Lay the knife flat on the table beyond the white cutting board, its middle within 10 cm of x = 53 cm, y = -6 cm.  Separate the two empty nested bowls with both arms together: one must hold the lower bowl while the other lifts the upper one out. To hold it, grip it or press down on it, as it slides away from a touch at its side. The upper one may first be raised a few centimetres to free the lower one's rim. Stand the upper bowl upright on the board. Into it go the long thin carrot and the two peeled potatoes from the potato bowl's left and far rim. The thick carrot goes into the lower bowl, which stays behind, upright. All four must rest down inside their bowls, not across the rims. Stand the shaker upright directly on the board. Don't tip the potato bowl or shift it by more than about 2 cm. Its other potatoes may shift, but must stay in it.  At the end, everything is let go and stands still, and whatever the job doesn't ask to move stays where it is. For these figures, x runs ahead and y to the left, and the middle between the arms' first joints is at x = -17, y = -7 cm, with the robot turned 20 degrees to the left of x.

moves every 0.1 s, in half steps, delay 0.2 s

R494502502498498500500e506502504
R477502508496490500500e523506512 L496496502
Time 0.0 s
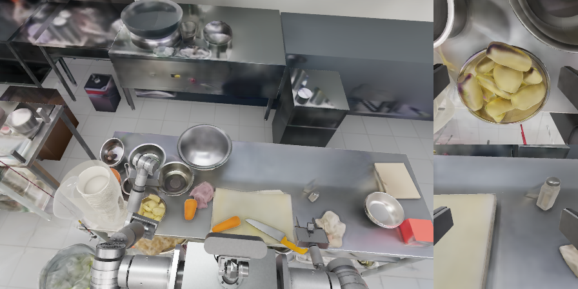C555 R622833364507539592600499493080e621804213 L413826401499600501600501495080e404805345

R459506513492478499500e548510526 L496496502
R443510513486468497500e569512541
R434514507481460493500e589510553
R433518495479452490500e601502562
R440520479477446486500e610492567
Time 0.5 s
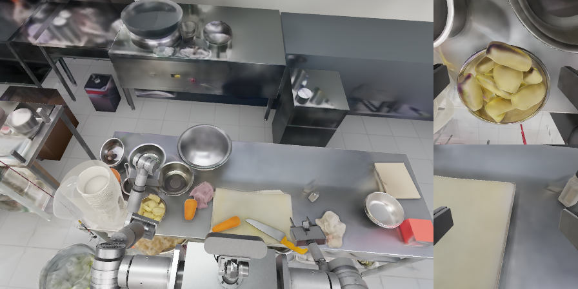C555 R613837365491549587599497511080e633806220 L413826401499600501600501495080e404805345

R453522460474444482500e612482571
R473522442472442480500e610470569
R494518428472444478500e602460566
R514514423474450478500e593452557
R524508424476456480500e576452546
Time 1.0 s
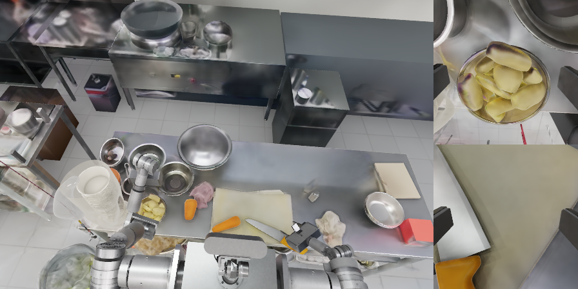C555 R600845353462573556579495561080e660802237 L413826401499600501600501495080e404805345

R531502433479464484500e561456537
R528498452485474489500e542466525
R518496472493484493500e525478514
R501496490498494498500e508492505
R494496498
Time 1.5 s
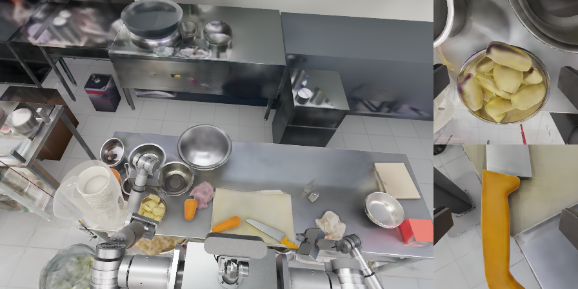C555 R606847336460587527555499584080e677792248 L413826401499600501600501495080e404805345

R492498499
R492498499
R490498499
R490498499
R494498498
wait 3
R496502500
R494504500
R490508501500500500487
R484512501500500500487
R482516501500500500490
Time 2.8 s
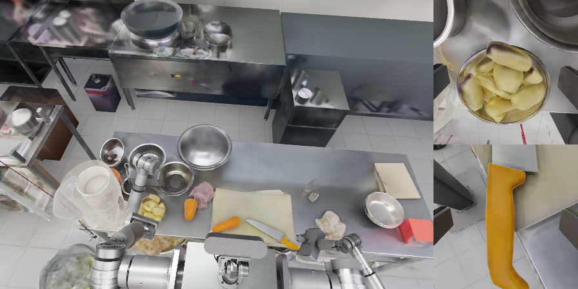C555 R607847335461589525552499585076e678791248 L413826401499600501600501495080e404805345

R484518503500500502493
R484518503
R488522505
R488522505
R488520505
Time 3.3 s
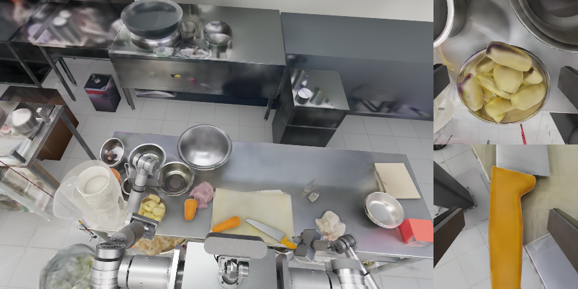C555 R603852335460588525553500585062e675795249 L413826401499600501600501495080e404805345

R488520505
R488520505e480520502
R490514505e482518501
R492508503
R496504500500500500460
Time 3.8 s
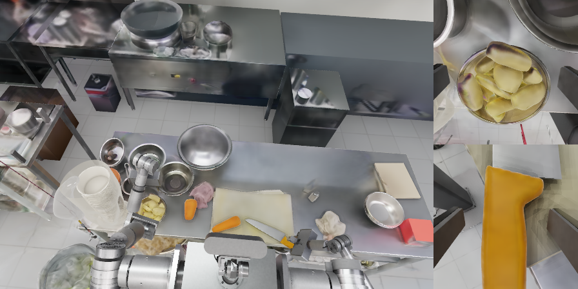C555 R600857337460588525552499585062e671799249 L413826401499600501600501495080e404805345

R498500500500500500460
R500500500500500500460
R500500500500500500461
R500500498500500500461
R500500500500500500461
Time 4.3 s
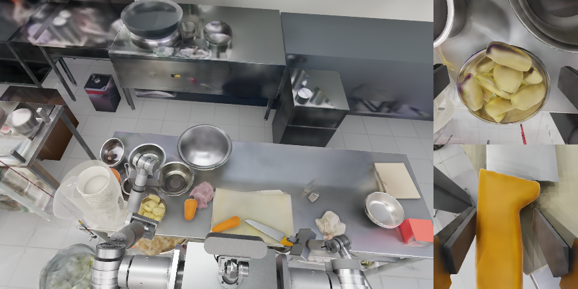C555 R600858338460588526553499585039e670800250 L413826401499600501600501495080e404805345

R500490500
R500482500
R504464506
R507448511500498500490
R521438532502494498490
R532434550502494500490
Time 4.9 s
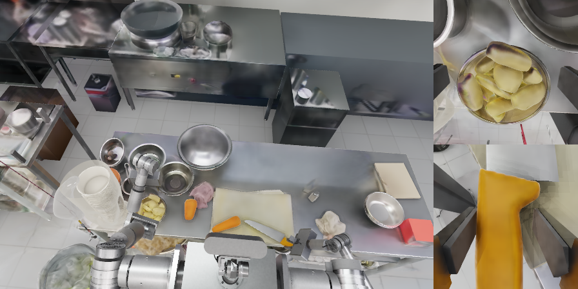C555 R599853336459588524552501585039e671799252 L413826401499600501600501495080e404805345

R539436561502494500490
R541438563502492500490
R532454550
R521470534502498498490
R509486517
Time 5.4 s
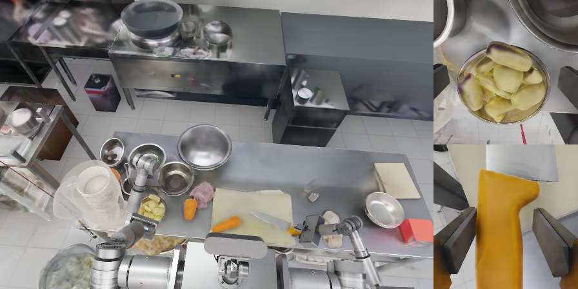C555 R607838348458588521546501589039e675798267 L413826401499600501600501495080e404805345

R503494508
hold
hold
R503502508502502502490e498502498
R509502531504504502490e493506509
R515504557504506502490e484514527
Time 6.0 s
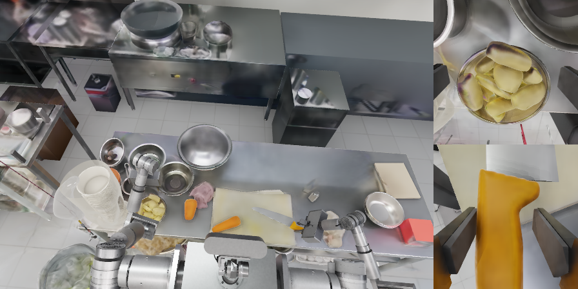C555 R609834352458588521546500589039e675798272 L413826401499600501600501495080e404805345

R519506587506510504490e475520542
R523508609508512505490e468524553
R526510622508512505490e461524565
R525512630508512505490e454524578
R521516635506512505490e447520587
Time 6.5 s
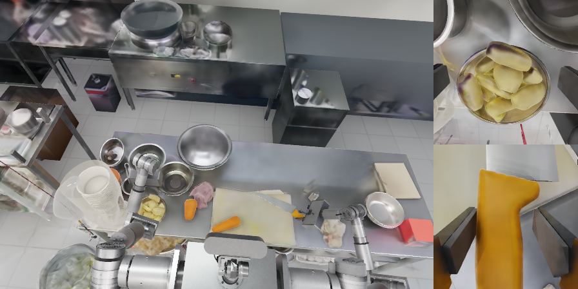C555 R616837372459586529553496585039e670802281 L413826401499600501600501495080e404805345

R513522635504510506490e443514593
R501526632502506504490e438506599
R490528623e434498602
R475528612498500504490e432490600
R460530598496496502490e432482596
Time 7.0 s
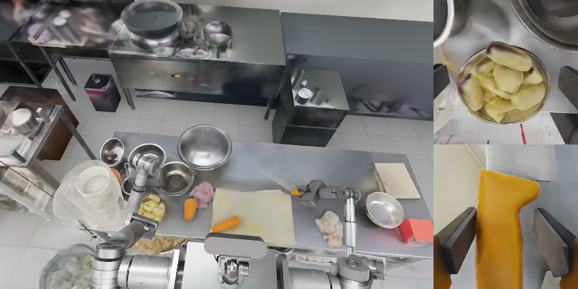C555 R622844406460584536560494580039e656806304 L413826401499600501600501495080e404805345

R451530584496492500490e433476592
R442528571494490498490e435470586
R436524555492488499490e438466577
R435518543494486498490e443464567
R440514533494488498490e452468554
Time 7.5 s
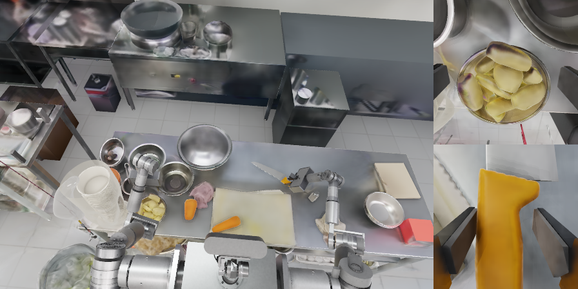C555 R614854427459586531556497583039e640801325 L413826401499600501600501495080e404805345

R450510522496488496490e461472543
R463506515498490496490e470478530
R477502508e481486518
R490500503e493494507
hold
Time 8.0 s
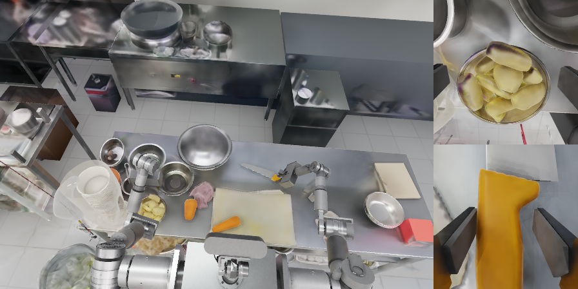C555 R600858434458588521546500589039e629794338 L413826401499600501600501495080e404805345

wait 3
R498502500
R500506500
R500514500
R500520500
R498524498
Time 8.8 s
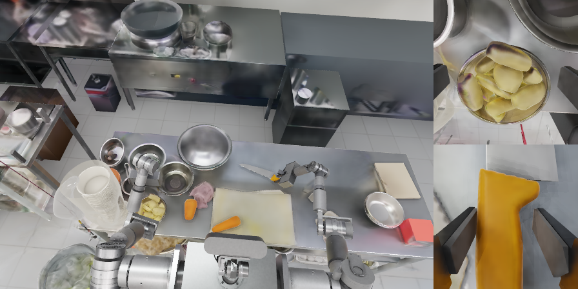C555 R599860435459589521546500589039e628794339 L413826401499600501600501495080e404805345

R500524498
R500524498
R500522500
R500514498
R500508498
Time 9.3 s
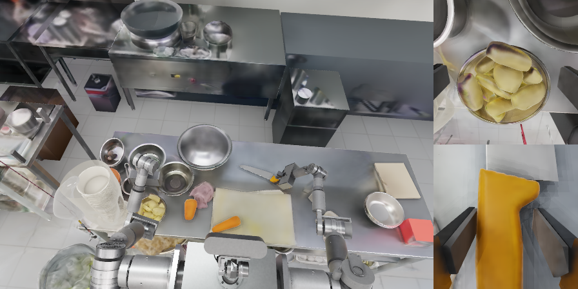C555 R600865435458588521546500589039e627794339 L413826401499600501600501495080e404805345

R498508500
R498504500498500500520
R500502500498500500520
R500502500500500500514
hold
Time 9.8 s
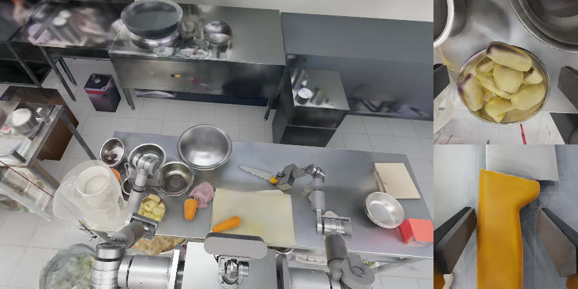C555 R599867435458588521546501589045e626793339 L413826401499600501600501495080e404805345

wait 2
R500490500
R500482500
R502472500500500500478
R502464500500500500478
R502468502502500500474
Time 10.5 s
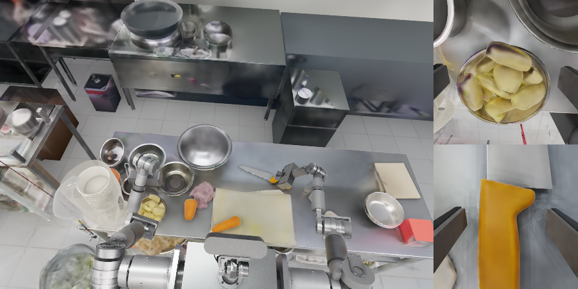C555 R598864435458588521546501589051e627793340 L413826401499600501600501495080e404805345

R502476502502500500479
R500488500500500500493
hold
hold
hold
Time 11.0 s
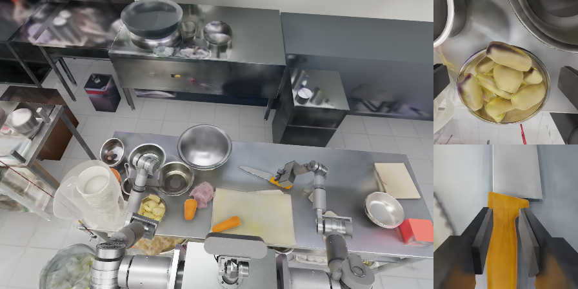C555 R598858435458588521545500589018e627793339 L413826401499600501600501495080e404805345

R500502500e500500500
R492502501498504500500e496502500
R482502499496508500500e490504499
R472504500496510500500e486506499
R462506501496512500500e482508497
R456506498494514502500e476510496
R448506498492518503500e472510496
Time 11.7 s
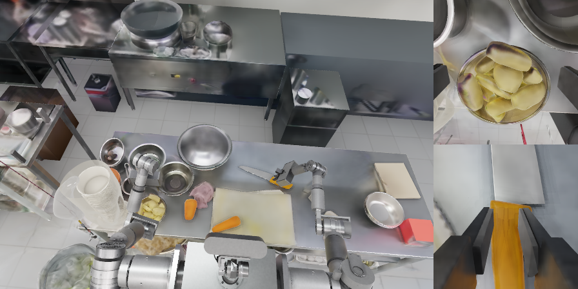C555 R595858436459589522552503585018e625794339 L413826401499600501600501495080e404805345

R438506499492520503500e470512496
R432502498494522502500e467512493
R425502494492524505500e463514491
R421502492492524505500e461514491
R415498493493526507500e459514491
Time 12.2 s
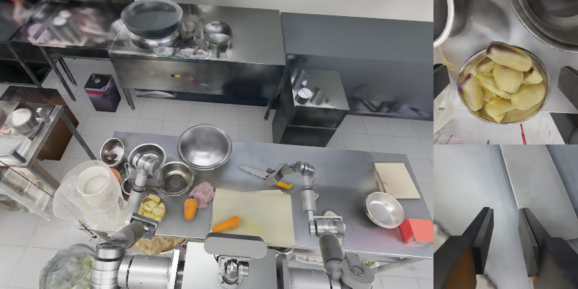C555 R581859436462589524569510572018e618796338 L413826401499600501600501495080e404805345

R411494491495528508500e457514489
R407492489495528508500e457514487
R405492486493528511500e457510489
R402488484495528510500e455510488
R404484482495528512500e455510486
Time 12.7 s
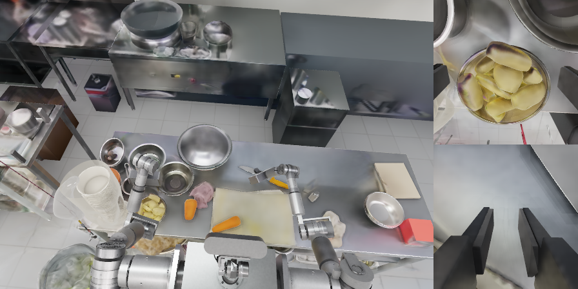C555 R559858434463588528585520549018e607800336 L413826401499600501600501495080e404805345

R402480482495526514500e455508486
R404478480495526514500e457506487
R406476478495524514500e459506485
R410474477495522514500e459504485
R414472477493524517500e463504485
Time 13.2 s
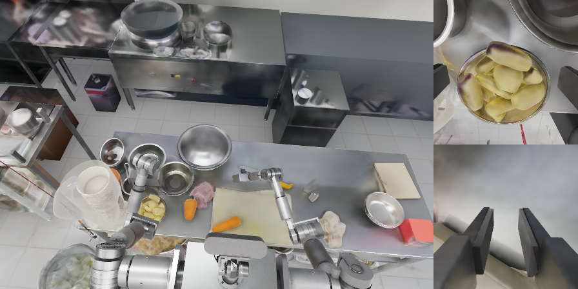C555 R537854431461586534592532524018e597802332 L413826401499600501600501495080e404805345

R420472476495522516500e465504485
R426474478497518514500e469504484
R434476477495516514500e471502486
R442476479495514514500e475502488
R450478482497512512500e479502490
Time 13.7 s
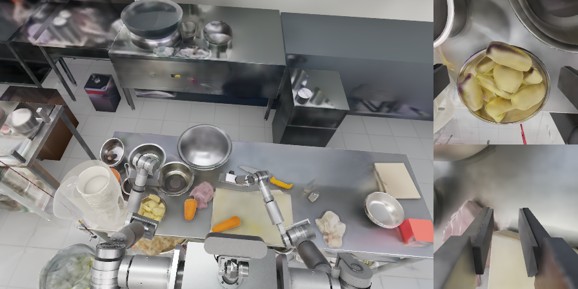C555 R516847426458582539589546501018e588803329 L413826401499600501600501495080e404805345

R461482487499508508500e483502491
R473488490498506506500e488500495
R483494493e494500496
R494498496e498500498
hold
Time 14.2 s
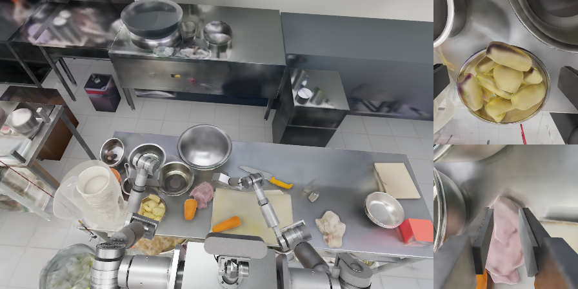C555 R504842422454578542583554490018e583804326 L413826401499600501600501495080e404805345

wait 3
R490502497498504504500e496502496
R463508489497510510500e485504487
R432514475493516519500e472508476
R407516463490522525500e461510467
R394516454488524529500e457508461
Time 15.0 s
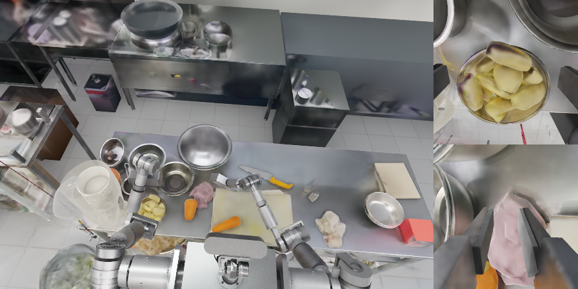C555 R499842421452576544579559484018e580804324 L413826401499600501600501495080e404805345

R390510451488524531500e457508459
R400506450488520529500e459506461
R420502456490514523500e467504469
R449502470493508515500e480502480
R479500488498502506500e491502491
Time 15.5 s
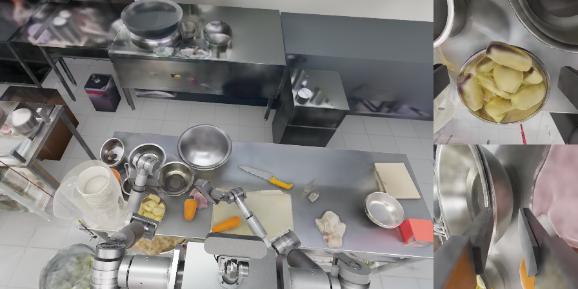C555 R475845412444567548556574463018e571806316 L413826401499600501600501495080e404805345

R496502496
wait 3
L498498506502498500500e502500502
L492494523504494498500e511494507
L481486544508488495500e519488516
L471480563513480493500e530482524
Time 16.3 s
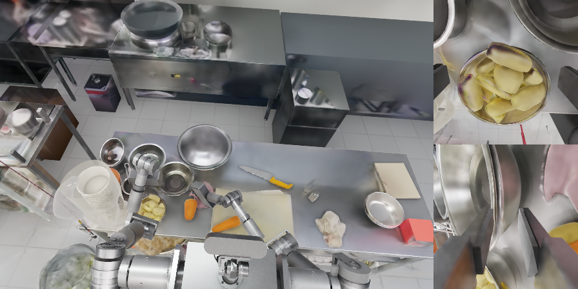C555 R469845408441565549550576459018e569806313 L412826402499600501600501496080e404804346

L462478571515476491500e540476529
L456480572513476489500e547468534
L453486568511476489500e555462538
L457496558507478489500e561456539
L464508545503482490500e565450537
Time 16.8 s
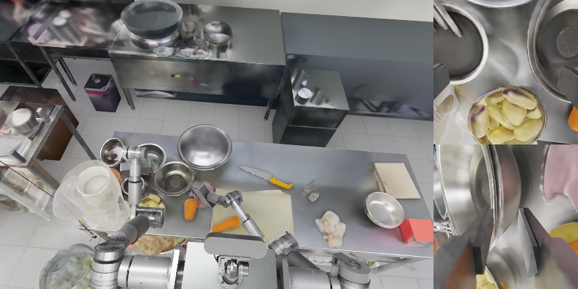C555 R469845408441565549550576459018e569806313 L401822419504599513599494515080e413798352

L481520534499486490500e569446535
L500532522495492490500e569442531
L521540512493502491500e570440526
L541544505491508491500e568438523
L558542501489514489500e564440519
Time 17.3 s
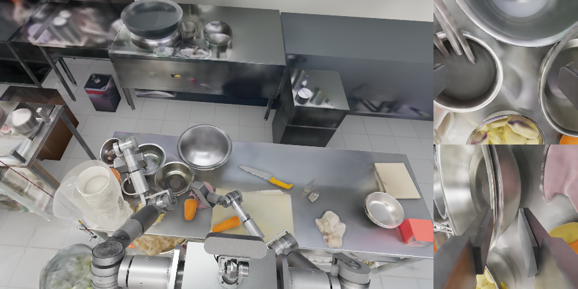C555 R469845408441565549550576459018e569806313 L393828428508599514596488527080e430786360

L568536498491518491500e555444514
L570532496491518493500e551452508
L566524497494518495500e541458505
L552514500498514494500e530468504
L534506501498508496500e518480503
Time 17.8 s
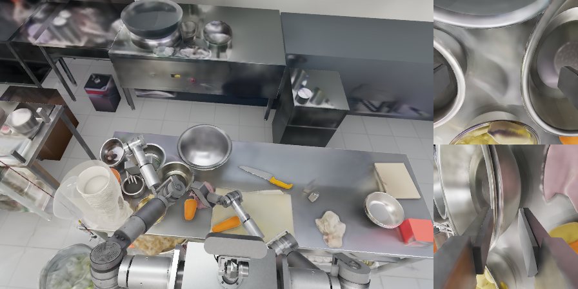C555 R469845408441565549550576459018e569806313 L407839427515599503598484514080e445772364

L514500501e506492502
hold
hold
hold
hold
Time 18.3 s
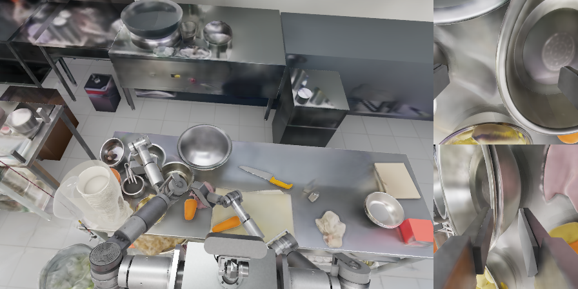C555 R469845408441565549550576459018e569806313 L413840427517598501598483509080e448768364

L500504500500500500491
L500506500500500500491
L502512498500500500477
L502518498500500500479e491528489
L504522498500500500482e489534489
L500524496500500502487
L500524496500500500495
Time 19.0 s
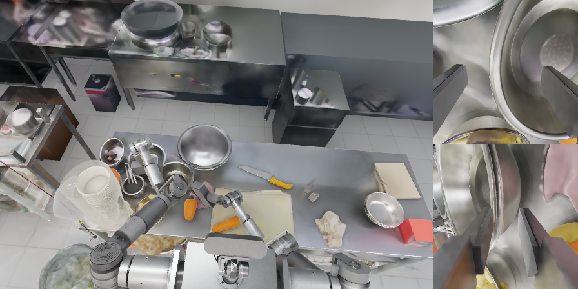C555 R469845408441565549550576459018e569806313 L414842428518598502598482509049e448771363

L504524498
L504524498
L504524500e487526491
L504522500e485528491
L498522496
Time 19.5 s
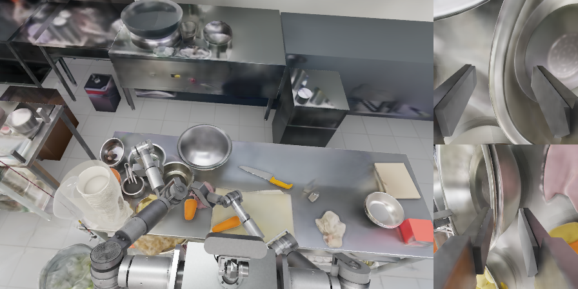C555 R469845408441565549550576459018e569806313 L415848428518598502598482508040e447775361

L500514498
L502510498
L500506498498500500460
L500502498498500500460
L500500500500500500481
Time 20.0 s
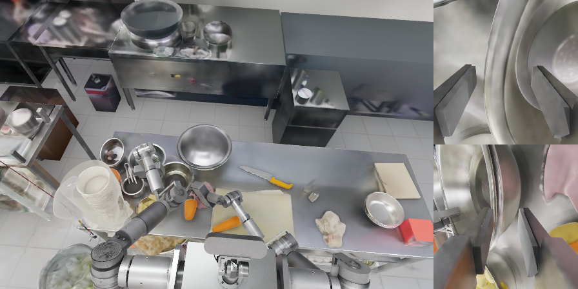C555 R469845408441565549550576459018e569806313 L415852427518598502598482509029e446778360

L500500500500500500487
L500500500500500500487
L500500500500500500487
L498498498
L498498494
L497494490e497518490
L497490486500500498490e495520488
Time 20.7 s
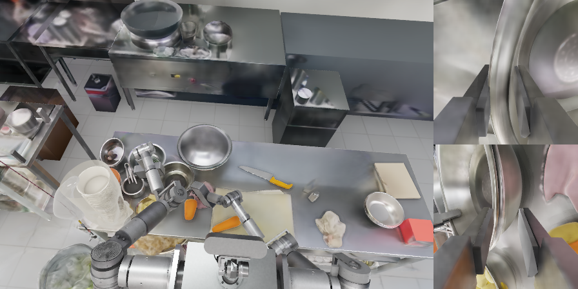C555 R469845408441565549550576459018e569806313 L415852427518598501598482509013e445779360

L493488487502500494490
L493484493501500490490
L494482496503500482490
L496480500504500476490
L492482503504498472490
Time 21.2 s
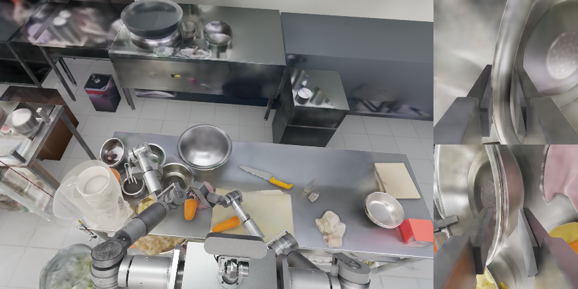C555 R469845408441565549550576459018e569806313 L415849424525597501597475508011e443781360

L492486503503498468490e439500517
L490486501503498468490e437502515
L488490499502500470490
L490492501500500480491
L490494501501498488491
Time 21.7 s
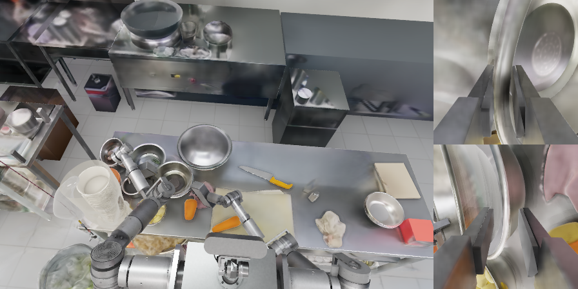C555 R469845408441565549550576459018e569806313 L415845424551586504585448507010e431780364

L496496500502498494491
hold
hold
hold
hold
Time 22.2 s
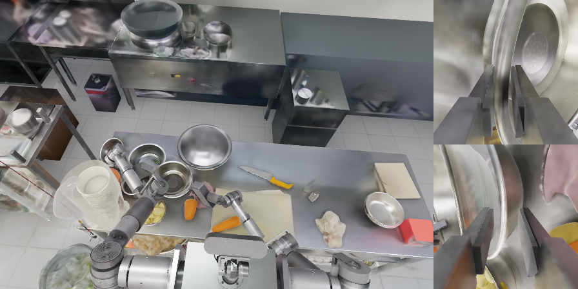C555 R469845408441565549550576459018e569806313 L413844424558581505581442508009e426779365

hold
R484506499e499494512
R458520499e499478536
R452534508e498468554
R473530518e498470546
R495514512e500484522
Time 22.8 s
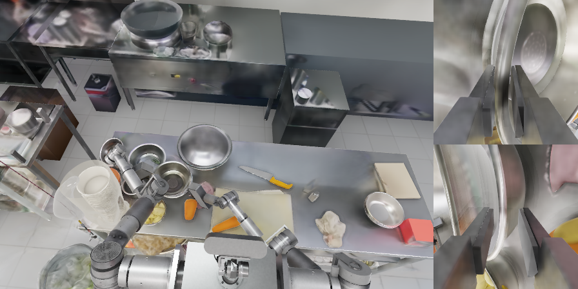C555 R463849407441564548549576458018e568804316 L413844424558581505581442508009e426779365

R500500504
hold
hold
hold
R500500500500500500482
R500500500500500500482
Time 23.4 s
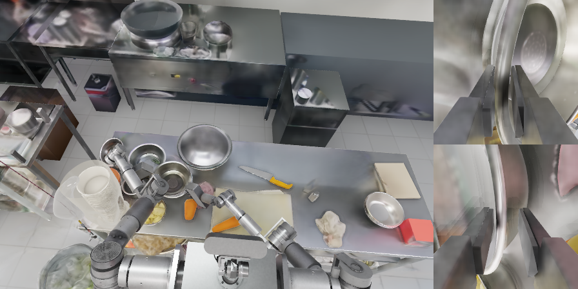C555 R461851409441565549550576459018e568801322 L413844424558581505581442508009e426779365

R502500502500500500491
R500500500500500500492
R500500500500500500492
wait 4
L500496500
L498490498
L494476496
L492464497
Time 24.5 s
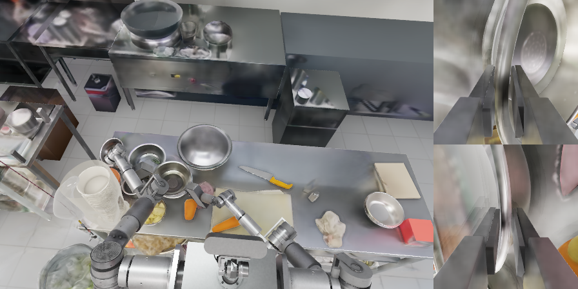C555 R460851410441564549550577459009e568801322 L413844424558581505581442508009e426778366

L488448501
L484436501
L482430505
L482430505e483480513
L486448505e483490507
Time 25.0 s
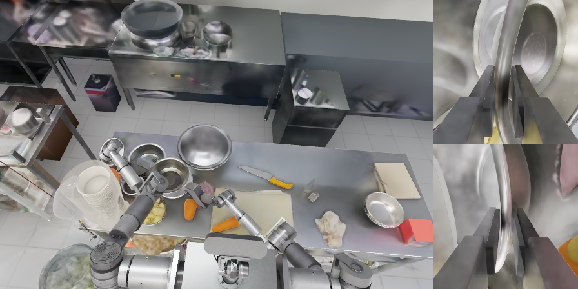C555 R461851410441564549550577459009e568801322 L411831423559581505580441508009e426774368

L488470503
L494486502
L498496502
hold
hold
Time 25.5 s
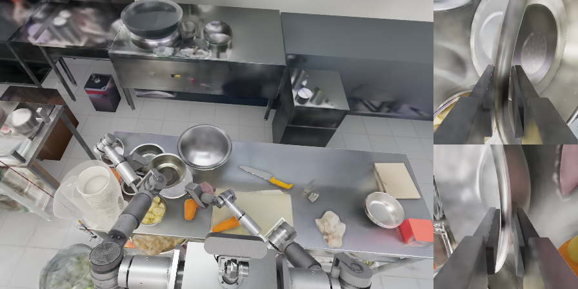C555 R461851410441564549550577459009e568801322 L408821424559581505581441508009e423771370

R500500500500500500514
R500500500500500500514
R500500500500500500505
hold
hold
hold
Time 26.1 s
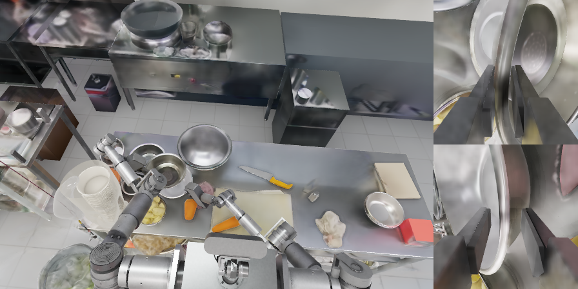C555 R461851410441564549550577459022e568801322 L408821424559581505581441508009e423771370

R506496498
R509490493
R519476484498502498500
R532468479
R547452484494506495519e542508519
R565448489487512489519e541494537
R574438500485514483529
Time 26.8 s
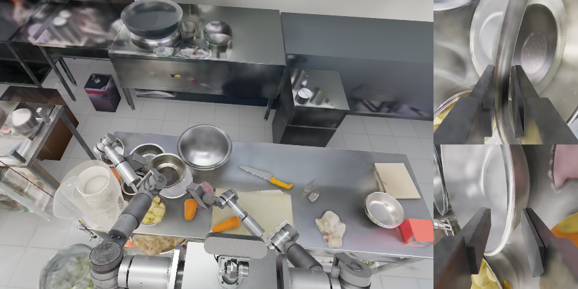C555 R465845405443567548551574456029e572803321 L408821424559581505581441508009e423771370

R577432504483516483525
R554444504487512489516
R533462505491508493510e511474535
R516482503496504496500e510482525
R505492508
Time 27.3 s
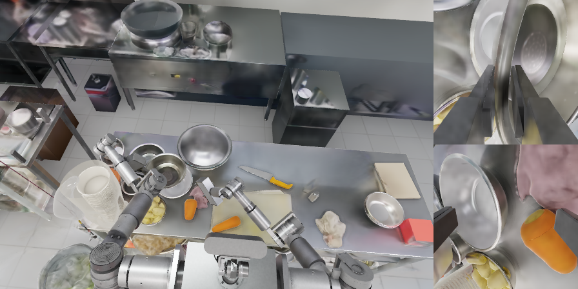C555 R482831403458580543553560440074e577799330 L408821424559581505581441508009e423771370

hold
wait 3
R504504494498500498500e502500500
R514512475490504495500e504500504
R528522452479510492500e509498507
R543528434473514488500e511496509
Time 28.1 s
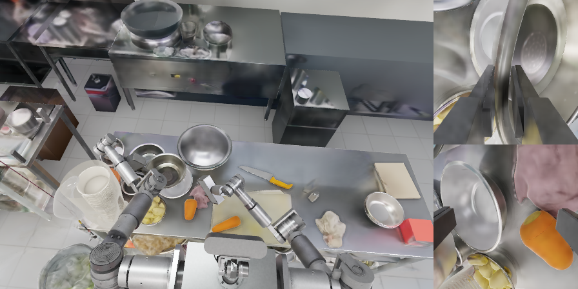C555 R484830403460582541553557437075e578797333 L408821424559581505581441508009e423771370

R560530421468518482500e513494511
R573526412468520477500e513492513
R583520409468522473500e513492515
R587514415472522470500e513492515
R586506425477520470500e513492513
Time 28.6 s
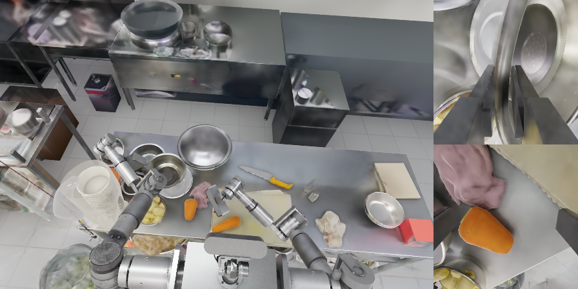C555 R500838381480596519547527416075e581796335 L408821424559581505581441508009e423771370

R577500438484518473500e511494511
R561496455488514479500e509496507
R536496475495508486500e504496506
R513498493e502498502
hold
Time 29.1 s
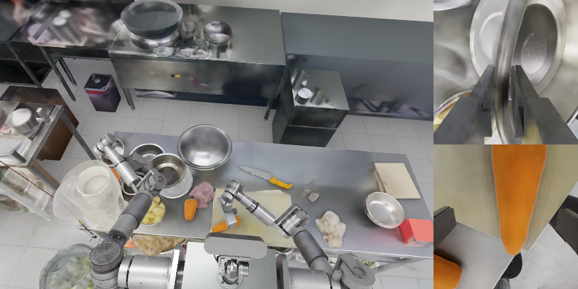C555 R519839363506600503535501406075e584794338 L408821424559581505581441508009e423771370

hold
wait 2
R502502498
R504506498
R508512497
R512518497500498500500
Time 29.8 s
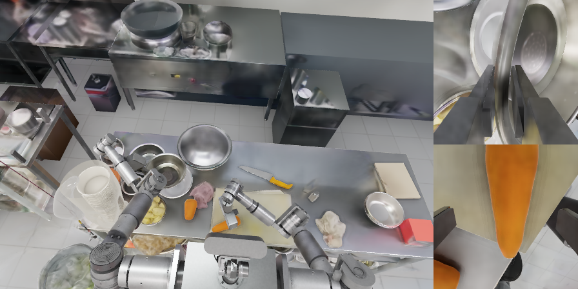C555 R520839363507600503534500406075e584794338 L408821424559581505581441508009e423771370

R510522499
R508522499
R506524500
R502526500e501518482
R502526500e498518480
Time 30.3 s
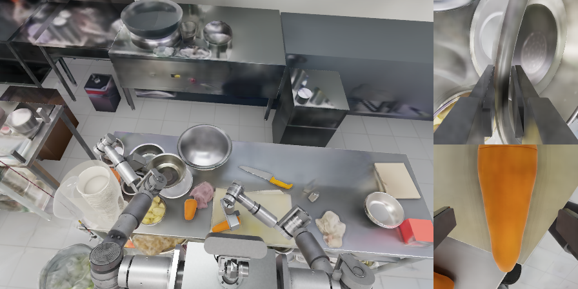C555 R523843362507600503535500406075e587797337 L408821424559581505581441508009e423771370

R500526494
R502524498
R504526500
R504524500
R502522500
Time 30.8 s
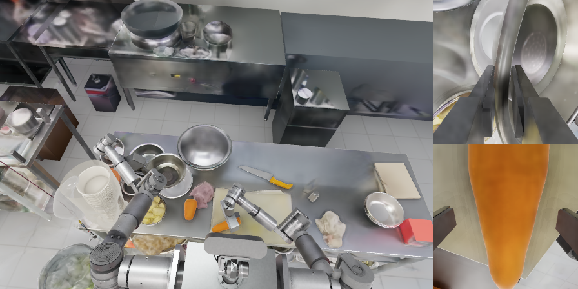C555 R523850363507600503535500406075e587800334 L408821424559581505581441508009e423771370

R502518500
R502512498
R500506500500500500460
R500502500500500500460
R500500500500500500460
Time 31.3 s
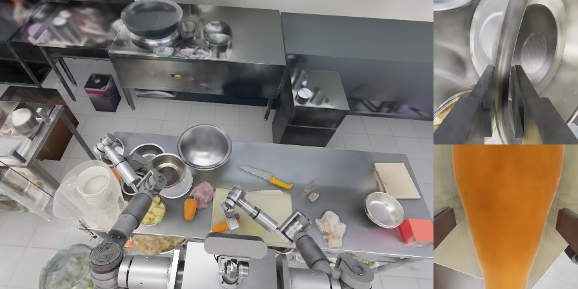C555 R524854363507600503534500406066e588801332 L408821424559581505581441508009e423771370

R500500500500500500460
R500500500500500500460
R500500500500500500460
R500490500
R500482500
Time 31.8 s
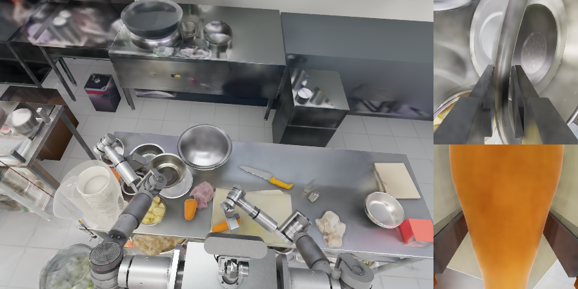C555 R524855363507600503535500406052e588801332 L408821424559581505581441508009e423771370

R502460502
R508442501
R521426506
R533416511
R541410515
R545408516
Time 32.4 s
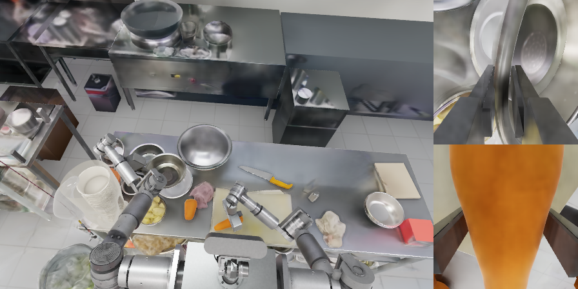C555 R527841362508600502535499406052e589798336 L408821424559581505581441508009e423771370

R547412516
R545416514
R531440512
R517460511
R508480505
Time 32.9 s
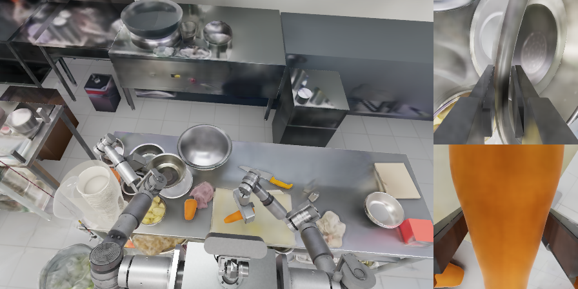C555 R539819365508600502535499406052e593790344 L408821424559581505581441508009e423771370

R502494502
hold
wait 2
L502498502e500502500
L509496509502502504491e502508496
L520494518505504508491e505516492
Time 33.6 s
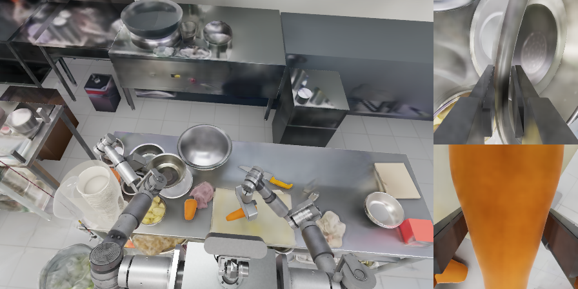C555 R541815366508600503535500406052e594788346 L408821424559581505581441508009e423771370

L532494523505508510491e507524487
L550492526505510512491e509530485
L572488526507514511491e515534483
L598488520509518509491e518536480
L619492508507522507491e520538478
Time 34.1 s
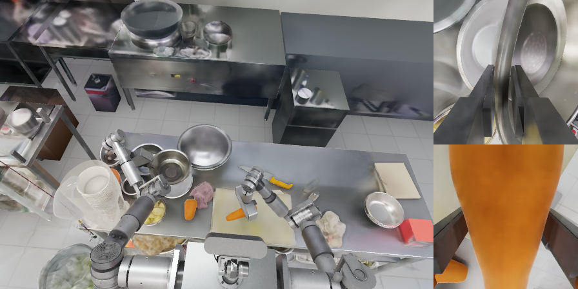C555 R541815366508600503535500406052e594788346 L415818430553584506584446502009e424775368

L636496493504526506491e520534478
L645498478502528504491e522532476
L643502462500526500491e522530478
L632504451500524498491e522528478
L612506449498522498491e518522480
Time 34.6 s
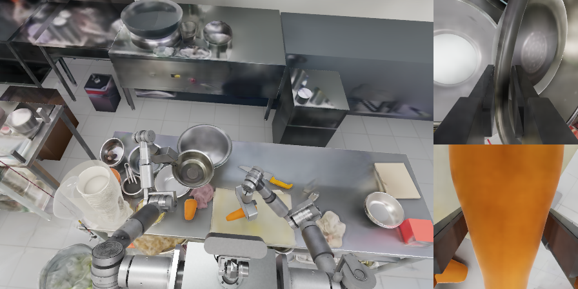C555 R541815366508600503535500406052e594788346 L447815431550587501585451482009e429784363

L585506455498518500491e513516487
L548504472500512500491e507510491
L519502488e504504498
L504502498
hold
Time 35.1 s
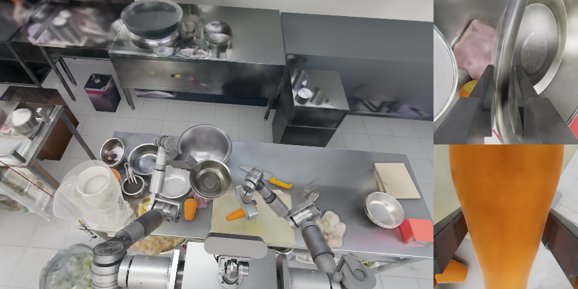C555 R541815366508600503535500406052e594788346 L473815420550586492580450468009e433789358

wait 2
L519516488498504500491e502508494
L569554458496512496491e504530476
L620594416491522493491e506554453
L642616374485528491491e507564439
L629604361483524491491e507558439
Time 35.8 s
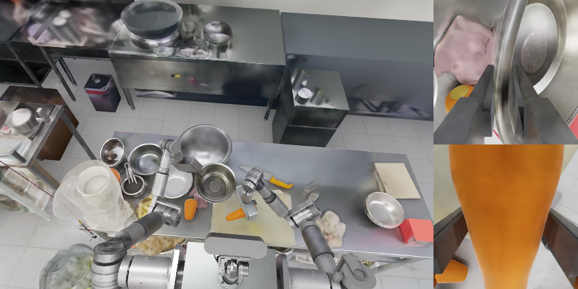C555 R541815366508600503535500406052e594788346 L484822415552584487577447464009e434793355

L586570395487516493491e506540455
L532530453494508496491e502516480
L505506490
hold
hold
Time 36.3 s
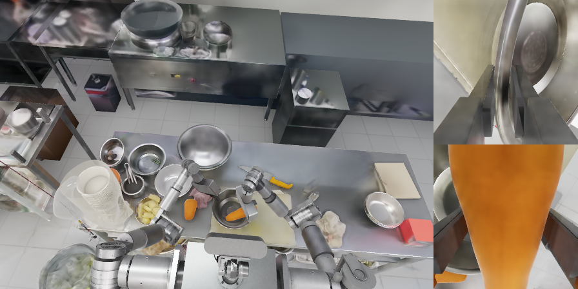C555 R541815366508600503535500406052e594788346 L507840391554579471567439458009e434803345

hold
L500502502
L500506502
L500512500e469500511
L500516500e459500513
L490526501
L496524500
L500522500
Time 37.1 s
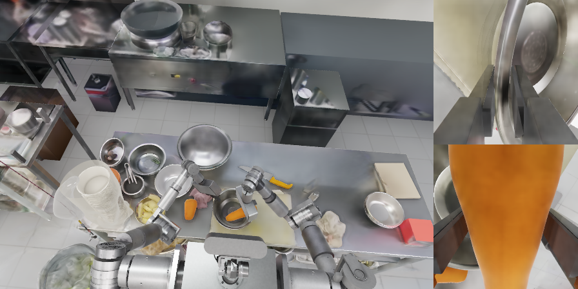C555 R541815366508600503535500406052e594788346 L508842391555578471566438458009e431803346

L500520500e471498510
L498514500e465496515
L490514501
L496506500500500502527
L500502500500500500527
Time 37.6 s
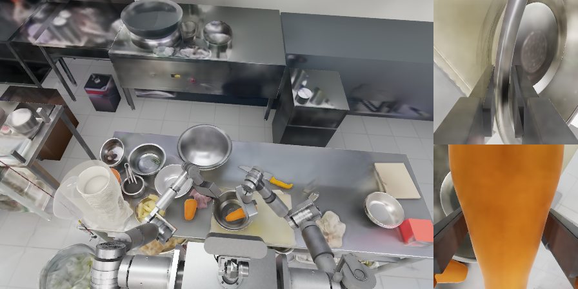C555 R541815366508600503535500406052e594788346 L507847391554579471567438458009e426803347

L500500500500500500514
hold
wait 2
L494490504
L487480507
L471462516500498504518e468482525
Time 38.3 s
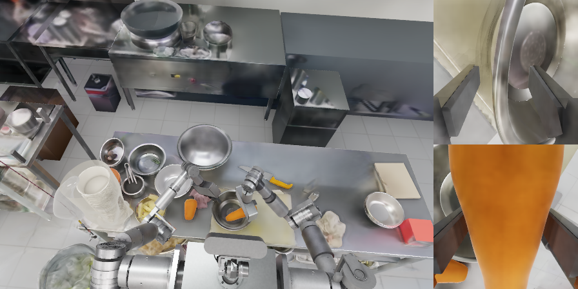C555 R541815366508600503535500406052e594788346 L507847392554579471567439458035e425803348

L458448523500496506518e461474533
L446446530501492512522
L446446530499490514518
L462460523499492512512
L475474516501494508508
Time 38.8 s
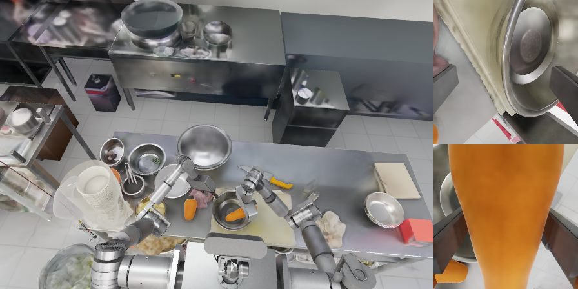C555 R541815366508600503535500406052e594788346 L498836396550582472573443462069e419799353

L489488509
L498496504
hold
hold
hold
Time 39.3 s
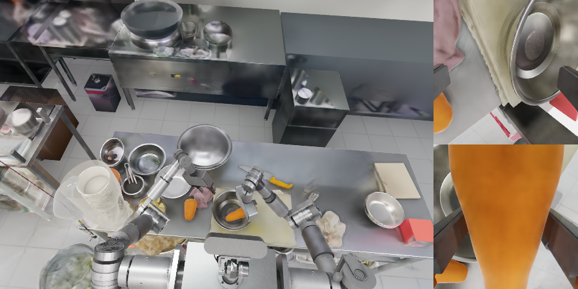C555 R541815366508600503535500406052e594788346 L493831399547584474576446464079e417796355

L463522489497492514500e493512489
L383566463492472545500e475540462
L331586441489458563500e463558439
L361564447492466549500e468548446
L444526472497488518500e486522473
L489506491
L500502498
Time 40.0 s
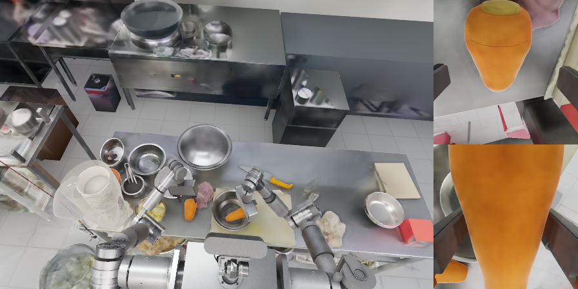C555 R541815366508600503535500406052e594788346 L464845390519595477597478489079e412804347

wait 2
L500502500
L500506500
L502514498500504500500
L504520496
L504522496500504500500
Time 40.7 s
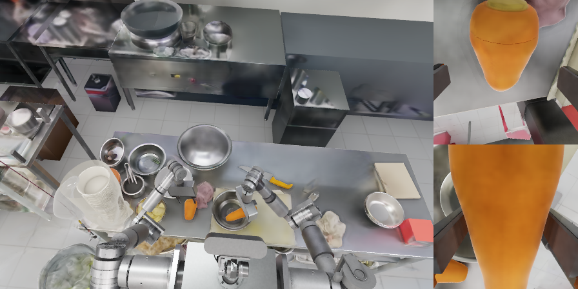C555 R541815366508600503535500406052e594788346 L464846389519595477597478489079e412805346

L504524494
L504524494
L504524494
L504524494
L503524492
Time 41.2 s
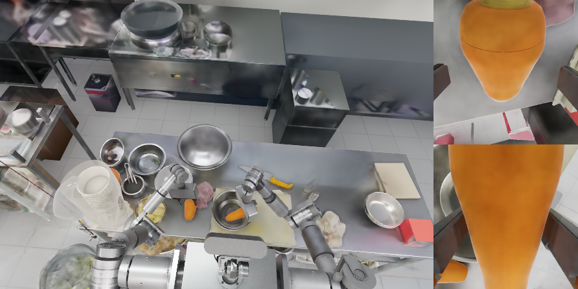C555 R541815366508600503535500406052e594788346 L465851388518595477597478486079e411806345

L503524492
L503524492
L504524494
L504524494
L504522494
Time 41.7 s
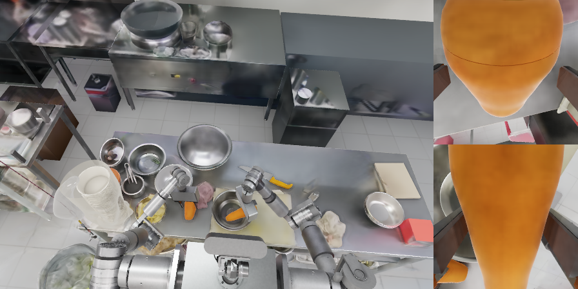C555 R541815366508600503535500406052e594788346 L466857387518595477597478486079e411808342

L504522494
L502516494
L502510496
L502506498500500500460
L500502498500500500460
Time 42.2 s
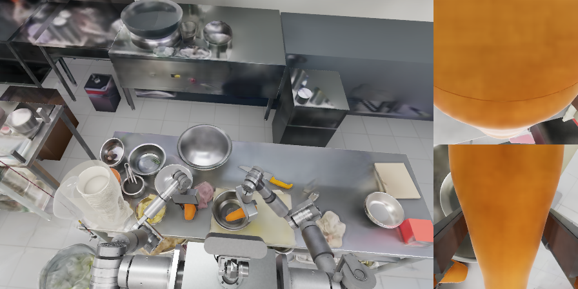C555 R541815366508600503535500406052e594788346 L467862386518595477597478486079e411810340

L498500500500500500460
L500502500500500500460
L500502500500500500460
L498492502
L496484504
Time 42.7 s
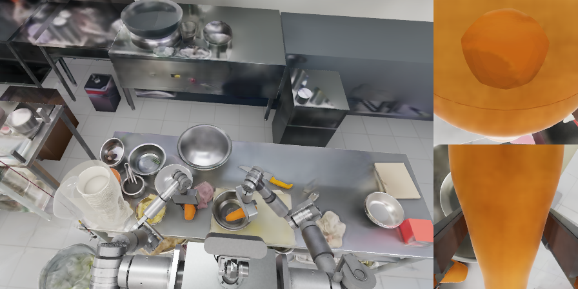C555 R541815366508600503535500406052e594788346 L467863385518596477597478486070e411810340

L495464508
L495446510
L497426512
L497412510
L501410508
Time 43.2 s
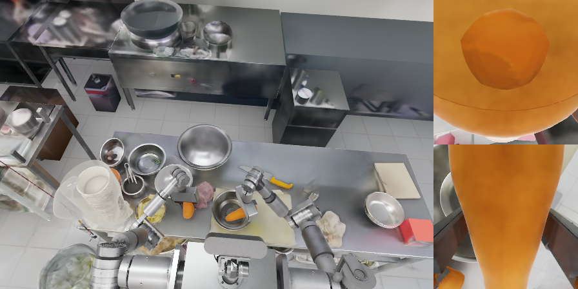C555 R541815366508600503535500406052e594788346 L465854386517595476597479486070e411808342

L502412506
L504434506
L502458506
L502480504e491486517
L502494502e489490511
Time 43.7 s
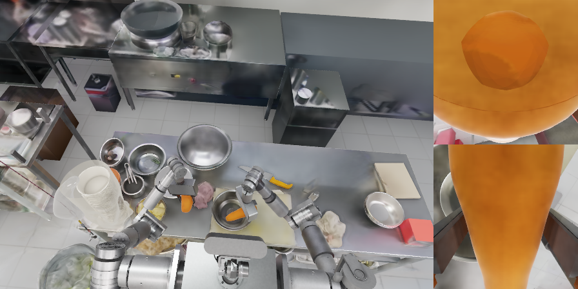C555 R541815366508600503535500406052e594788346 L465834387517596476597479486070e414803349

L496498502
hold
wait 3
L495502516500494500490e502496504
L484504555502474500490e505492508
L468506601504454500490e509486513
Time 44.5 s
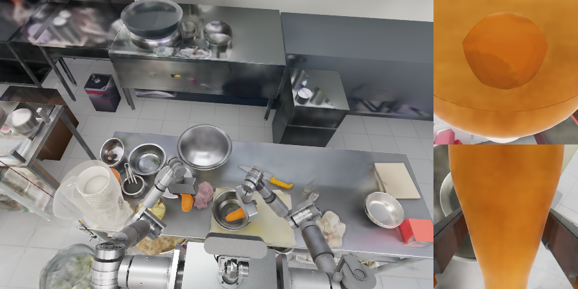C555 R541815366508600503535500406052e594788346 L466832387518596477597478486070e414801351

L446512627502440498490e511480517
L428518630500434498490e514478519
L419526615498436500490e515478517
L425530588496444498490e515480515
L440528557496458498490e513484511
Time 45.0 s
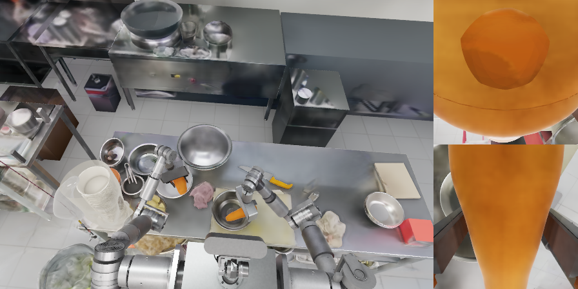C555 R541815366508600503535500406052e594788346 L451837416526596489592479534070e416797354

L466518531496476500490e509490507
L491506511498492500490e504496504
L498500502
hold
hold
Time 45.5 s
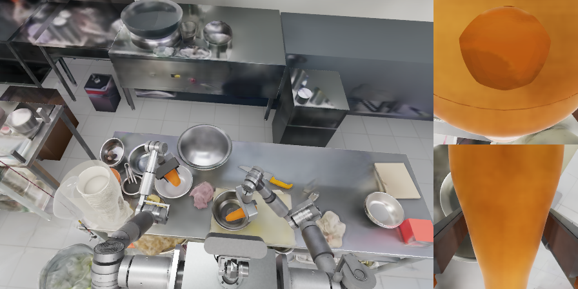C555 R541815366508600503535500406052e594788346 L440842427528596494580480557070e418794357

hold
R494506504498496502490e500502498
R483524517498490502490e498506496
R475544534498482502490e493510493
R470560545498476502490e489512489
R472574548498474500490e489514487
R478578548500472498490e489514485
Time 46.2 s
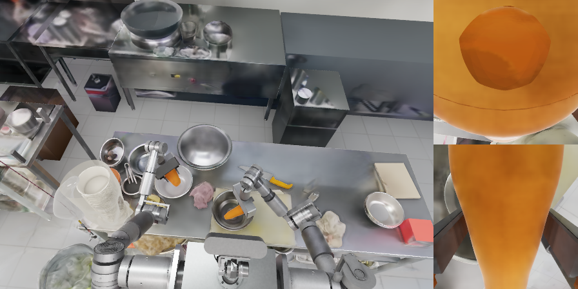C555 R537821372505600503544500410052e594789345 L440842427528596494580480557070e418794357

R485574543500474498490e489514487
R491562533500480498490e491512489
R497540518500488498490e493506493
R498516504e498502496
hold
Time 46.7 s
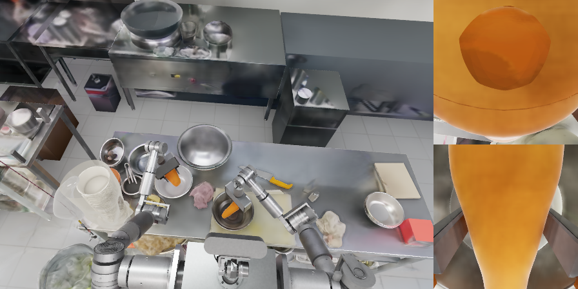C555 R533838383505600505563500422052e591792342 L440842427528596494580480557070e418794357

hold
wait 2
L500504500
R500502498 L500506500
R498506496 L500512500
R496510496 L500520500
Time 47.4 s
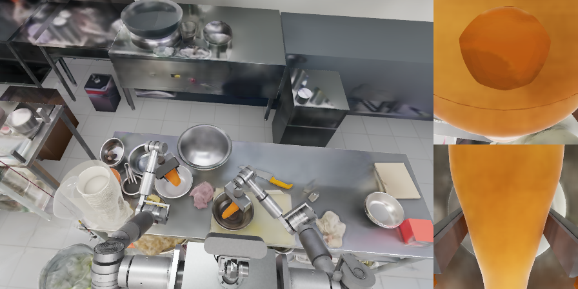C555 R533841384506600505565500424052e591793341 L440842428528596495579480557070e418794357

R496514494 L500524498
R495516492 L500524498
R498516494e491514485 L500524498e485508493
R498518496e491514485 L500524498e483508493
R496520494 L496526498
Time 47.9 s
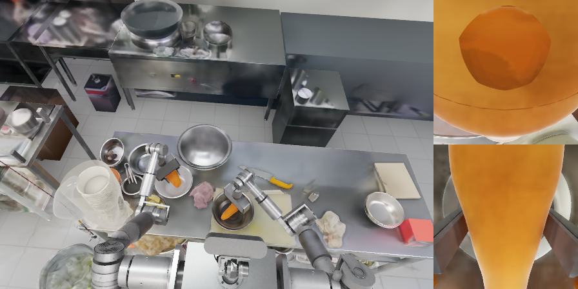C555 R532844383506600505565500424052e591794340 L441847428529596495579479557070e418795356

R500518498 L498524498
R500518498 L500524498
R502518498 L500524498
R502518498 L500524498
R500518500 L500524498
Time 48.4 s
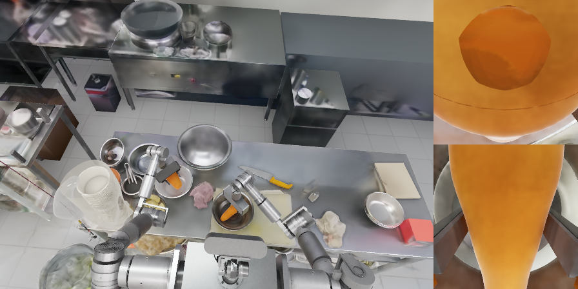C555 R531848383506600505565500424052e590797338 L441853428529596495579479558070e416797354

R500518500 L498524498
R502514498 L498522498
R502510498 L500516500
R500506500 L500510500
R500504500500500500520 L500504500500500500514
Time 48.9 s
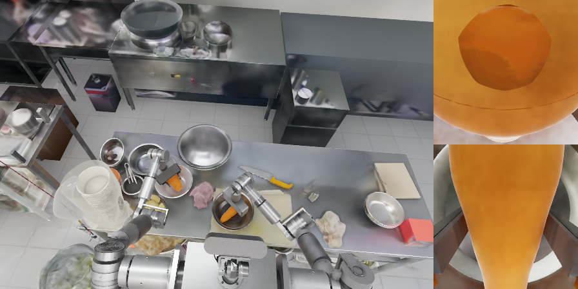C555 R531852382505600505565500424052e590798336 L441859428529596495579479558070e415798353

R502502500500500500520 L500502500500500500510
R502500500500500500512 L500500500500500500506
hold
hold
hold
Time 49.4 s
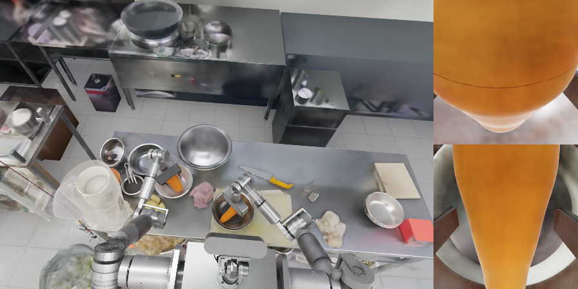C555 R531853382505600505565500424071e590798336 L441860428529596495579479558080e415798353

hold
R500490500 L500486500
R500482500 L500472500
R500462500 L498442498
R500444500 L492420495500496502500e491492509
R510434499502506500500 L477416484501486508500e490502499
R520430494502512500500 L459420469501482512500
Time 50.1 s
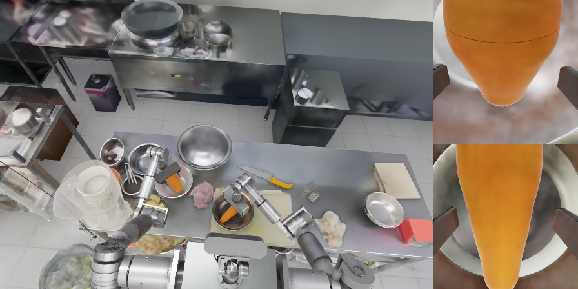C555 R532848382506600504565499424071e590797337 L440852426528596494579481558080e415797354

R516454497502508502494 L472448478503486508500
R510480499500504502494 L485478487502492504500
R508488497500504500500 L487486489500494504500
R508490497 L489488489500494504500
R506492500500504500500 L491490491500496502500
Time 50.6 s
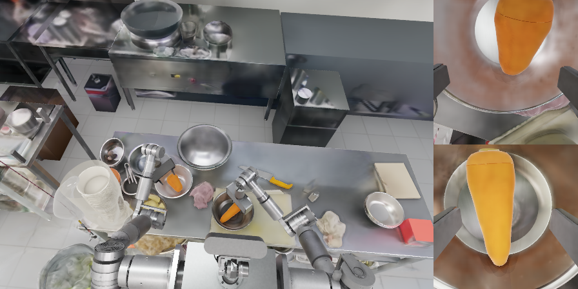C555 R535836380506600505561500420066e591794340 L434837421522598497573486567080e414798353

R506492500e496504494 L491490493500496502500
R506492498e496506494 L491490493500496504500
R504494496500502502500 L494492495500496502500
R504494498 L494494495
R504496498500504500500 L494494495500496502500
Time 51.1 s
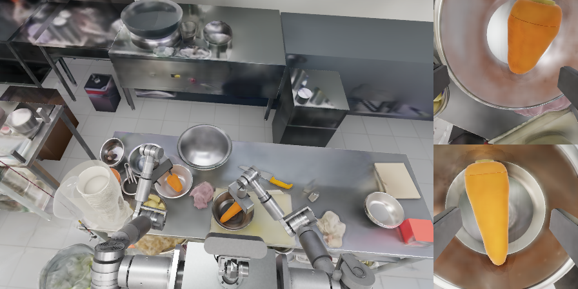C555 R537834380506600505558500419066e591795340 L431834419519598498570488570080e414799352

R504496500 L496494494
R502496500 L496494496
R502496500 L496496498500498502500e486500501
R502498500 L498496498
R504498500 L494496496
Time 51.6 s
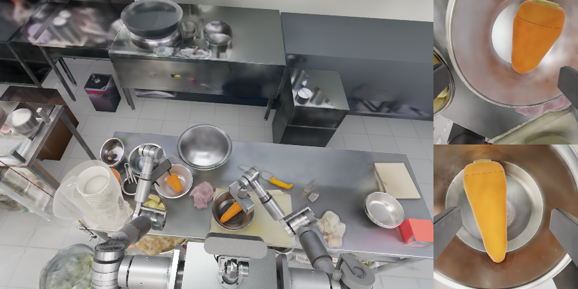C555 R537832379506600505557500418066e591795339 L430833418518598499569489572080e414799352

R504496500500502500500 L496496496500498500500
L496498496
R502498498 L498498498500498502500
R502498498500502500500 L498496498
R502498500 L498496498
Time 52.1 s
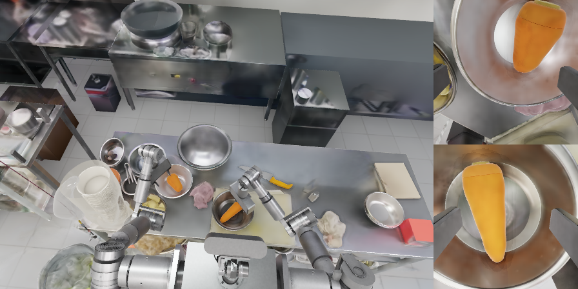C555 R538832379506600505556500417066e591795339 L429832417517599499568489573080e413799352

R502498500 L498498498500498500500
R502498500 L496498496
R502498500500502500500 L498496498
R502498500 L498496498500498502500
R502498500 L498496498e486498501
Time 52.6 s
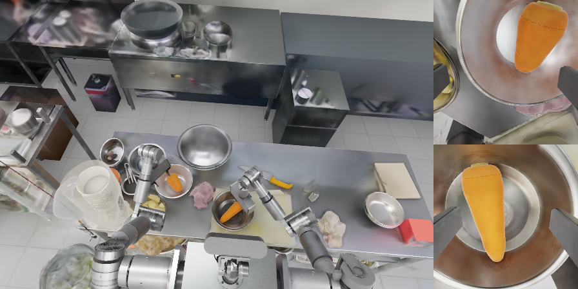C555 R538831379506600505555500417066e592795339 L428831416516599499567490573080e413799352

R502498500 L498498498e484498501
R502498498 L492498499
hold
hold
hold
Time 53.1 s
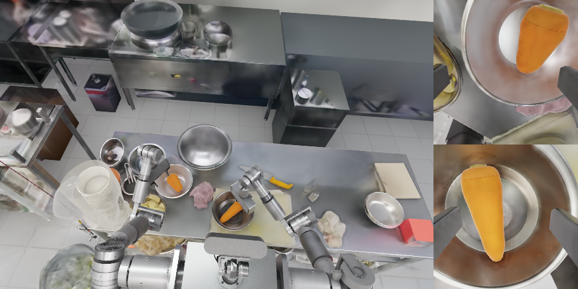C555 R539831379506600505555500417066e593795340 L427830416515599499566490574080e411799352

hold
R519504516500512502500e512502501
R575514556498542504500e543504505
R650526598496576504500e581506506
R726536620496602506500e615504503
R790540617496620506500e640502495
R832538587496626504500e647494486
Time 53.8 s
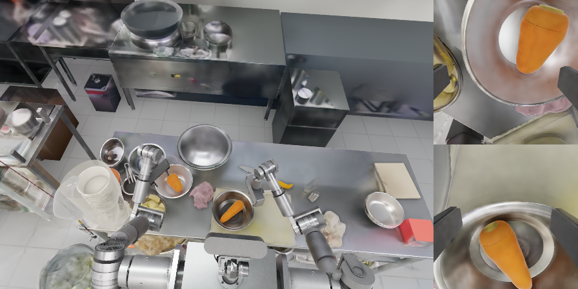C555 R561834393504600501516501401066e603795340 L427830416515599499566490574080e411799352

R702520538498572502500e589496487
R698514512500566500500e585492481
R753514506502590500500e604486474
R746508486500582500500e602482472
R651502482500548500500e563486481
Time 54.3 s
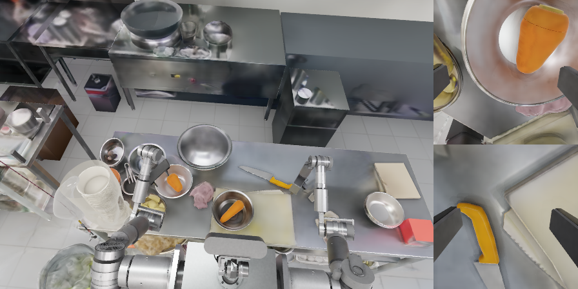C555 R627841409501600499433500426066e631794337 L427830416515599499566490574080e411799352

R559500491500518500500e525494492
R512500497
hold
hold
hold
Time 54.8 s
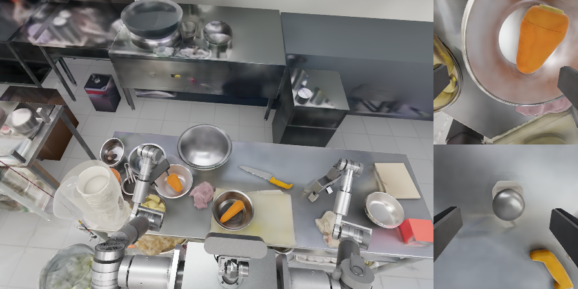C555 R655841406500600499413500451066e644792333 L427830416515599499566490574080e410800350

L480512482498490506500e497514484
L435536443497472518500e486542449
L407552411498460524500e478562422
L423542422498468520500e480550431
L467520463499488508500e491522467
L495506490
hold
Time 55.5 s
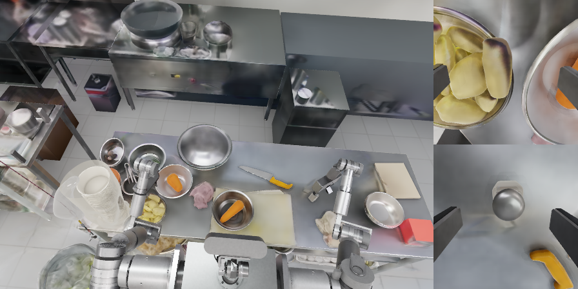C555 R655841406500600499413500451066e644792333 L412838401500600499547500588080e407809339

hold
hold
R500504500 L500502500500500500495
R498506498 L500504500500498500495
R496512498 L498508498500498500483
R496518498 L498510496500498500484
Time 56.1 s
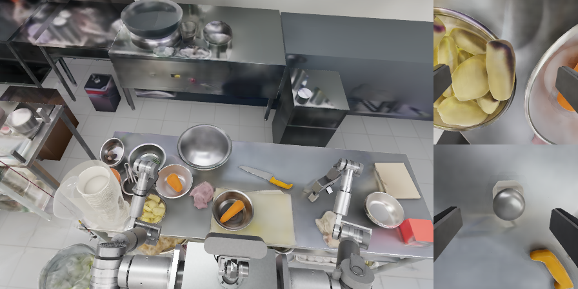C555 R655842406500600499413500451066e644792333 L411838401500600500547500588076e407810338

R498520498 L498514496498496500482
R498522498 L500518496498496500485
R498524498 L500518496500498500490
R498524498 L500518498500498500494
R500524498 L498518498
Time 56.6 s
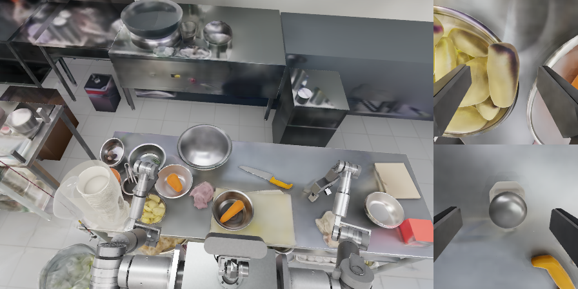C555 R654846406500600500413500451066e643794332 L411842400500600500545500590046e407811337

R500524498 L498518498
R498524498 L500518498
R498524498 L500518498
R498524498 L500518498e487504491
R500524498 L500518500e487504491
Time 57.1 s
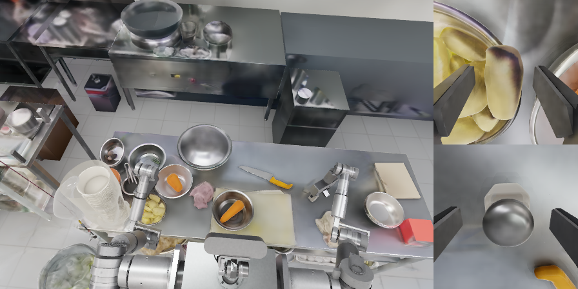C555 R654852406500600499413500451066e643795331 L411846400500600500544500590042e407812334

R500522498 L498516500
R498520498 L500514498
R498514500 L498510498
R498510500 L500506498
R500504500500502500460 L500504500500500500460
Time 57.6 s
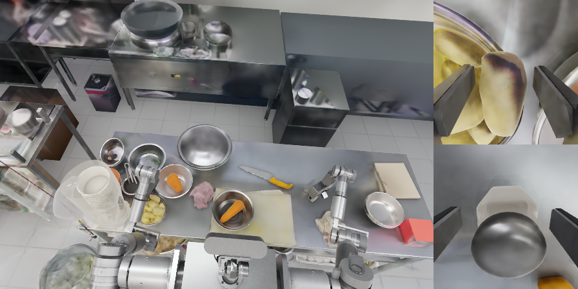C555 R654858406500600499413500451066e642797330 L411850400500600500543500590042e405813332

R500502498500502500460 L500502500500500500460
R498500500500500500460 L500500500500500500469
R498502500500500500464 L500500500500500500469
R500500500500500500464 L500502500500500500469
R500500500500500500464
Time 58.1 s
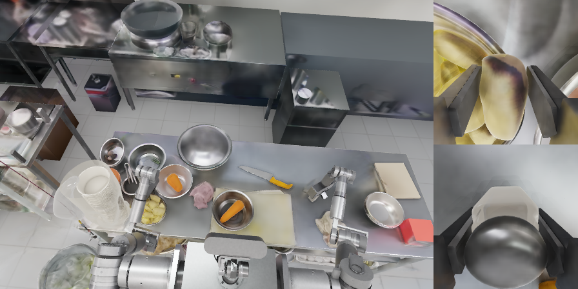C555 R654859406500600499412500452036e642797329 L411851400500600500543500590031e405813332

R500492500 L500494498
R500482500 L500488500
R494464498 L500476502
R490450497 L500464500
R476446496 L500460502
R461444493 L500460504
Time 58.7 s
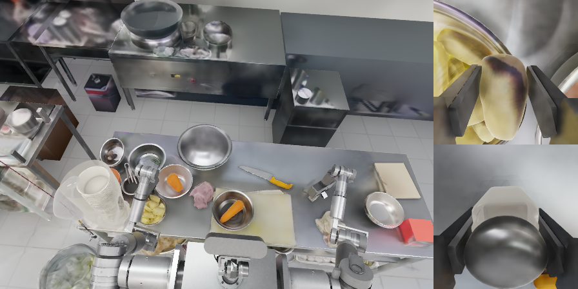C555 R653854405501600499413500452036e642797330 L410848399500600499543501590031e405813333

R474466496 L500476504
R490488501 L500490504
R496496500 L500496500
R496496500 L502498500
R496496498 L500498502
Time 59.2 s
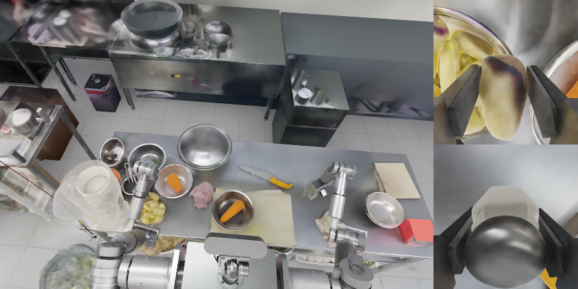C555 R647845404501600499412500452036e641796331 L410841400499600499544501590031e406811336

R496496500 L500496502
R498496500
R496496498 Le486498501
R496496500 L500498500e486498501
R496498500 L496496500
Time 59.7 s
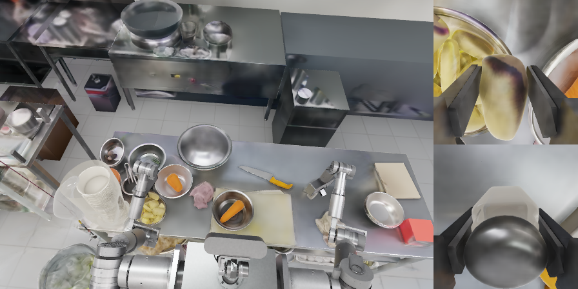C555 R646844404501600499412500452036e640796331 L411841400500600499543501590031e406811337

R498498498
R498496498
R496496500 L500498500
hold
hold
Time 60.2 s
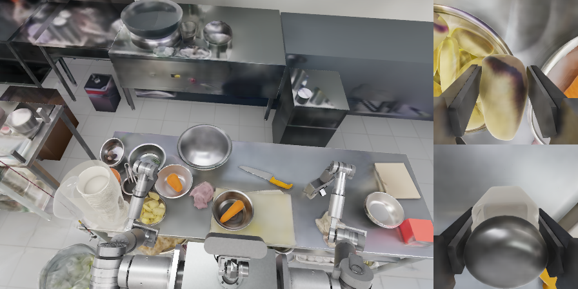C555 R646843404501600499412500452036e640797331 L411841400500600499543501590031e405811337

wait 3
R447502494500492500490e484510497
R327504470500472500490e449534488
R242508435500454500490e422548480
R283510427500458500490e432540479
R403506462500480500490e469518490
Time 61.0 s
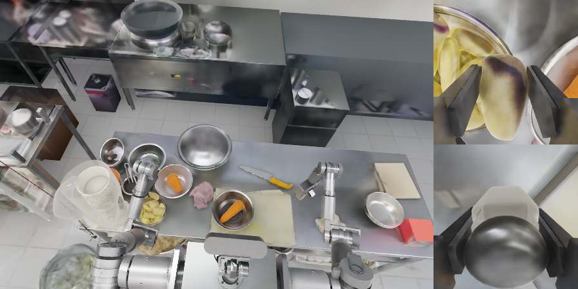C555 R622843400501600500419501441036e635800330 L411840400500600499543500590031e404810337

R481502491
hold
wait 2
L512498505500506498490e502498504
L545498516502522496490e511492513
L591498531503544492490e522486526
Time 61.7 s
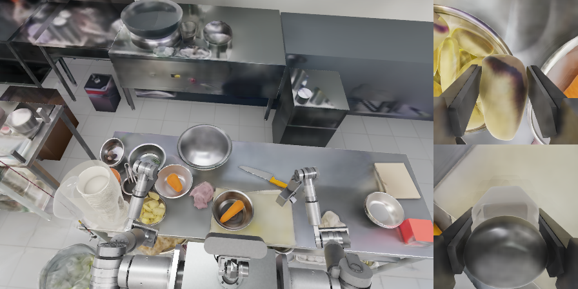C555 R601845392501600499428500430036e627805328 L411840400500600499544500590031e405810338

L634496539503564486490e531476540
L668490537503578484490e540468549
L691482527505586484490e549460556
L703478510505594484490e555454558
L706478489505596486490e559446557
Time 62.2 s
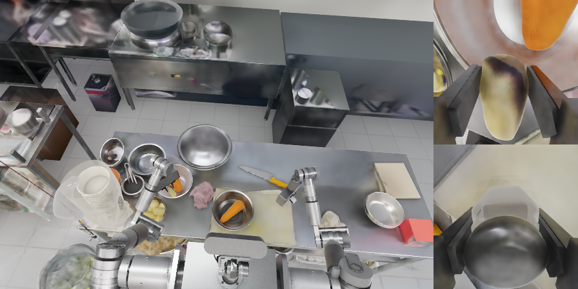C555 R601845392501600499428500430036e627805328 L443839408512599499584491553031e412805346

L698478470507594485490e560442553
L679480453505592488490e560440549
L652484446505584492490e560438545
L626488446505574494490e555440538
L600492448504562496490e549444530
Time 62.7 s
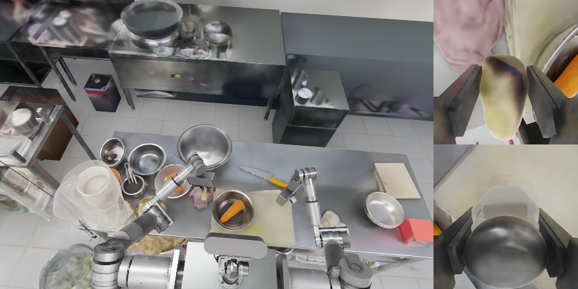C555 R601845392501600499428500430036e627805328 L495835401521597487591476467031e426791359

L573498456502548498490e540454523
L550498468502536498490e531464516
L527498484502520500490e519478509
L510498495500506500490e508492503
hold
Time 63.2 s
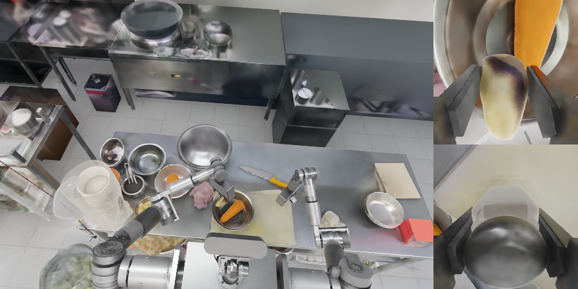C555 R601845392501600499428500430036e627805328 L516834389517596480565474429031e436779366

hold
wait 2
L502504502
L502506502
R500502500 L504512502
R500504500 L506516504
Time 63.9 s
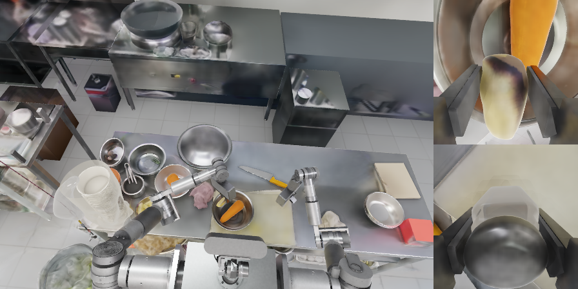C555 R601845392501600499428500430036e627805328 L517834389517596480564474427031e437779366

R500506500 L504520502
R500506500 L502522502
R500508500 L500524500
R500510500e487508493 L500524498e507518487
R500510500e487508493 L500524498e507518485
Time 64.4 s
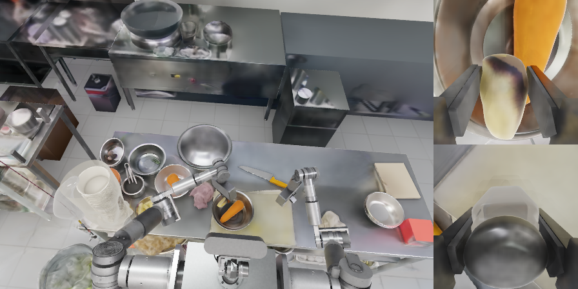C555 R601845392501600499428500430036e627805328 L518837390518596480563473427031e438779366

R496510498 L502524496
R498510498 L502522498
R500510498 L500524498
R500508500 L500524498
R500508500 L500524498
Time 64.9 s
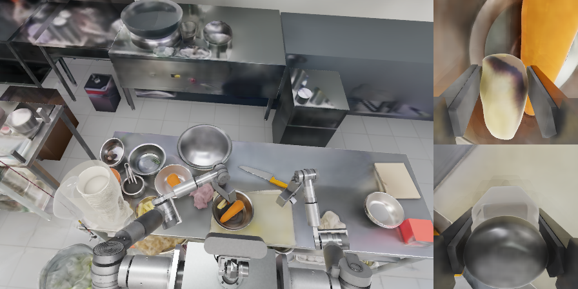C555 R602848392501600499428500431036e626806326 L518844390518596480563473427031e439782363

R498506500 L498522498
R500506500 L498520498
L500516500
L500510500e507510489
R500502500500500500520 L500504498500500500514e505510492
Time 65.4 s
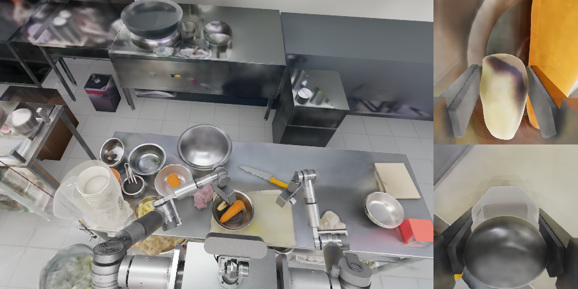C555 R602849393501600499428500431036e626806326 L518850390518596480564473428031e439784362

R498502500500500500520 L504502496500500500513
R498500500500500500513 L500502498500500500507
hold
hold
hold
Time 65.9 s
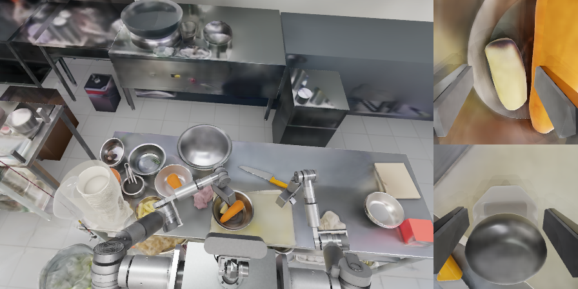C555 R602850393501600499428500431055e626806325 L518851390517596480563474427044e440785361

hold
R500486498 L500486500
R500472500 L500470500
R502442502 L496442502500498502500
R506418500 L490420503502496504500
R518406499 L470416502505490508500
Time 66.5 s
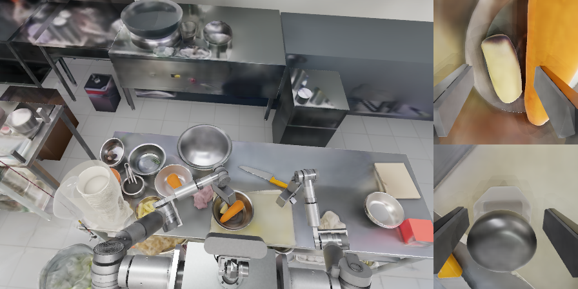C555 R602846392501600499428500431055e626805327 L518847389517597480564474427044e440785362

R528404496 L450420500505484514500
R536408493 L438430499505480516500
R537414491 L434438499505478518500
R530440496 L450458500503486514500
R520462498 L470472500503492508500
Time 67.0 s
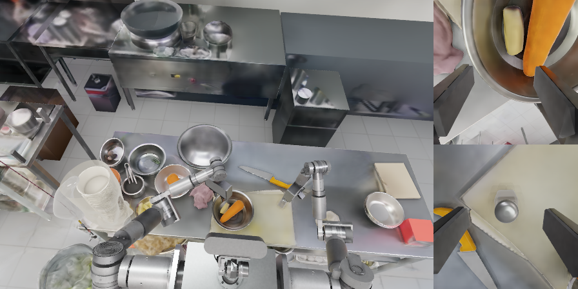C555 R607822389501600498428499430055e629798335 L506826388507599484576484437044e437780365

R508480499 L486486501502494504500
R502494502 L496496502
hold
hold
hold
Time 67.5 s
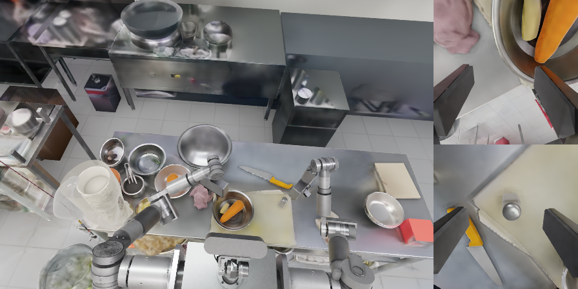C555 R610815388501600499428500431055e631794337 L500821388502599486580490441044e435779367

hold
L476510506500496502500e486512497
L409538517503484512500e449542484
L321572524508466523500e403576464
L248588512511454533500e365598439
L200584486512448543500e343596416
L189562455512444547500e339580401
L214532435512450545500e351556400
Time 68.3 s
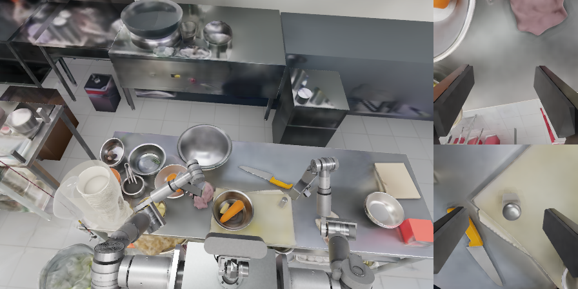C555 R610815388501600499428500431055e631794337 L458834393485599493593511466044e414793358

L274508430509462539500e381534413
L363498449506476526500e427516444
L446500478503492510500e470504476
L490502495
hold
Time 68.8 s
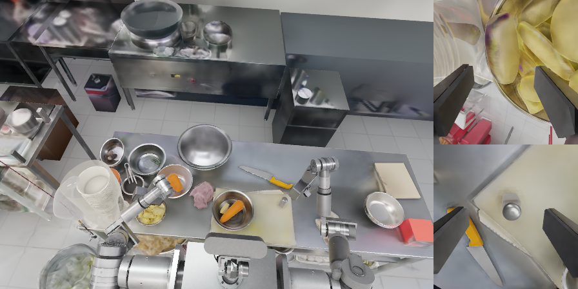C555 R610815388501600499428500431055e631794337 L402839380457590492590544501044e384805338

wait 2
L488528499500498498500e487504485
L463576493500494500500e465510459
L455584488498492502500e460510455
L473542488e480506476
L491508493
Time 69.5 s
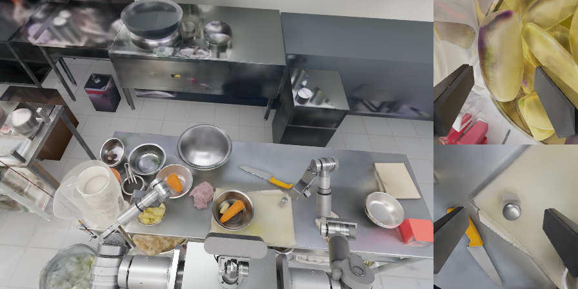C555 R610815388501600499428500431055e631794337 L398848380458590492590543504043e380807334

hold
hold
hold
hold
L500502500500500500460
L500502500500500500460
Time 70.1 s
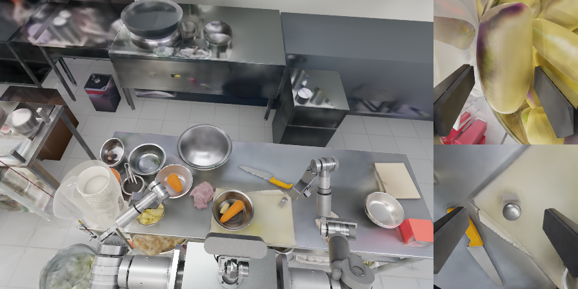C555 R610815388501600499428500431055e631794337 L396851379457590491590543506043e378807331

L500500498500500500464
L498500498500500500464
L500500500500500500464
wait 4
L509464515504504500490e513498515
L525396540514508501490e540492543
L532386544518508501490e548488550
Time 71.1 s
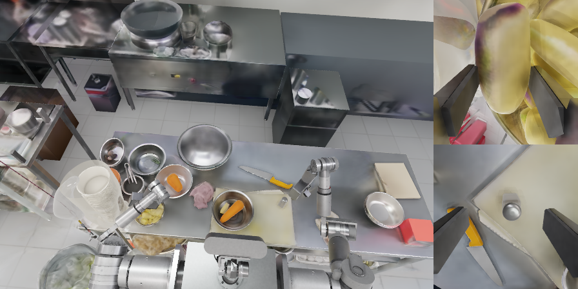C555 R610815388501600499428500431055e631794337 L395850379457590491590544505036e378807332

L522442524510504497490e526492528
L509486509
hold
hold
hold
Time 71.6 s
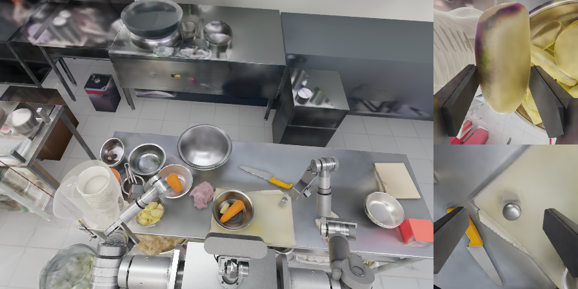C555 R610815388501600499428500431055e631794337 L399834385456590500590544505036e386806339

L533506507498506494490e519502509
L620518520490522477490e565502529
L721516530485538459490e616496551
L789492527484550449490e653482562
L804462508484556449490e661466559
L764446489488548457490e642458547
L671454482492532473490e594468526
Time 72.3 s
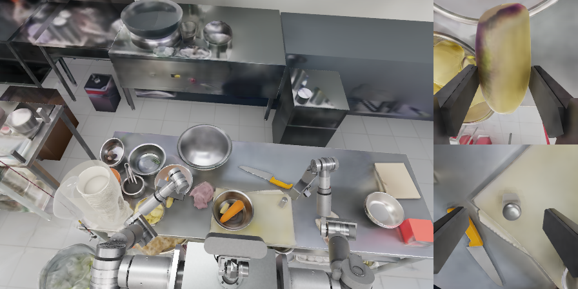C555 R610815388501600499428500431055e631794337 L448836389486599497595513472036e407804347

L566476493497512490490e539484511
L514492501
hold
hold
hold
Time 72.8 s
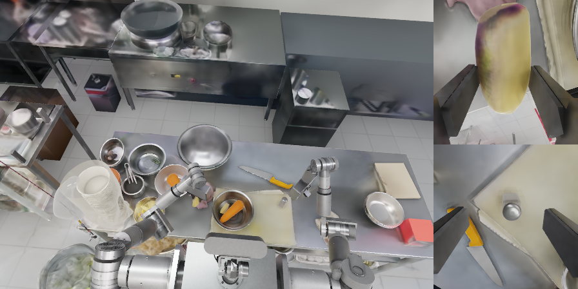C555 R610815388501600499428500431055e631794337 L478829387502600493588495453036e427798353

L518504497500504496490e506498502
L569514488495514490490e524492504
L626524474489526485490e549480510
L667526456484534479490e567470513
L682526441484534475490e575464510
L677520435486530475490e577462506
L655516435488524479490e573462504
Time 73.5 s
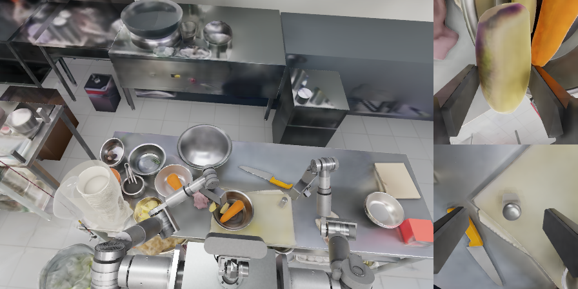C555 R610815388501600499428500431055e631794337 L507835380514597482576478438036e436794355

L620510446491518485490e558466501
L570506468495510492490e538478501
L527500488e514490501
L504498498
hold
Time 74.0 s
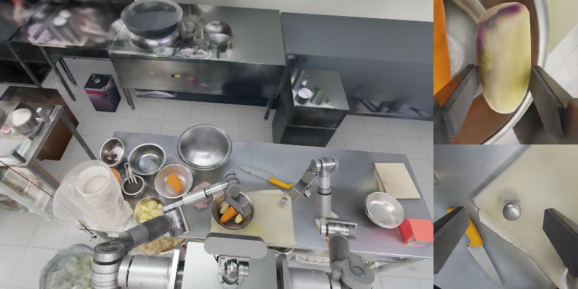C555 R610815388501600499428500431055e631794337 L538838368524593471560462429036e450786356

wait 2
L500504500
L500508500
L496514498
L494520496
L496524498
L498526498
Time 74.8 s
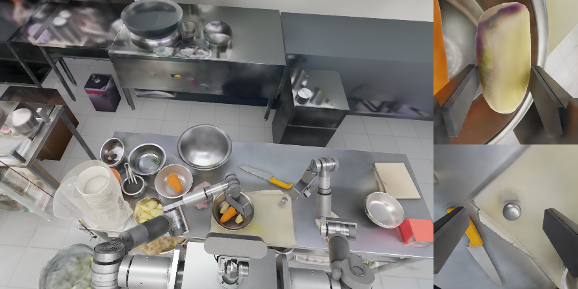C555 R610815388501600499428500431055e631794337 L538839367524593471560462429036e450786356

L498526498
L500526498
L500526498
L500526498
L498524500
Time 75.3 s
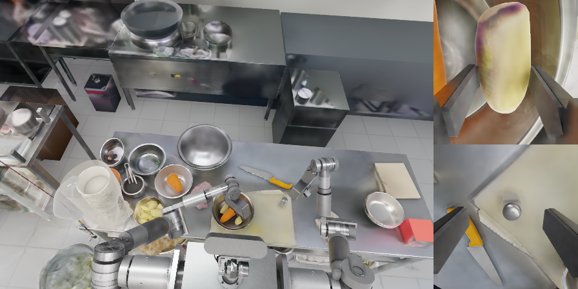C555 R610815388501600499428500431055e631794337 L538846367525593471559462429036e449789354

L498524500
L500518498
L500510498
L500504498500500500514
L500502498500500500511
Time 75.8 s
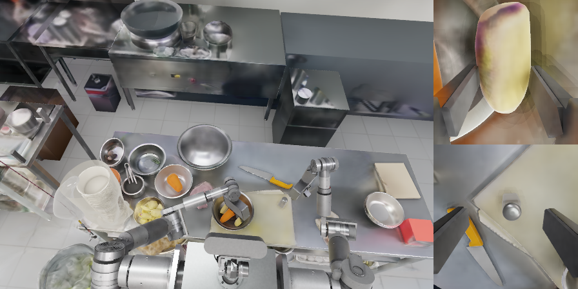C555 R610815388501600499428500431055e631794337 L538851367524593471560462429036e449790353

L500502500498500500506
hold
hold
hold
hold
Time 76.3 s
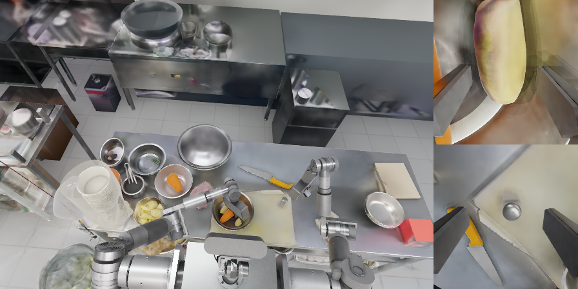C555 R610815388501600499428500431055e631794337 L537852367524593471560463429047e449790353

L500488500
L500476500
L498450502
L496430502
L490418505e497482516
L481412508
L473410510502500498507
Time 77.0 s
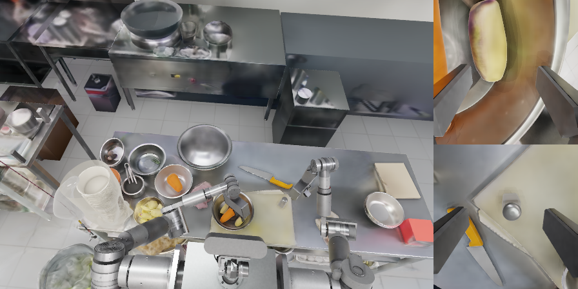C555 R610815388501600499428500431055e631794337 L536841367524593470560462429047e449787356

L465412513502500498507
L463422513502500498507
L467428513502500500505e471462536
L477450510e473464534
L481468514
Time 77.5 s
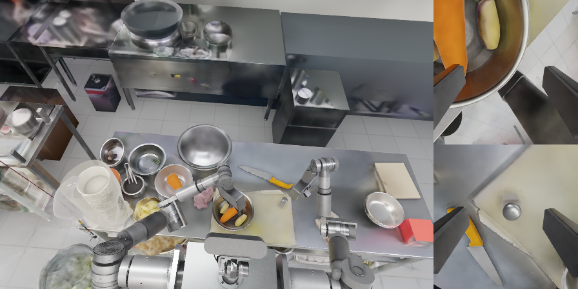C555 R610815388501600499428500431055e631794337 L528818368524592470559462429057e445782361

L491486507
L498496502
hold
hold
hold
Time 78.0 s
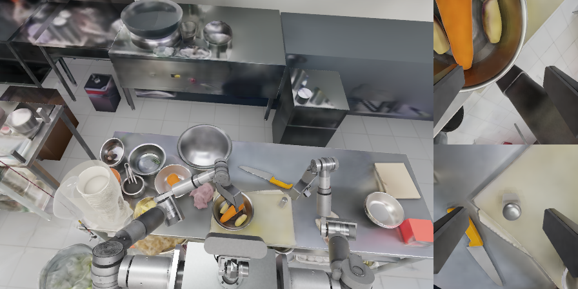C555 R610815388501600499428500431055e631794337 L525812370524593471559463429058e442778365

hold
hold
hold
hold
hold
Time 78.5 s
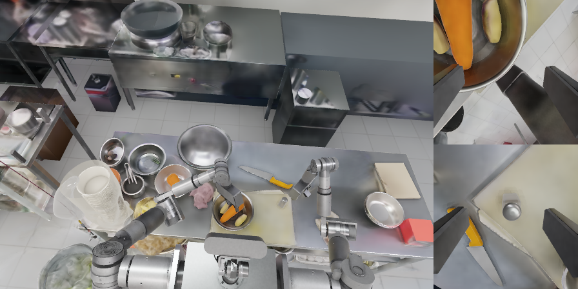C555 R610815388501600499428500431055e631794337 L525812370524593471559462429058e442778365

hold
hold
hold
hold
hold
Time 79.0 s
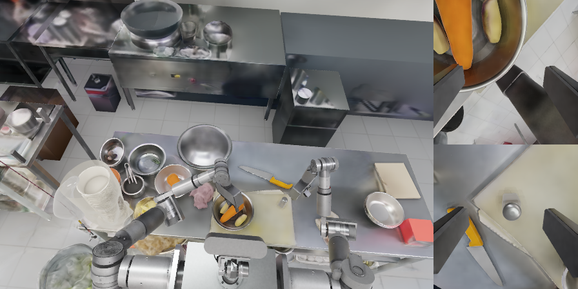C555 R610815388501600499428500431055e631794337 L525812370524593471559462429058e442778365

done
